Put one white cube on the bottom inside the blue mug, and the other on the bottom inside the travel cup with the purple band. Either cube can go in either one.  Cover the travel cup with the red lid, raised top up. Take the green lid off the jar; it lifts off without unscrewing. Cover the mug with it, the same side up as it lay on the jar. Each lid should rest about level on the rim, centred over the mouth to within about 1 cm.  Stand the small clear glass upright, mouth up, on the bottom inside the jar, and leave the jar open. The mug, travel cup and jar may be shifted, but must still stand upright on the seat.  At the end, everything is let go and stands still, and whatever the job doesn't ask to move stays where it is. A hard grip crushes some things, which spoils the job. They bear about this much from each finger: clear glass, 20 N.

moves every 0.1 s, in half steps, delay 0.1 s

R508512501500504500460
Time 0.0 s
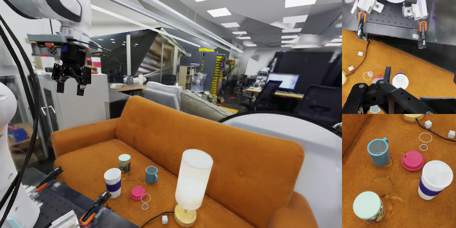C520 R408533373493596472404501527087e390443276

R514522502500508500460
R537556502498522500464
R558586505498534500475
R578620505496546501485
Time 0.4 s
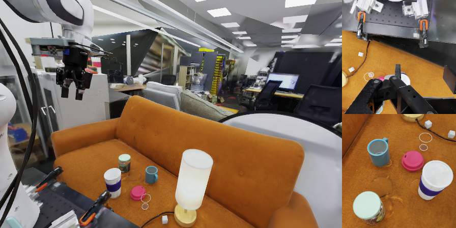C520 R411539373492596472406501533053e391442279

R592642505494554501495
R598652504494560501500
R600656506492562499500
R600658506492562499500
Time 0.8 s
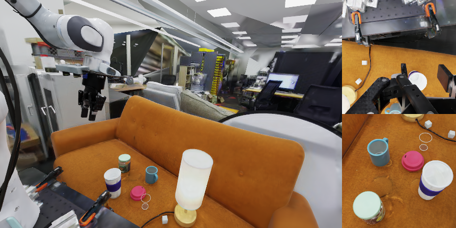C520 R425560374483595475418501558048e395439293

R600658506492562499500
R600660502490562500500
R599662498490562502500
R597662496490562504500
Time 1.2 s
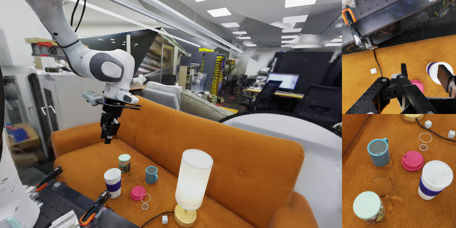C520 R440583373477595479439503579048e408438313

R597662496492564503500
R598664492492564501500
R597666486492564501500
R596668478492562501500
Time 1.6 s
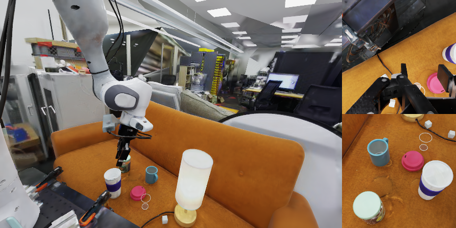C520 R453606370471594485467504594048e425446333

R597668474492562501500
R596670466492562503500
R593670462494560503500
R591670461496558503500
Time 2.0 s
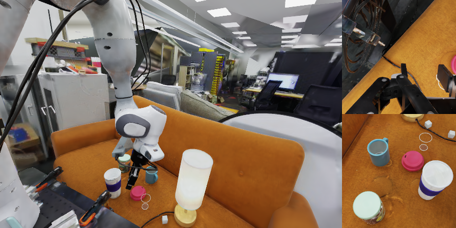C520 R466628363467594491499509600048e444462344

R589672461498558502500
R587670463500556502500
R585670463500556502500
R576658471500552502500
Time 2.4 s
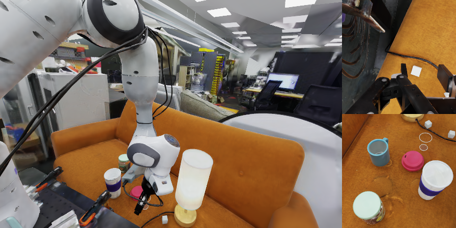C520 R478651354465594499528512595048e462482346

R567648479502546500500
R550626494502536500500
R535606504502528500500
R522580512502520500500
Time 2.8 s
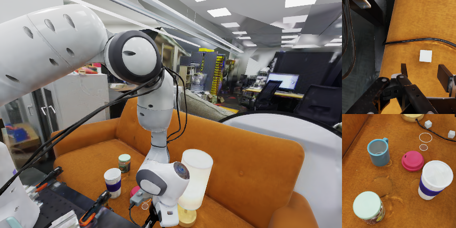C520 R486670349465594505545512589048e472499343

R517560515502516498500
R513540516502512498500
R509528515502510500500
R508518513502510500500
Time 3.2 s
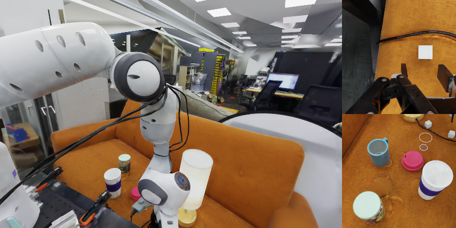C520 R487677349466594506548512587048e474507342

R508514511502508500500
R506510509502508500500
R503508508502508500500
R503506508502508500500
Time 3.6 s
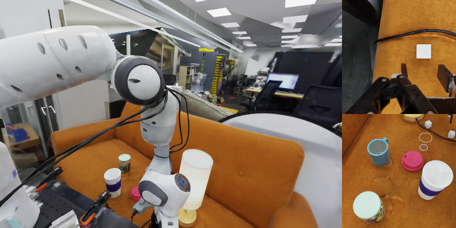C520 R487678350466594506549512586048e474508342

R503506508500506500500
R503504508500506500500
R503504506
R501504504
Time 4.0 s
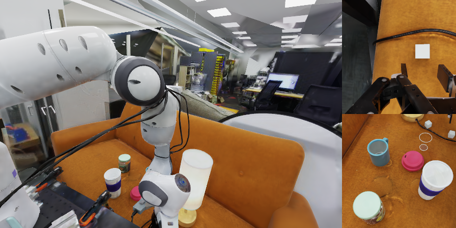C520 R488678351466594507551512585048e474509342

hold
hold
hold
hold
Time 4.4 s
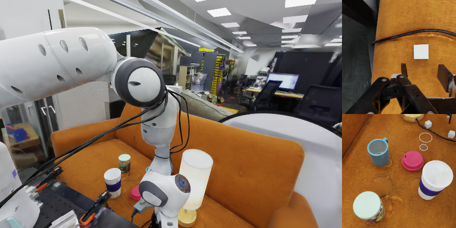C520 R488679351466594508551512585048e475510342

hold
R493508507502494500500
R486516514504490499500
R479534520506486499500
R473548521506482499500
R478550512506484499500
R485546505504486497500
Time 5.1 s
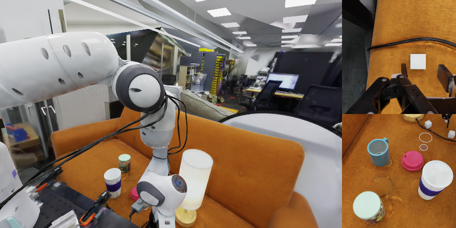C520 R484684355465593508548510587048e475513343

R492534499504488497500
R498524498504490497500
R502514498504490499500
R504508497502492500500
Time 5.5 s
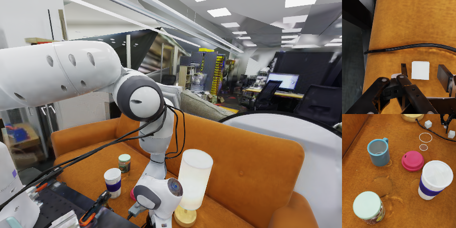C520 R482688355466594508547510588048e475518343

R504506497502492500500
R502504498502492500500
R499502496502492500500
R499502496502492500500
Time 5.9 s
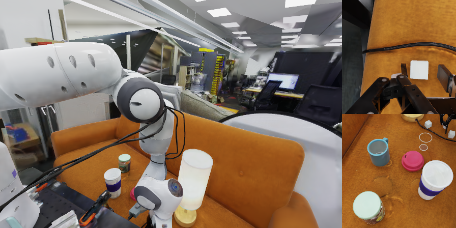C520 R482689355466594508547509588048e475518343

R499500496502492500467
R499500496502492500467
R499500496502492500471
R499500496500494500481
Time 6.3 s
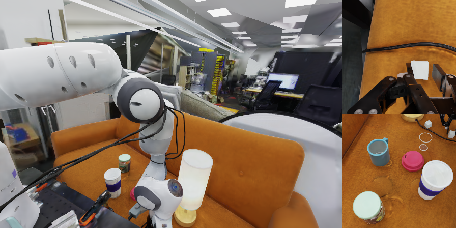C520 R482689355466594508545509589026e475518343

R499500496500496500490
R499500496500498500490
R499500496500500500490
hold
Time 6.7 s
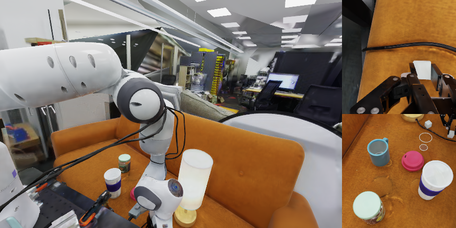C520 R483689355466594508544508590026e475518342

hold
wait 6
R489486496
R480472491498500502490
R468432501
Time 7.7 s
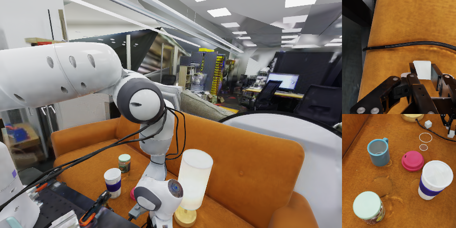C520 R482689354466594508544508589026e475517342

R462392513500498500490
R440364551501496492490
R416348579500496488490
R391348597499494484490
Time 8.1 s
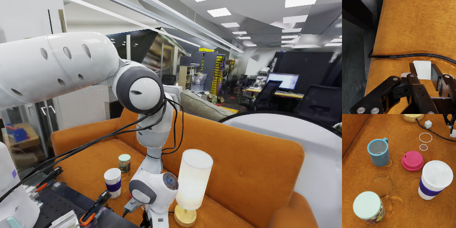C520 R476678360469595509543506590026e473508344

R379356601497492482490
R377364600495492481490
R378372597494494479490
R384374596496496478490
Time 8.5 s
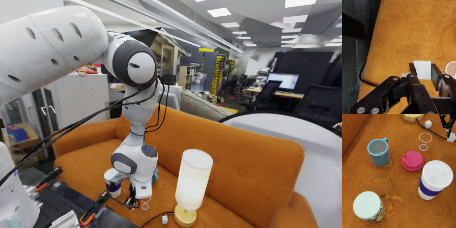C520 R458661378477597508538501593026e463493352

R386376596496498478490
R392378595496498478490
R396380596496500478490
R408388590499500480490
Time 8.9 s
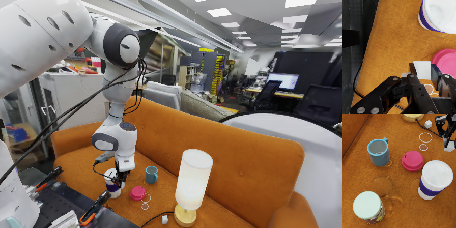C520 R441647394487599507534498594026e443482363

R417398583499500482490
R432432564500502488490
R445462548501504492490
R465492524499506496490
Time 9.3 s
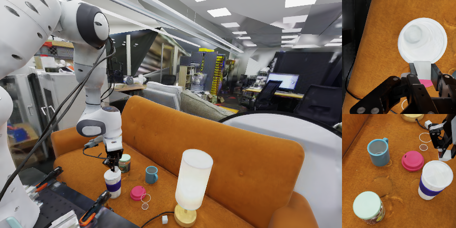C520 R429637406498600507529494595026e420473370

R485512509498508500490
R501516506498510500490
R505518507500510500490
R502514512500508500490
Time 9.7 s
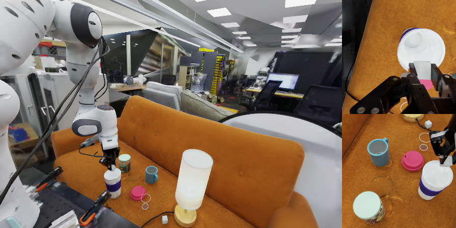C520 R427639406498600506529495596026e415474372

R498510514502508502490
R499504516502508502490
R499500516502508502490
R497498517502506502490
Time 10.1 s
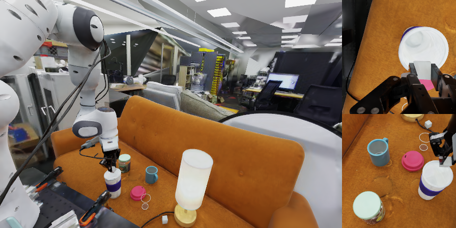C520 R428640405499600506530495595026e415475373

R495498517502506502490
R494498515502506502490
R493500509
R492500503
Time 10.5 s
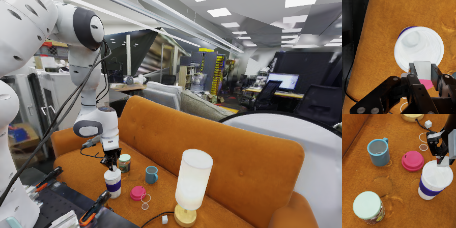C520 R428640407499600507532494595026e415475373

R494502501
R496502499
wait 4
R496512503
R495524505
R491556510
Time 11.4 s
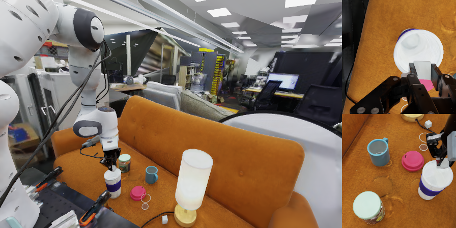C520 R427641408498600507532494594026e416477374

R494584513
R502594514
R508596513
R512580510
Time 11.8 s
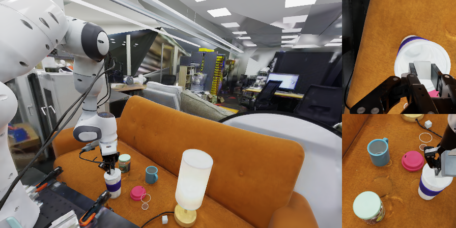C520 R424651409497600506534496594026e419485377

R512560510
R512540512
R512524512504496497490
R512514510504494497490
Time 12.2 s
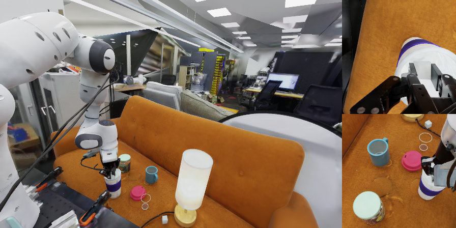C520 R424659409497600505535496594026e422494380

R512508508504494497490
R511504504501494496490e506508501
R511502504501494496490e504504501
R511500502501494496490
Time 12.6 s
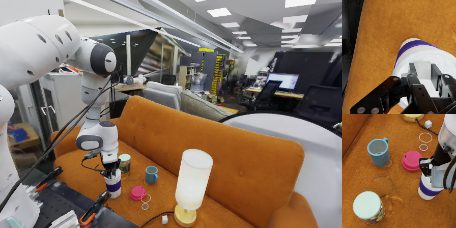C520 R425660410497600506535496594026e422495380

R508500501501494496490
R506500501501494496514
R506500499501494496507
R506502499500496498507
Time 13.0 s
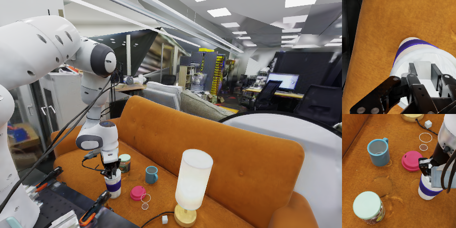C520 R425660410498600506533495594035e422496381

R504502499
R504500499
hold
hold
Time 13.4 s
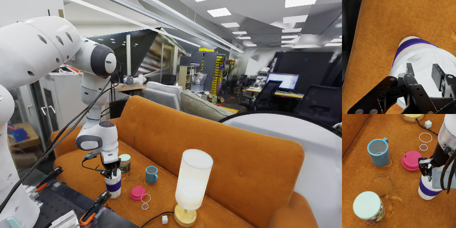C520 R425660410498600506532495595032e422496381

hold
hold
hold
hold
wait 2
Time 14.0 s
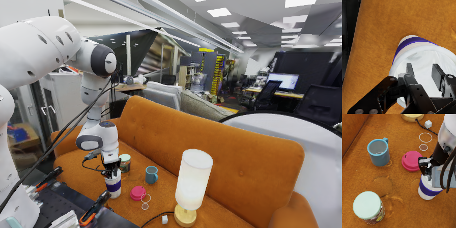C520 R426660410499600506532495595032e422495380

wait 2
R495486493
R495472483498498500500
R495432481
R496390478
R508366474500494500508
R519356468500490498508
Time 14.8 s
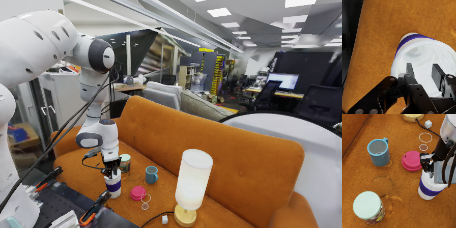C520 R427653409499600506532495595035e420489378

R554388448500484498505
R588426431499480496500
R614478418499478496500
R632516415501478496500e671518443
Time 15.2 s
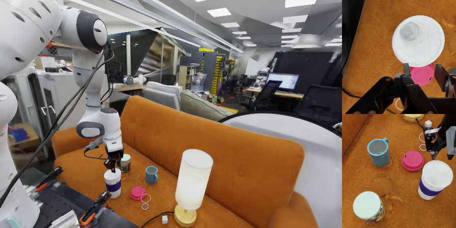C520 R437640404501600507524493597041e424478371

R635544421503478495500
R630562430505480495500
R620574439505480495500
R613578451507480495500
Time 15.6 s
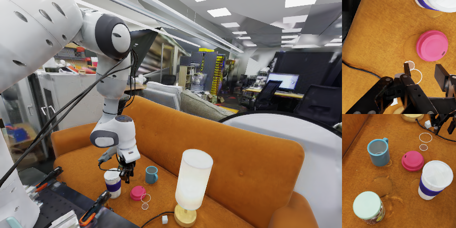C520 R460647390502600507514493599041e446483363

R615578460507480493500
R620578464509482492500e594586446
R628580462507480491500
R629582460506480489500
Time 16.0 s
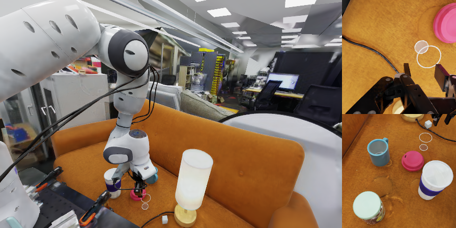C520 R478657381503600509503491600041e462493354

R622582465506478489500
R615584475509472490500
R599576485509472490500
R582568492507474493500
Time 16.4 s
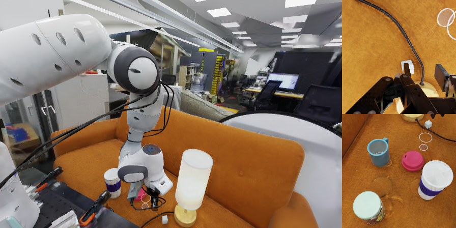C520 R496667374507599511491490599041e471503347

R559552502507480495500
R540540510506484497500
R525528516506488497500
R515520516504490499500
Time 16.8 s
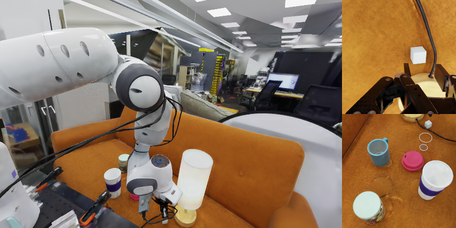C520 R505674372509599513483489598041e475510342

R509514515504494499500
R504512512504494499500
R502508510
R499508508
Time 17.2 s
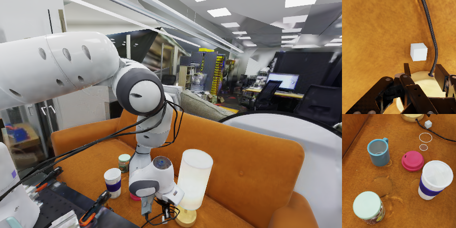C520 R506675373509599513480489597041e475512342

R499506508
R497506509
R497506509
R497504507
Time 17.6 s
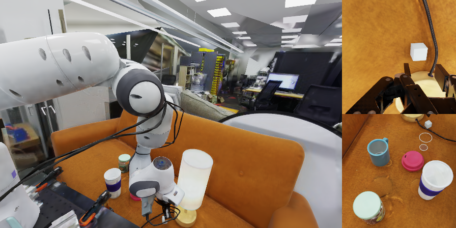C520 R506675373509599514479488597041e475513341

R497502507
R497500507
R497498509
R499498508
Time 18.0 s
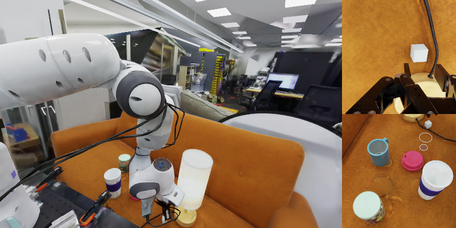C520 R506676373508599515478488597041e476513340

R499498504
hold
hold
hold
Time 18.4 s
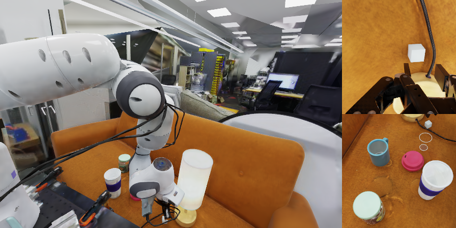C520 R506676374508599515479487597041e476513340

hold
R498514500
R496526501500498500500
R497546505
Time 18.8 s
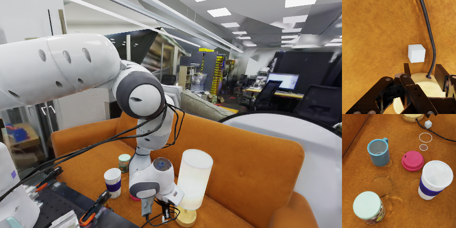C520 R505676374508599515479487597041e476515340

R497562507500496498500
R501562508
R505556507
R510540509
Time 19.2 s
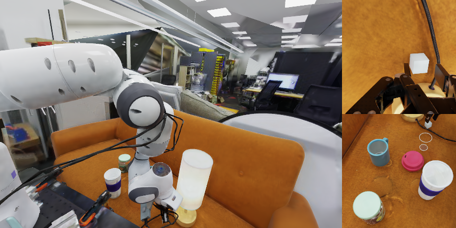C520 R504684374507599515479487597041e476521340

R512528508
R510518509
R507512507
R505506505
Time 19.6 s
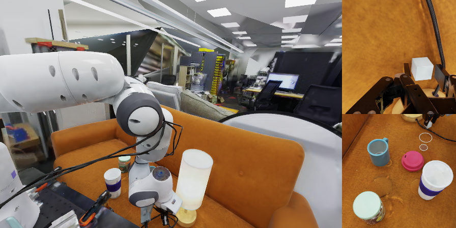C520 R505687374508598516479486597041e476525340

R505504505
R503502506
R503502504
R502502502498496498474
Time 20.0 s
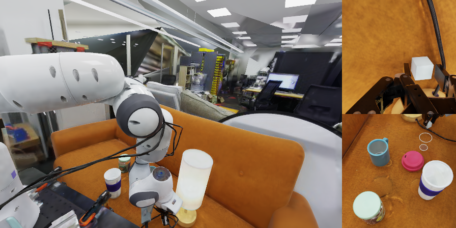C520 R505687375508598516479486597041e475525341

R502502500498496498474
R503502495498498498479
R503502493498498498489
R503502493498498498490
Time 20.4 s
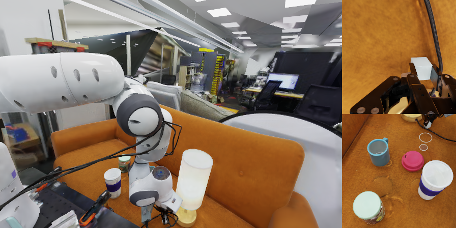C520 R505688376508598516477487596025e475525342

R503502493498500498490
R503502493
R501502494
R501502494
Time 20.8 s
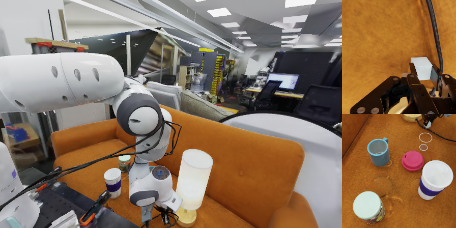C520 R505688376509598515476487596025e475525342

R499502494
R499502494
R497502494
R497502496
R497502496
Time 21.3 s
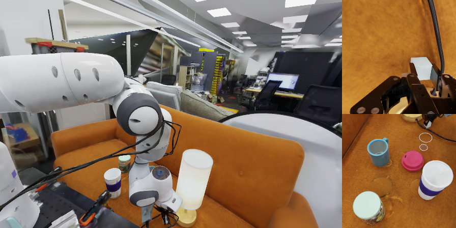C520 R506688375509598515477488597025e475525342

R497502496
R497502496
R497502496
R497502496
R486492488499500504490
R474480480
R456446481493512509490
R439412484490522514490
R418384520483540519490
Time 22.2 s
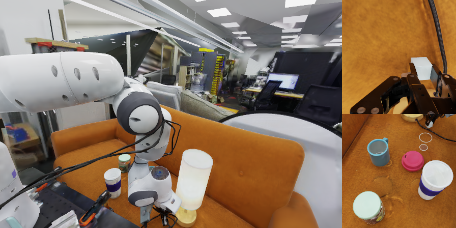C520 R503686372508599512482489598025e472521346

R404362559478554526490
R401360598478554526490
R405366623479550522490
R421388635487536516490
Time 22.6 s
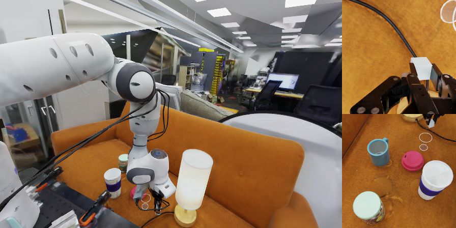C520 R493672385500600502507498600025e459508361

R437412632490524512490
R455436629495516509490
R469452631497512507490
R474460636497508507490
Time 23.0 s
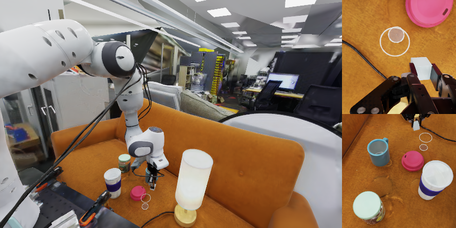C520 R484661407498600499515501599025e440499374

R475462642497506505490
R477466640497504505490
R478474634496504503490
R483498606494504503490
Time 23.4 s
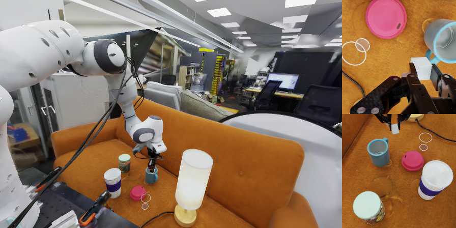C520 R480654431497600501516500599025e431500379

R490518583494504503490
R499532553494504503490
R503538532494504503490
R507534515492504501490
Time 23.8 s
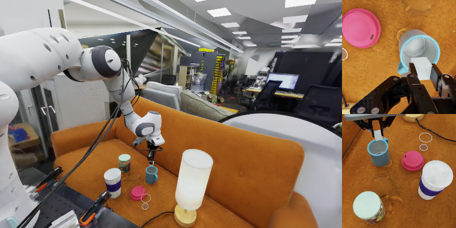C520 R478655443497600501516499599025e427505381

R505526507492504501490
R504516501494504503490
R502510500494502503490
R501504496494504503490
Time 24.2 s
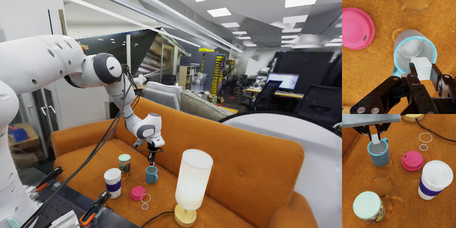C520 R478658445497600501516500599025e427510382

R501502494494504503490
R501500492494504503490
R500500490494504503490
R500500488492504503490
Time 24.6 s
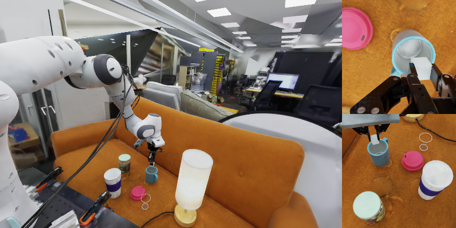C520 R478659445498600501516499599025e427511382

R500500488492504503490
R501500492494502503490
R501500496
hold
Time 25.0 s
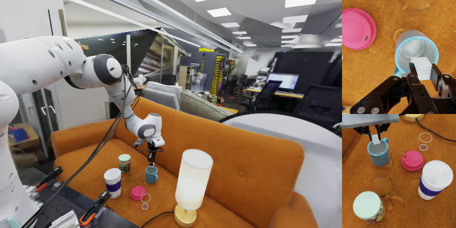C520 R478658444497600498517503598025e427511382

hold
hold
hold
hold
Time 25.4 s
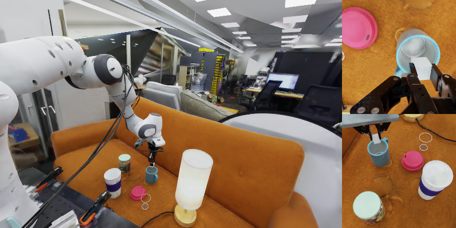C520 R479659443497600497518503598025e428511382

R496500503
R496500503
R496500501
hold
hold
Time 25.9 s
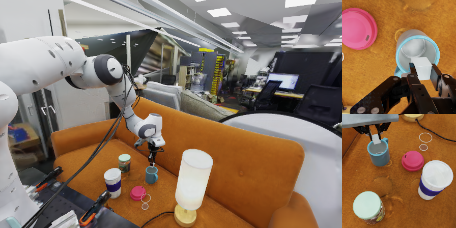C520 R478659444496600498518503598025e428511382

hold
R500512500
R500526500
R500558502
R500588502
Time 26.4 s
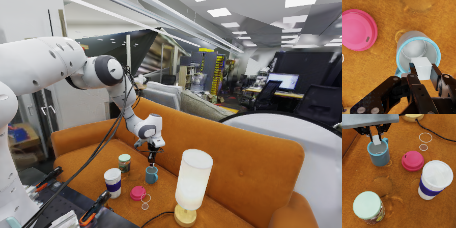C520 R478661443495600497518503598025e429514382

R503598504
R505598505
R508578509
R508558513
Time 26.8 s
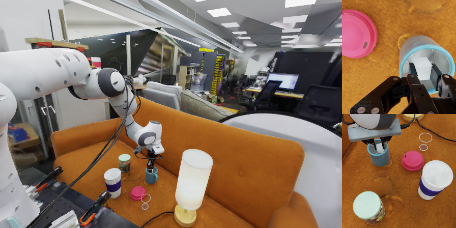C520 R477674442494600496517505598025e430523381

R509538515506502497490
R507524515506502497490
R506516513
R506512511
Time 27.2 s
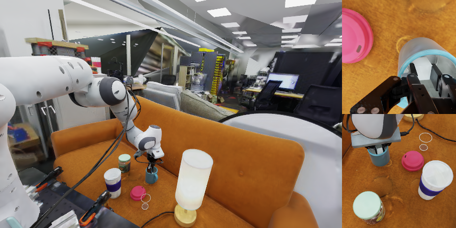C520 R477678442494600497517504598025e431529381

R506508509
R505506507
R505506507
R505506505
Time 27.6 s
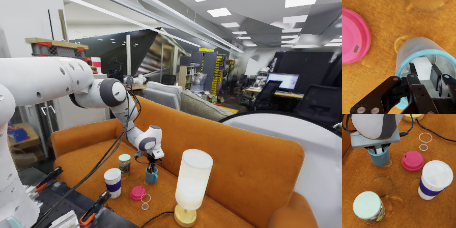C520 R477679443494600498517503598025e431530380

R505506505501502496514
R503504504502500498507
R500502502500500498507
hold
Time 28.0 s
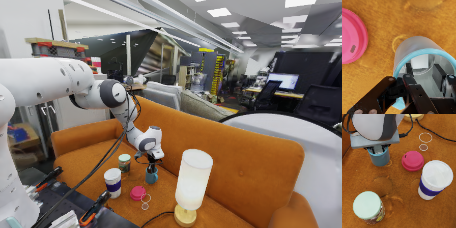C520 R478679444495600498518502598032e431531380

hold
hold
hold
hold
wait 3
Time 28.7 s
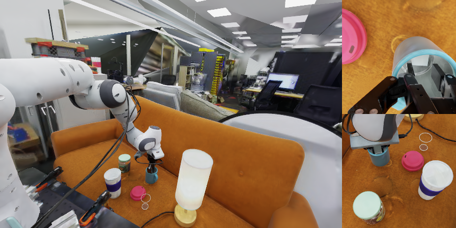C520 R478679444495600499518502598032e431531380

hold
R503500495
R503500495
R503500495
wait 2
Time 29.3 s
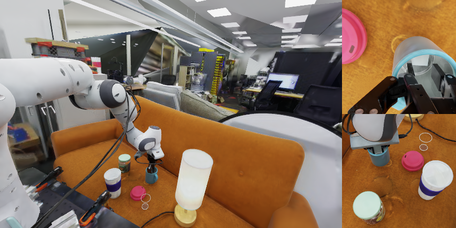C520 R478679444496600498518502598032e431531380

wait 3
R497490492
R495480485498500502500
R497446482498498502500
R497412482498496502500
R487398474498478502540
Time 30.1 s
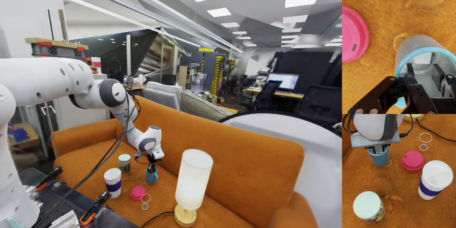C520 R479677443496600498518503598032e430527381

R477396461500462502540
R461424434501432504540
R447454412503412504540
R434478395505392505533
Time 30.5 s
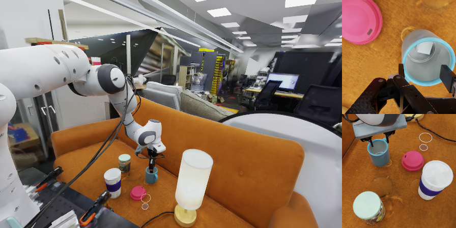C520 R478667438498600496492504600065e431516381

R429490390505382507523
R429490392505378507514
R432484398507378507500
R441484415507388507500
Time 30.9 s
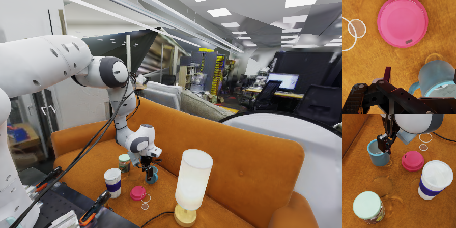C520 R470671422500600495438504578088e435509379

R447486428509400507500
R460496454509418507500
R469508475509434505500
R479512493507452505500
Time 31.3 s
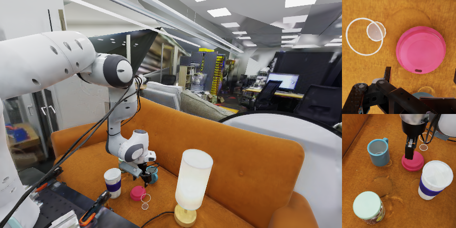C520 R464673411500600495411502545088e440508376

R485516505507466503500
R488514512509476503500
R493512517509482503500
R495508519509486503500
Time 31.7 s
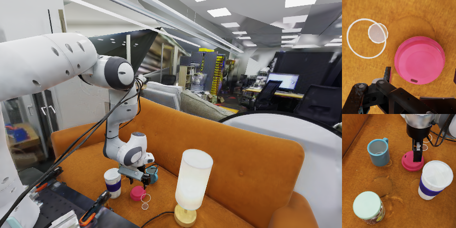C520 R462676409500600495406502533088e441509376

R498506523509490503500
R500502522509492503500
R500500522509492503500
R500498522509494503500
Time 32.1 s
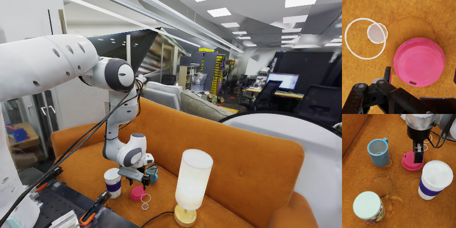C520 R462677409500600495405502532088e441510376

R500498522509494503500
R501498516507496503500
R500500510
R499500504
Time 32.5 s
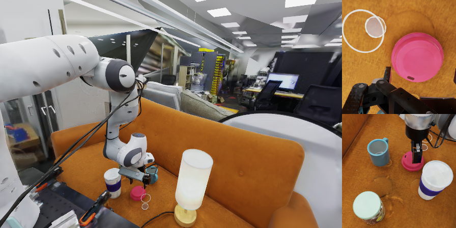C520 R462676412499600498404500530088e443510375

R498502502
hold
hold
hold
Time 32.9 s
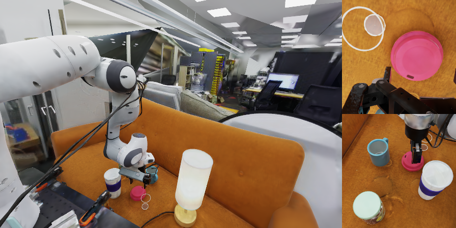C520 R462677412498600499404499529088e444511375

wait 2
R502512498
R502526498
R502548498
R502566498
R502564498
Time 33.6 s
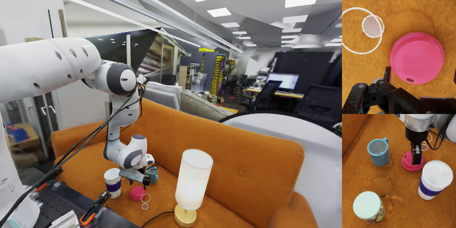C520 R462681412498600498404499529088e444514375

R502556500
R505540503
R505526505
R505516505
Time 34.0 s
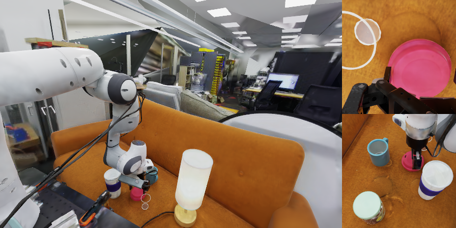C520 R461688411498600498404499529088e444521375

R505510505
R505506503
R502502502
hold
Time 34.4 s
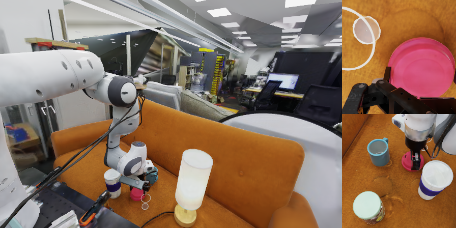C520 R462689412498600499404499529088e444523375

hold
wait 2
R502500498500498498472
R502500498500498498472
R502500498500500498476
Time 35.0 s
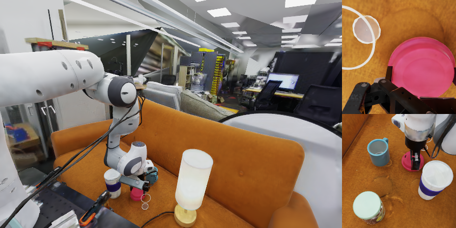C520 R462689412498600499404499529073e444523375

R502500498500500498487
R500502498500500500490
R500502498500500500490
R500502498500500500490
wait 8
R494490491498500500490
R491478485
R493438485
R496400487498498500490
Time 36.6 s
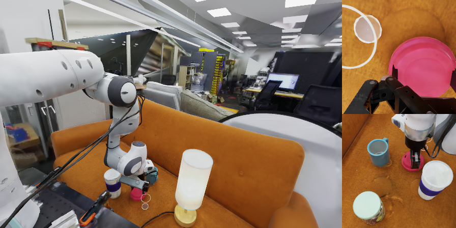C520 R462688412499600499404499529070e444520375

R496348488
R496310488498496500490
R479288483500496500490
R457280475498494500490
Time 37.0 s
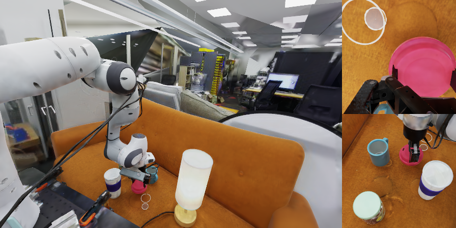C520 R464670415500600502404500528070e442505374

R417296467498494500490
R386316462498492500490
R368354461498494500490
R364384462500498500490
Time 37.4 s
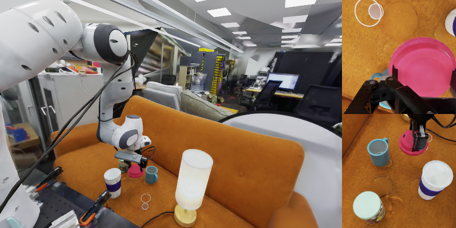C520 R453646416501600503402501521070e434484371

R385416465502502498490
R410440468
R441456473502506498490
R464464478502506498490
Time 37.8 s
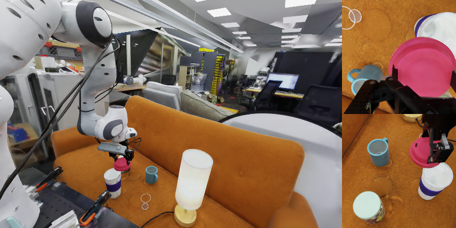C520 R436638414502600504402501518070e424474370

R483470481502506498490
R491472481502506498490
R493474483502508498490
R493476483500508498490
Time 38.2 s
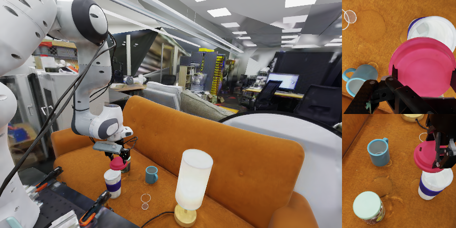C520 R434637414502600505402501517070e421473370

R495476485500508498490
R498476486500508500490
R500476486500508500490
R500476486500508500490
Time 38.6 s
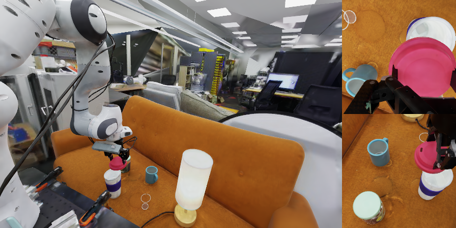C520 R433637414502600505402502517070e420472370

R499478484500508500490
R500480486500506500490
R498484490
R499490494
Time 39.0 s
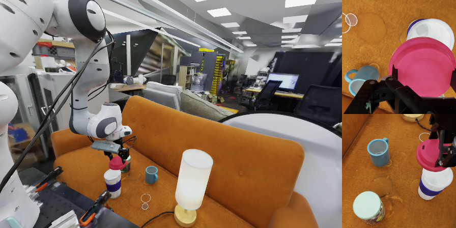C520 R433635412503600505402501520070e420471369

hold
hold
R500506502
R500506502
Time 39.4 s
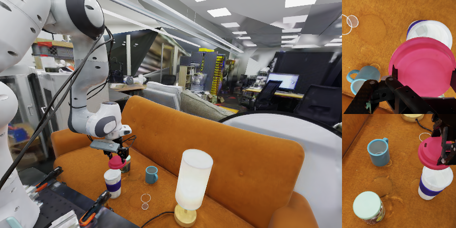C520 R433634411503600505402501521070e419469368

R500506502
R500506502
R500506502
R500506502
R500506502
R500506502
R501506504
R501504504
R501504506
R501502506
R501502504
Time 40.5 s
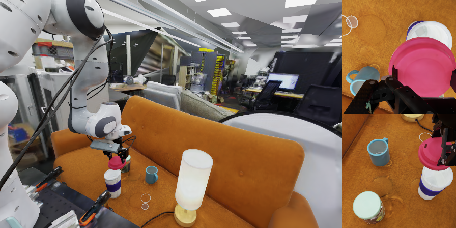C520 R433634412503600505402502521070e419470368

hold
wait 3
R493508497
R487516494
R474536488
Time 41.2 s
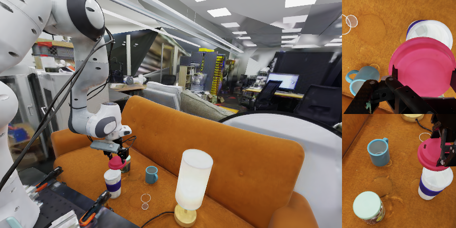C520 R432635411502600505402502520070e419471369

R461552486
R463560488
R468560491
R481550497
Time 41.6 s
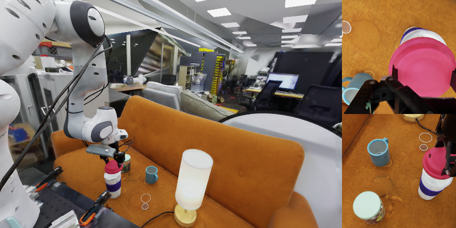C520 R427642409503600504402502520070e417476373

R490538504
R497526507
R499516508
R499510506
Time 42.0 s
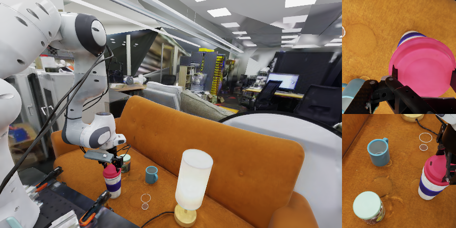C520 R426647408503600504402502520070e416481376

R499506506
R499502504
R499502504
hold
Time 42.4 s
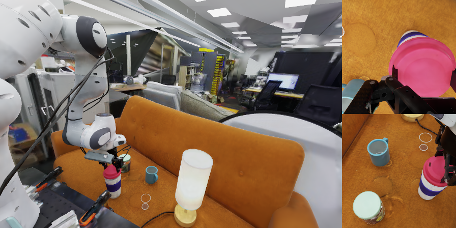C520 R426648409503600504402502520070e417482376

hold
hold
hold
R496500501500502500518
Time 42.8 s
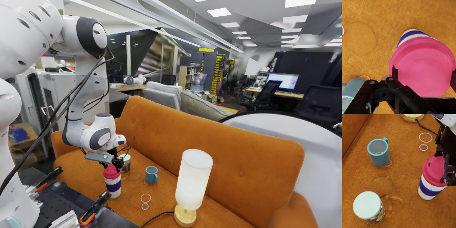C520 R426648409503600505402502520070e417482376

R496498499500502500518
R496498501500500500517
R496498501500500500507
R496498499
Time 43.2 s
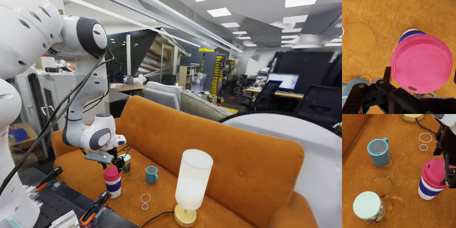C520 R426648409503600505402502521088e416482376

hold
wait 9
R498486490
R497472480496500501500
R496440490
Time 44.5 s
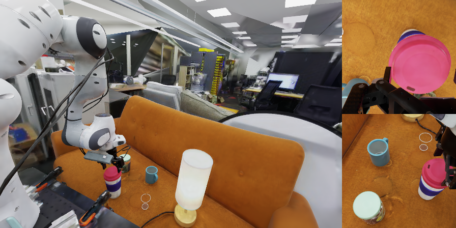C520 R426648408503600505402502521088e416481376

R496410503
R496418539
R497438567
R500482609
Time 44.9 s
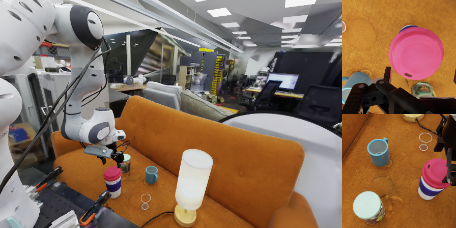C520 R425638413503600505402502521088e414476373

R504522643
R508554671498500500500
R513576684
R515592688508496499500
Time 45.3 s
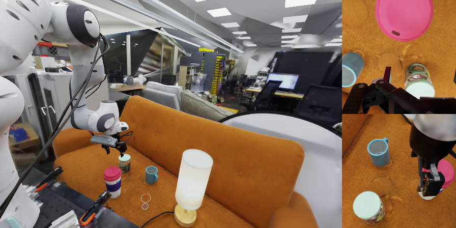C520 R424638435502600506402500521088e412479375

R518600692516492499500
R517604676520490499500
R515604662522488500500
R514596633518486501500
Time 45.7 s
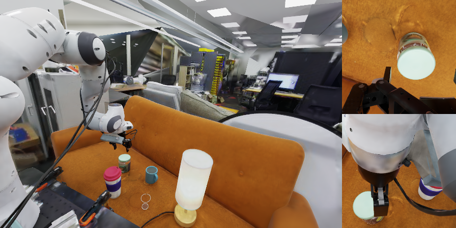C520 R424648460502599515402499520088e412495382

R517586615516486501500
R520568586512488500500
R523554567510490500500
R520542547506492499500
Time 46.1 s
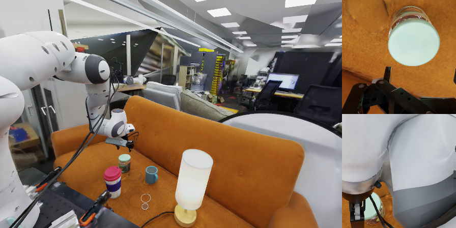C520 R424657472501598522401497517088e413509385

R518532536504492499500
R514526524502492500500
R513522518502492500500
R514518512500492500500
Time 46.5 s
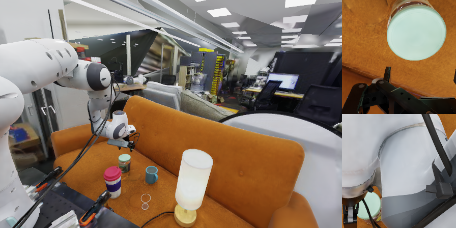C520 R425659476501597524401497517088e413514385

R513516508500492500500
R515514506500492500500
R515514504498492500500
R512514502498494500500
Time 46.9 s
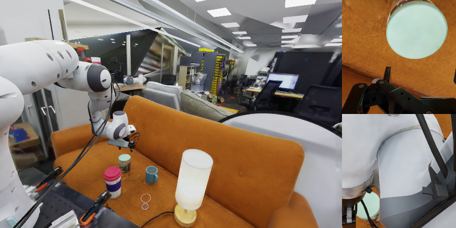C520 R425660477501597525401497515088e414516385

R510512500
R502506502
hold
R494498501
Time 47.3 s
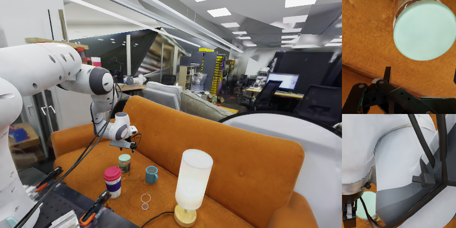C520 R427662477500597524401497513088e416517385

R496498499
hold
R499498496
R499498496
R501498496
R501498496
R501498496
R499498496
R499498496
R499498496
R501498496
R501498496
R501498496
R502498498
R502498498
hold
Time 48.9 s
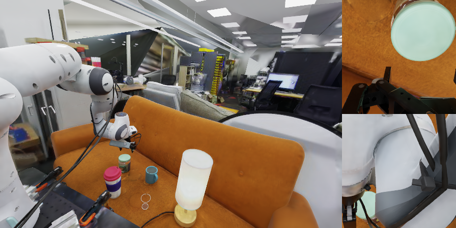C520 R426662477500597524401497513088e416518385

hold
R500496500
R500496500
R500508500
R500522498
R499548496
R499570496
R498568486
R497558482
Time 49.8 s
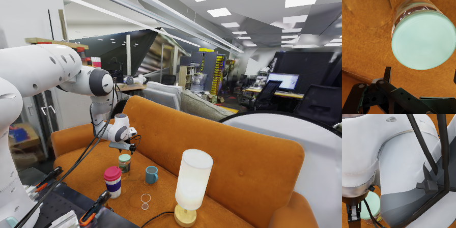C520 R426667473500598521401497513088e416519385

R499538482506500499500
R499520480508500499500
R498510478506500499500
R496504476
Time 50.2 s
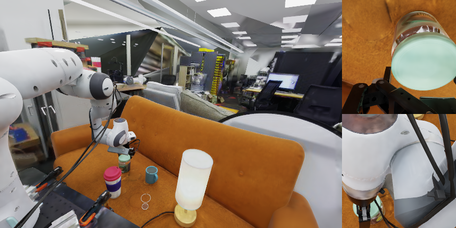C520 R425671469500598522401497513088e416522385

R497500482
R498496486
R499494492
R499494496
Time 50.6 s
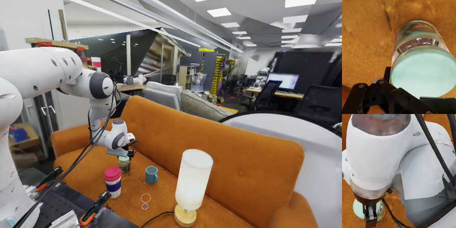C520 R425672466501598522401498513088e416521385

R500494498
R500496500
hold
R501498504
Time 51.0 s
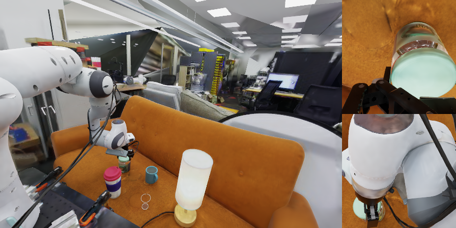C520 R425671466501598522401498513088e416520385

R501498504
hold
R500500502502500502482
R500502502502500502482
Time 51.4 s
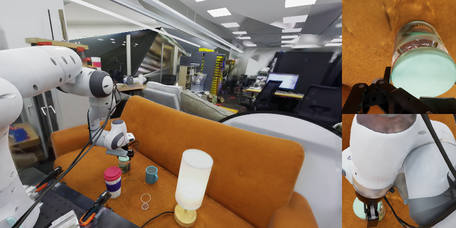C520 R425671466501597523401498513085e416520385

R500502502502500502485
R500502500500500502486
R498502500500500502486
R496502503
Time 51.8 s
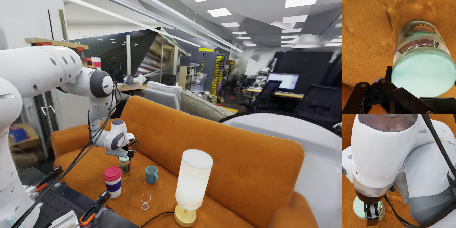C520 R425671466501597524401498514084e416520385

R496502503
hold
hold
hold
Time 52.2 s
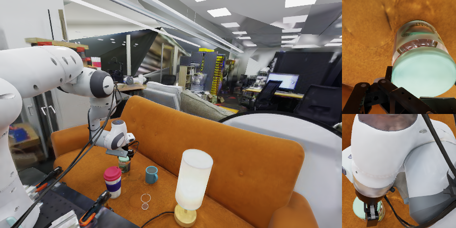C520 R425671466500597524401497514084e416520385

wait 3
R499492494
R498484486498500500490
R510450484
R523416482
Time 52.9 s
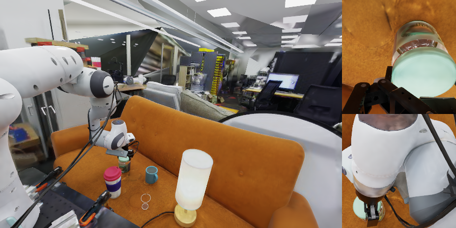C520 R425670466500597524401497513084e418518385

R561410467498498500490
R595416450496496503490
R628444430497494505490
R648468416495494505490
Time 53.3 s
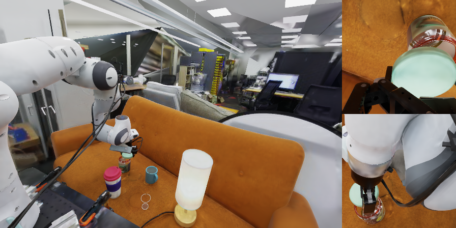C520 R437660463500597524401497512084e426511382

R642484417497496505490
R626490426497496505490
R592492446497496505490
R566490461497496505490
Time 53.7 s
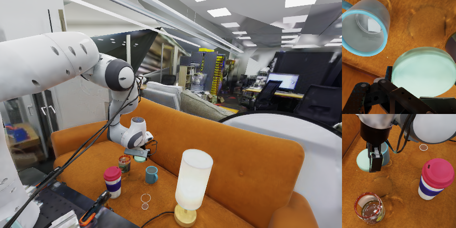C520 R461659452498597525401496510084e443508374

R538490475497496505490
R524492484496496503490
R512494490
R509494492
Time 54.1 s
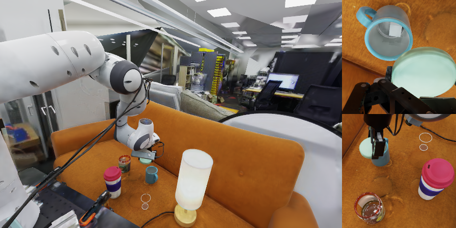C520 R467658449497597525400495508084e450507370

R505494495
R503494495
R503496495
R503496495
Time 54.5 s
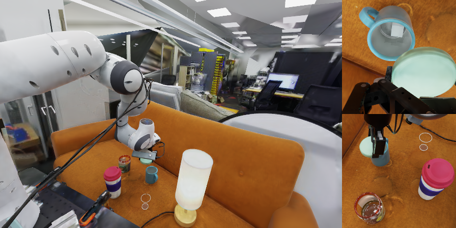C520 R468658449497597525400495508084e451507369

R503496495
R503496495
R504494497
R504496499
R502498500
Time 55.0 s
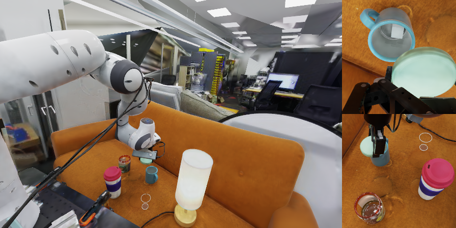C520 R468658448496597524400494508084e451507369

hold
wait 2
R509510494
R519520491
R539538481
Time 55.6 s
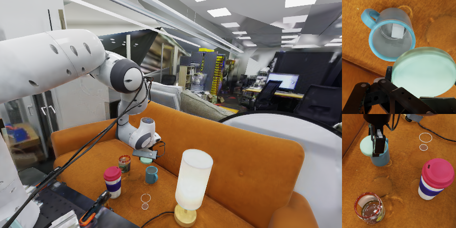C520 R469658448496597523400494508084e452507369

R555556475
R560568474
R557574478
R537568490
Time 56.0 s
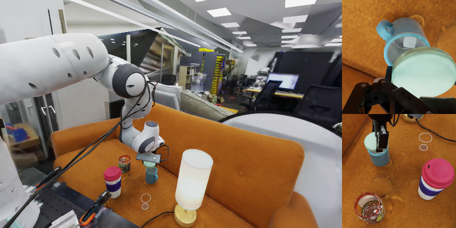C520 R477663443496598522401494509084e455511367

R519558503
R504544512
R499534516
R498526514
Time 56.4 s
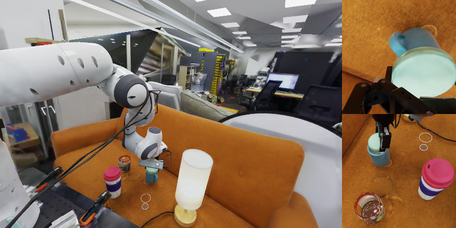C520 R479669441496597522401494509084e457517365

R498522512
R498518511
R498516511
R498514511
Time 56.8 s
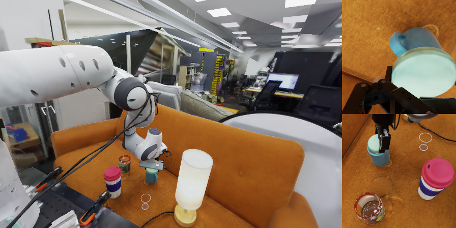C520 R479671442496597522401494509084e457519365

R497512509
R497512507
R497510505
R499506504
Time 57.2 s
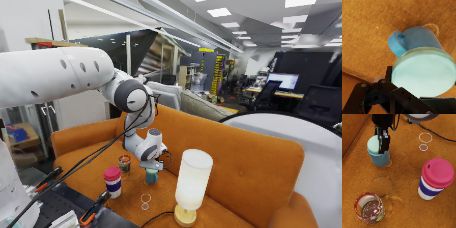C520 R479672442496597523400494508084e457520365

hold
hold
hold
hold
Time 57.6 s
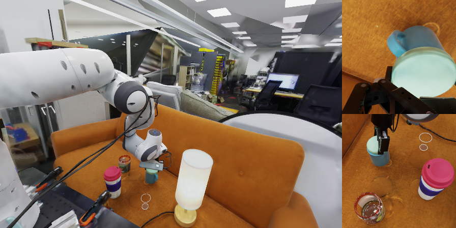C520 R479672443496597523400494508084e457521365

R500500498500500500514
hold
hold
hold
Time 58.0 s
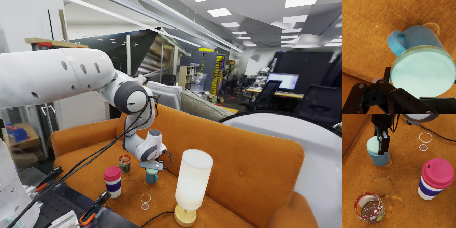C520 R479673443496597523400494508088e457521365

hold
R502496502
R502496502
R502496502
R502496502
R502496500
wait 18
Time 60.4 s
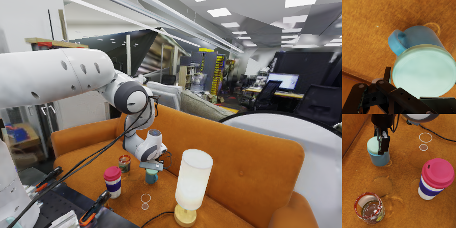C520 R479672443496597523400494508088e457521365

hold
hold
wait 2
R493490495
R488482492498500502500
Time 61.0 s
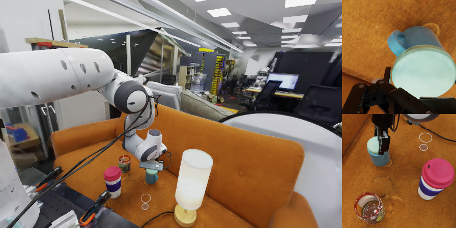C520 R479672443496597523400494508088e457520365

R491448485
R495416481496498503500
R495414446494494501460
R493420412490490502460
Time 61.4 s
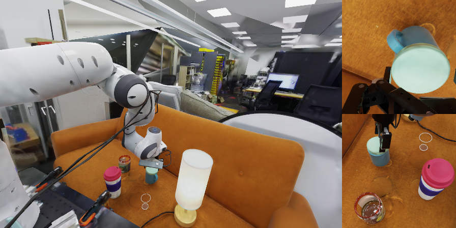C520 R479665441496597523400494507084e458513364

R488452366484484503460
R486478334480482501460
R488494318480480499460
R490500317479478497469
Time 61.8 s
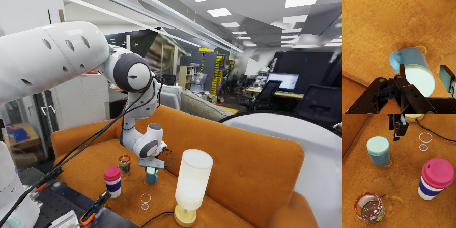C520 R478660419493599513400493499043e461501359

R492502341483480497480
R494504365485480496490
R497516409489484498500
R501528443493488497500
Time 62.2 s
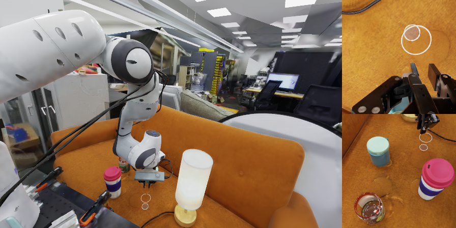C520 R476662395492600504401493490022e463497355

R506532477497492496500
R510536498499494496500
R512536508499496496500
R513534514
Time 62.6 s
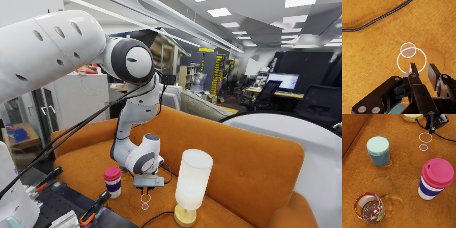C520 R475664390492600501401492488022e463497355

R515532518501496496500
R517530519501496496500
R517526519501496496500
R517524519501498494500
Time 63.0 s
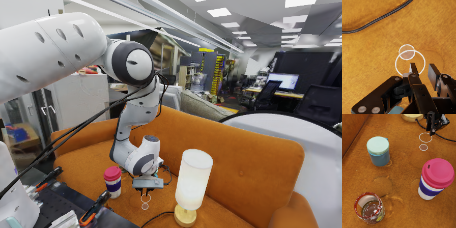C520 R475666390492600501401492487022e464499355

R517524519501498494500
R517522519
R515520518
R510516512
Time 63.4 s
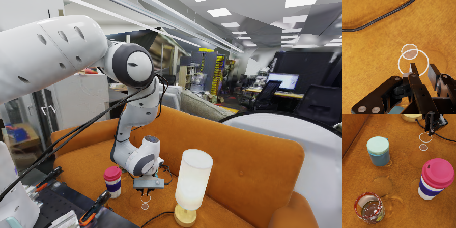C520 R476667392493600501401494486022e463500356

R507510507
R502502502
R502498500
R500494498
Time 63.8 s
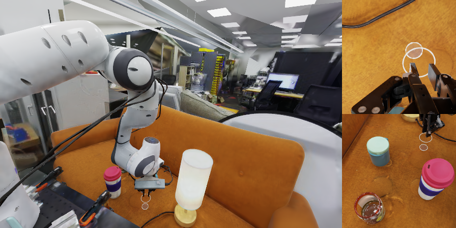C520 R477669393494600502401495485022e463503357

R498494498
R498494498
R498494498
R498494498
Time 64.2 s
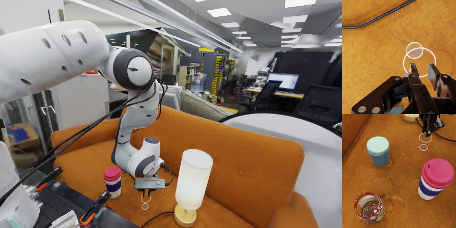C520 R477669393494600502401495486022e463502357

R498494498
R498494498
R498494498
R498494498
R498494498
R498496498
R495496497
R495498497
R495498497
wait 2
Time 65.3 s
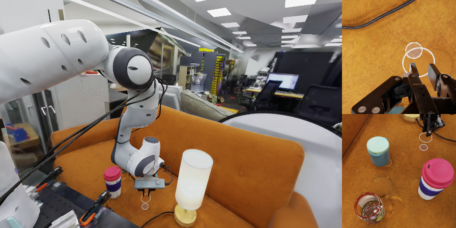C520 R477669393494600501401495486022e463502357

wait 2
R500506502
R500512502
R500514502
R500520502
R500526502
R500526502
R500530502
R503534504
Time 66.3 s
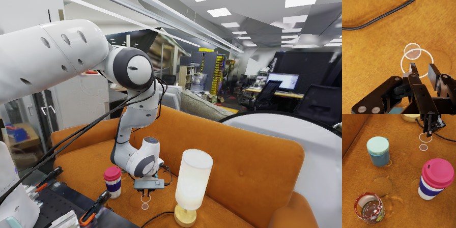C520 R476669392494600501401494486022e463502357

R505538505
R507542507
R510540509
R510542511
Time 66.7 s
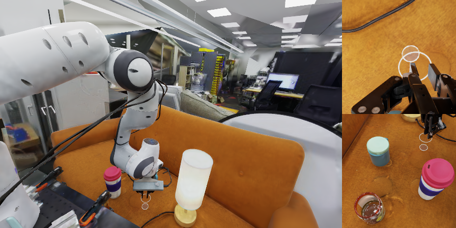C520 R475671391493600501401493487022e463504357

R510542511
R510538511
R510538511
R510540511
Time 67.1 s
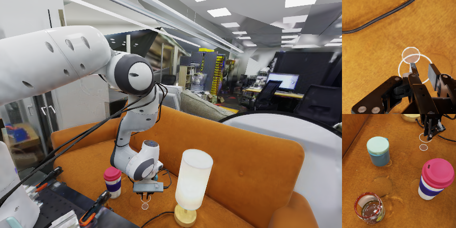C520 R475673391493600500401493487022e463506358

R510536511
R510536511
R510538511
R510542511
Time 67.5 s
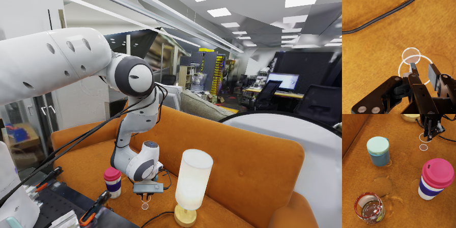C520 R476674392493600501401493487022e463507358

R510546511
R500500500500500500500
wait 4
R505504503
R507506507502498498500
R512508508
R512514508
R510520509
R510520509
R510526509
R510532509
R510532509
R510534509
R510538509
R510542509
R510546509
R500500500500500500500
hold
hold
hold
R505504503
R509506507502498498500
R512506510
R512512510
R510518509
R510520509
R510526509
R510532509
R510532509
R510534509
R510538509
R510542509
R510546509
R500500500500500500500
hold
hold
hold
R502498502
R505496503
R507496507
R510498509
R509498507
R507500505
R505502503
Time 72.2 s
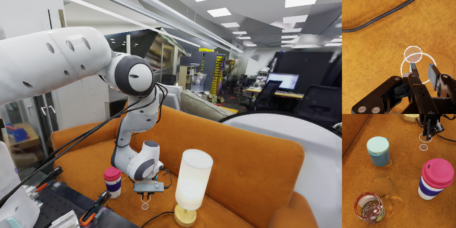C520 R476673392494600501401494487022e463506358

R505502503
R505502503
R505502503
R504502501
R502502502
hold
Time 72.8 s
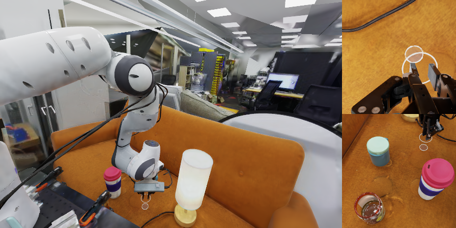C520 R477673392494600500401494487022e463506358

hold
hold
hold
hold
hold
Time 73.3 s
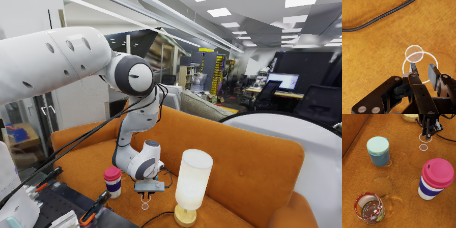C520 R477673393493600500401493487022e464507357

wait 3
R498508500
R498514500
R498520500
R500526502
R502522502
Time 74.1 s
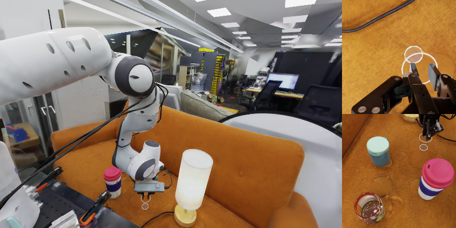C520 R476674392493600500401493487022e464507357

R503524504
R503524504
R503520504
R503520504
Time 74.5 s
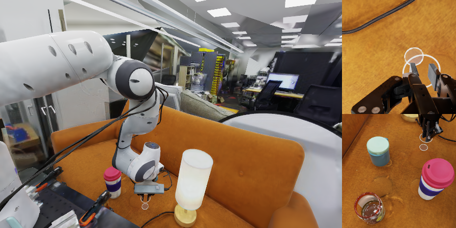C520 R476677392492600500401493487022e464509358

R503520504
R503520504
R503522504
R503522504
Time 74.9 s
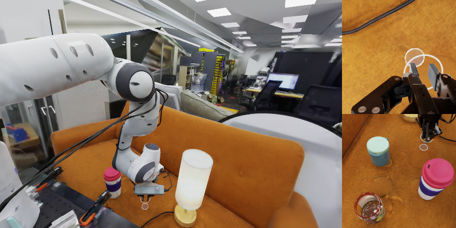C520 R476678392492600500401493487022e464511358

R500524502
R500526500
R498528498
R497528496
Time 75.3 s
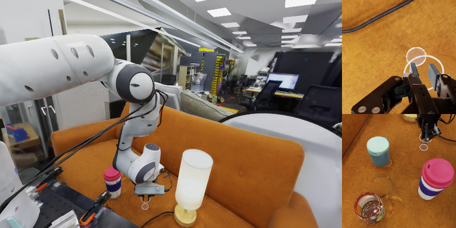C520 R477679393493600501401493487022e464511358

R497530496
R497530496
R500500500
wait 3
R493488495498500500500
R488474490498498502500
R484432499498496502500
R479390506498492502500
R460364539498484502500
R440352565496478503500
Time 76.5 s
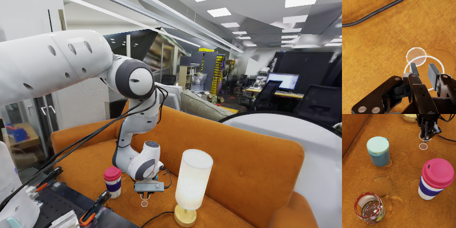C520 R475671396492600501402492484022e462505358

R415378597496472501500
R398408616496468499500
R390440628496466499500
R389460634496468499500
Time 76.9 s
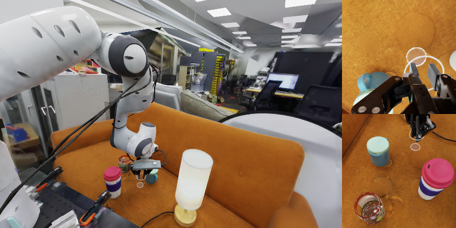C520 R461655414490599500406490469022e454493362

R400472640495470497500
R409478647497472496500
R414480652499472496500
R413486657499472496500
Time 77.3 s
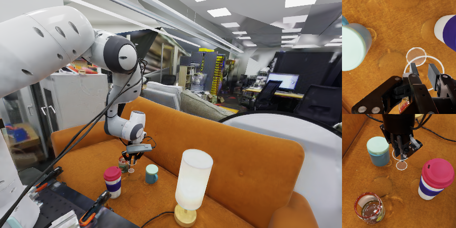C520 R444649436489599498413489452022e444493370

R421496645499474496500
R428502638499474496500
R446510612499478496500
R459512594499482496500
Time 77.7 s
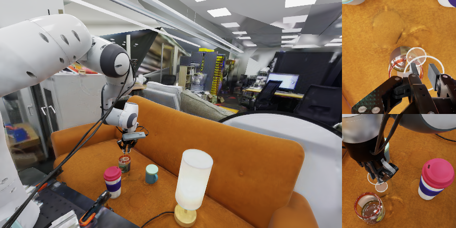C520 R430645456490599496420489441022e436497376

R475516571501486496500
R485516553501490496500
R494518537499492496500
R498516527499494496500
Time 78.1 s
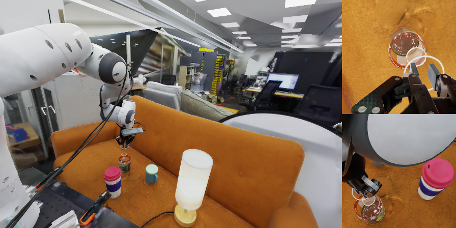C520 R425645464490599495423489437022e432501379

R502514522
R501512518
R502512514
R502512510
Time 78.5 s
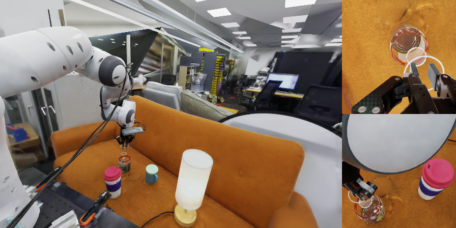C520 R425645466490599495424489436022e432503379

R501512508
R503512508
R503510506
R505508505
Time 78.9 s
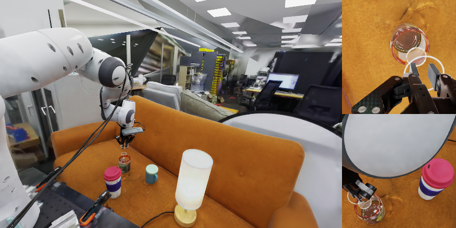C520 R425646467490599495424490435022e431504380

R506504501
R506502501
R506500499
R504498497
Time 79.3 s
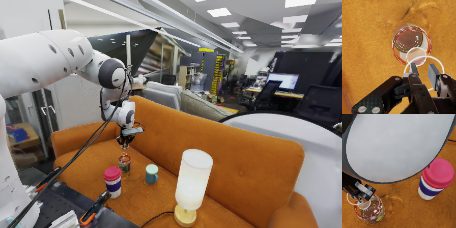C520 R425647467491600495425490435022e431505380

hold
hold
hold
hold
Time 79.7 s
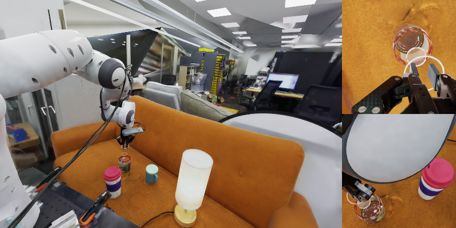C520 R426647467492600495425491435022e431505380

hold
hold
hold
hold
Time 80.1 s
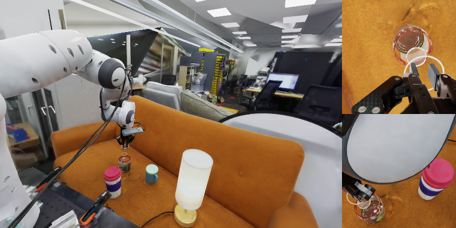C520 R426647467492600495424491435022e431506380

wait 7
R501512496
R503528493
R503558493
R499586496
R494610501
R494624511
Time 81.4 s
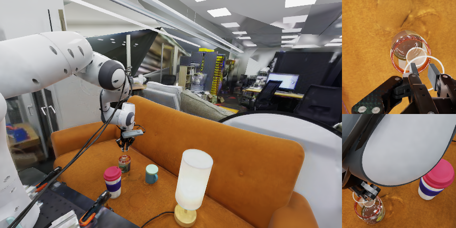C520 R426654463493599492424489436022e430510381

R493624519507500503500
R496618525509500503500
R498598527509500503500
R500580526508498501500
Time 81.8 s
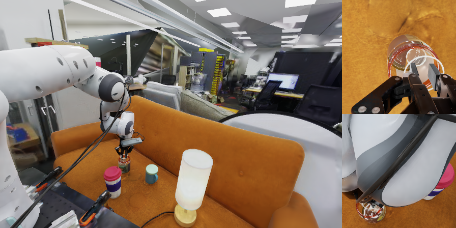C520 R425668462492599492424489437022e429520382

R502560526508498501500
R502546526508498501500
R502536524508498501500
R504530522506496501500
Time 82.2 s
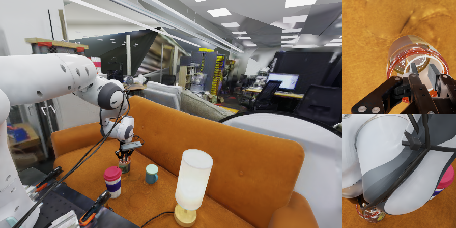C520 R425673462492599493423489437022e428526382

R503526520507496503500
R503524518507496503500
R503524516507496503500
R500522514505496503500
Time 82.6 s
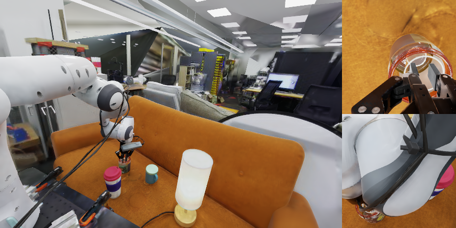C520 R425674463493599493424490436022e428528382

R500520512
R498514512
R496506511
R493500509
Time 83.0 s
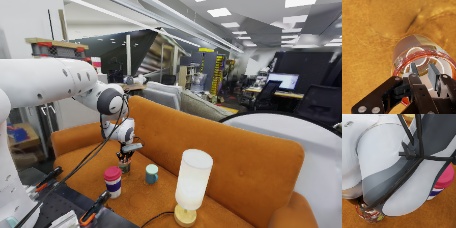C520 R425677464493600494425491435022e427531381

R495496505
R496496501
R497496496
R499498496
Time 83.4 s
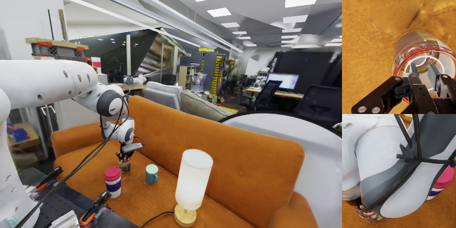C520 R425677465492600495425491435022e427532381

R499498496
R499498496
R501498496
R501498496
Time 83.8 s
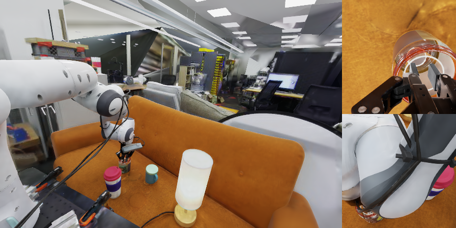C520 R425677465491600495424491435022e427532381

R501498496
R501498496
R501498496
R499498496
R499498496
R499498496
R499498496
R499498496
R497498496
R497498496500500500490
R499496496500500500490
R500496498500500500493
R502496500
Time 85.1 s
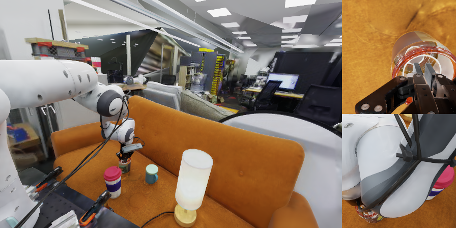C520 R425677465491599495425490435012e427532381

R502496500
R500500500
R500500500
hold
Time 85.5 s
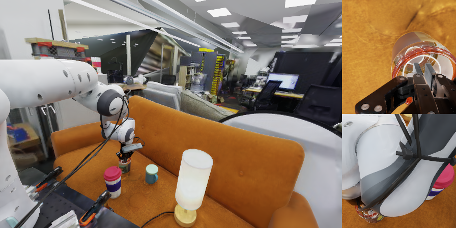C520 R425676465491599495425490435012e428531381

hold
R497490496
R497480492498500500500
R499444496
R504414501
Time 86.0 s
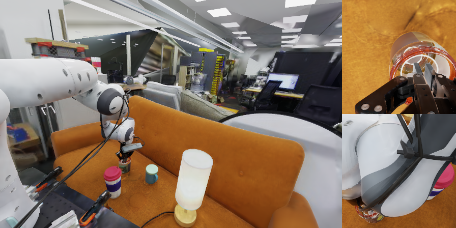C520 R424675464491599494425489435012e428528381

R507402503
R508400499
R505422493
R502442489
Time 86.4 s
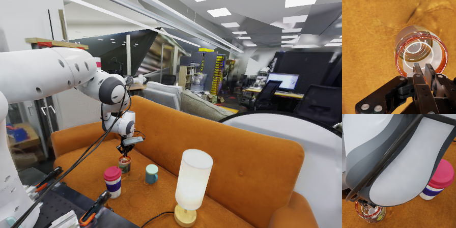C520 R426661467491600496425491434012e430518381

R500464490498504500500
R499476492
R499486494
R499490496
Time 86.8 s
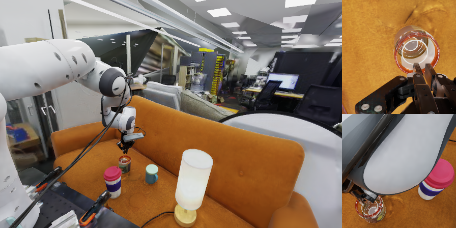C520 R426656466491599495426490434012e431513381

R498494500
R498496502
R498498502
R499498504
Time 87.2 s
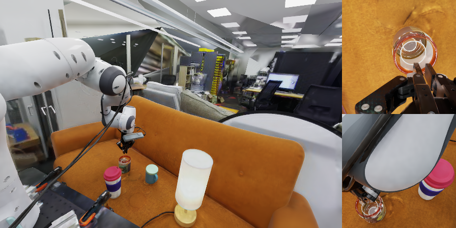C520 R426656465491599495426490434012e431512381

hold
hold
hold
hold
hold
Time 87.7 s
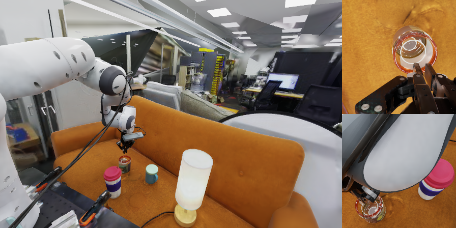C520 R426655465491599495424490435012e431511381

hold
R500502502500500498540
R500502502500500498540
R500502502500498498540
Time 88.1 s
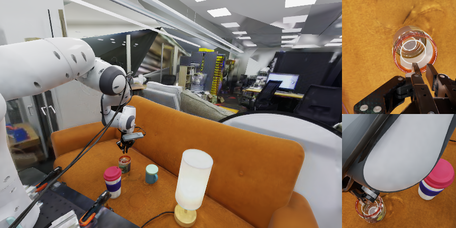C520 R426655465491599495424490436025e431511381

R500502502500498498540
R500502502500498498540
R500502502500498498540
R500502502500498498533
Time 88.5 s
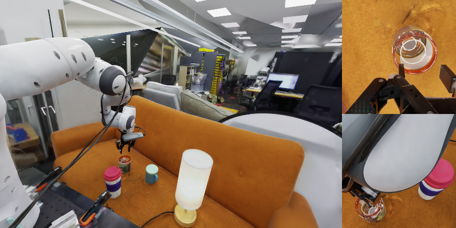C520 R426655465491599495424490436064e431511381

R502502502500498498524
R504502501500500498514
R506502501
R506502501
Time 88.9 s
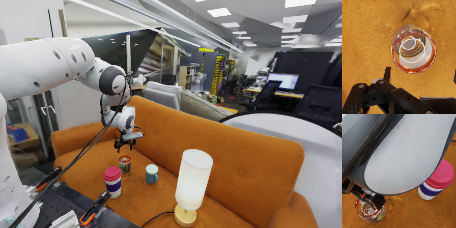C520 R425655466491599495424490435088e431511381

R506502501
R504502501
hold
hold
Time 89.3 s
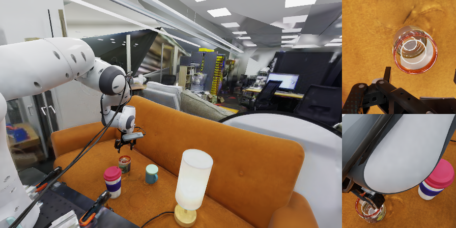C520 R426655466491599495424490435088e431511381

hold
hold
hold
hold
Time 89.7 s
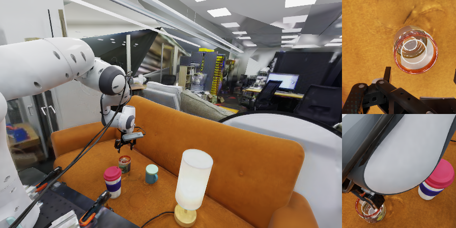C520 R426655466492600495424490435088e431511381

hold
hold
hold
hold
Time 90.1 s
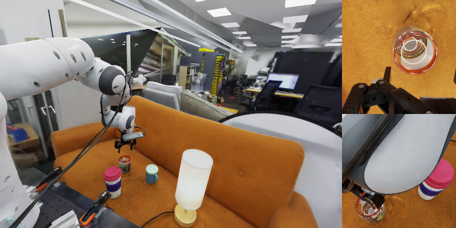C520 R426655466492600495424490435088e431511381

hold
hold
hold
hold
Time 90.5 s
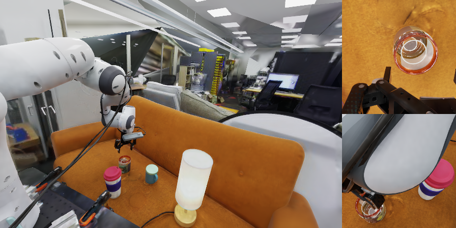C520 R426655466492600495424490435088e431511381

done
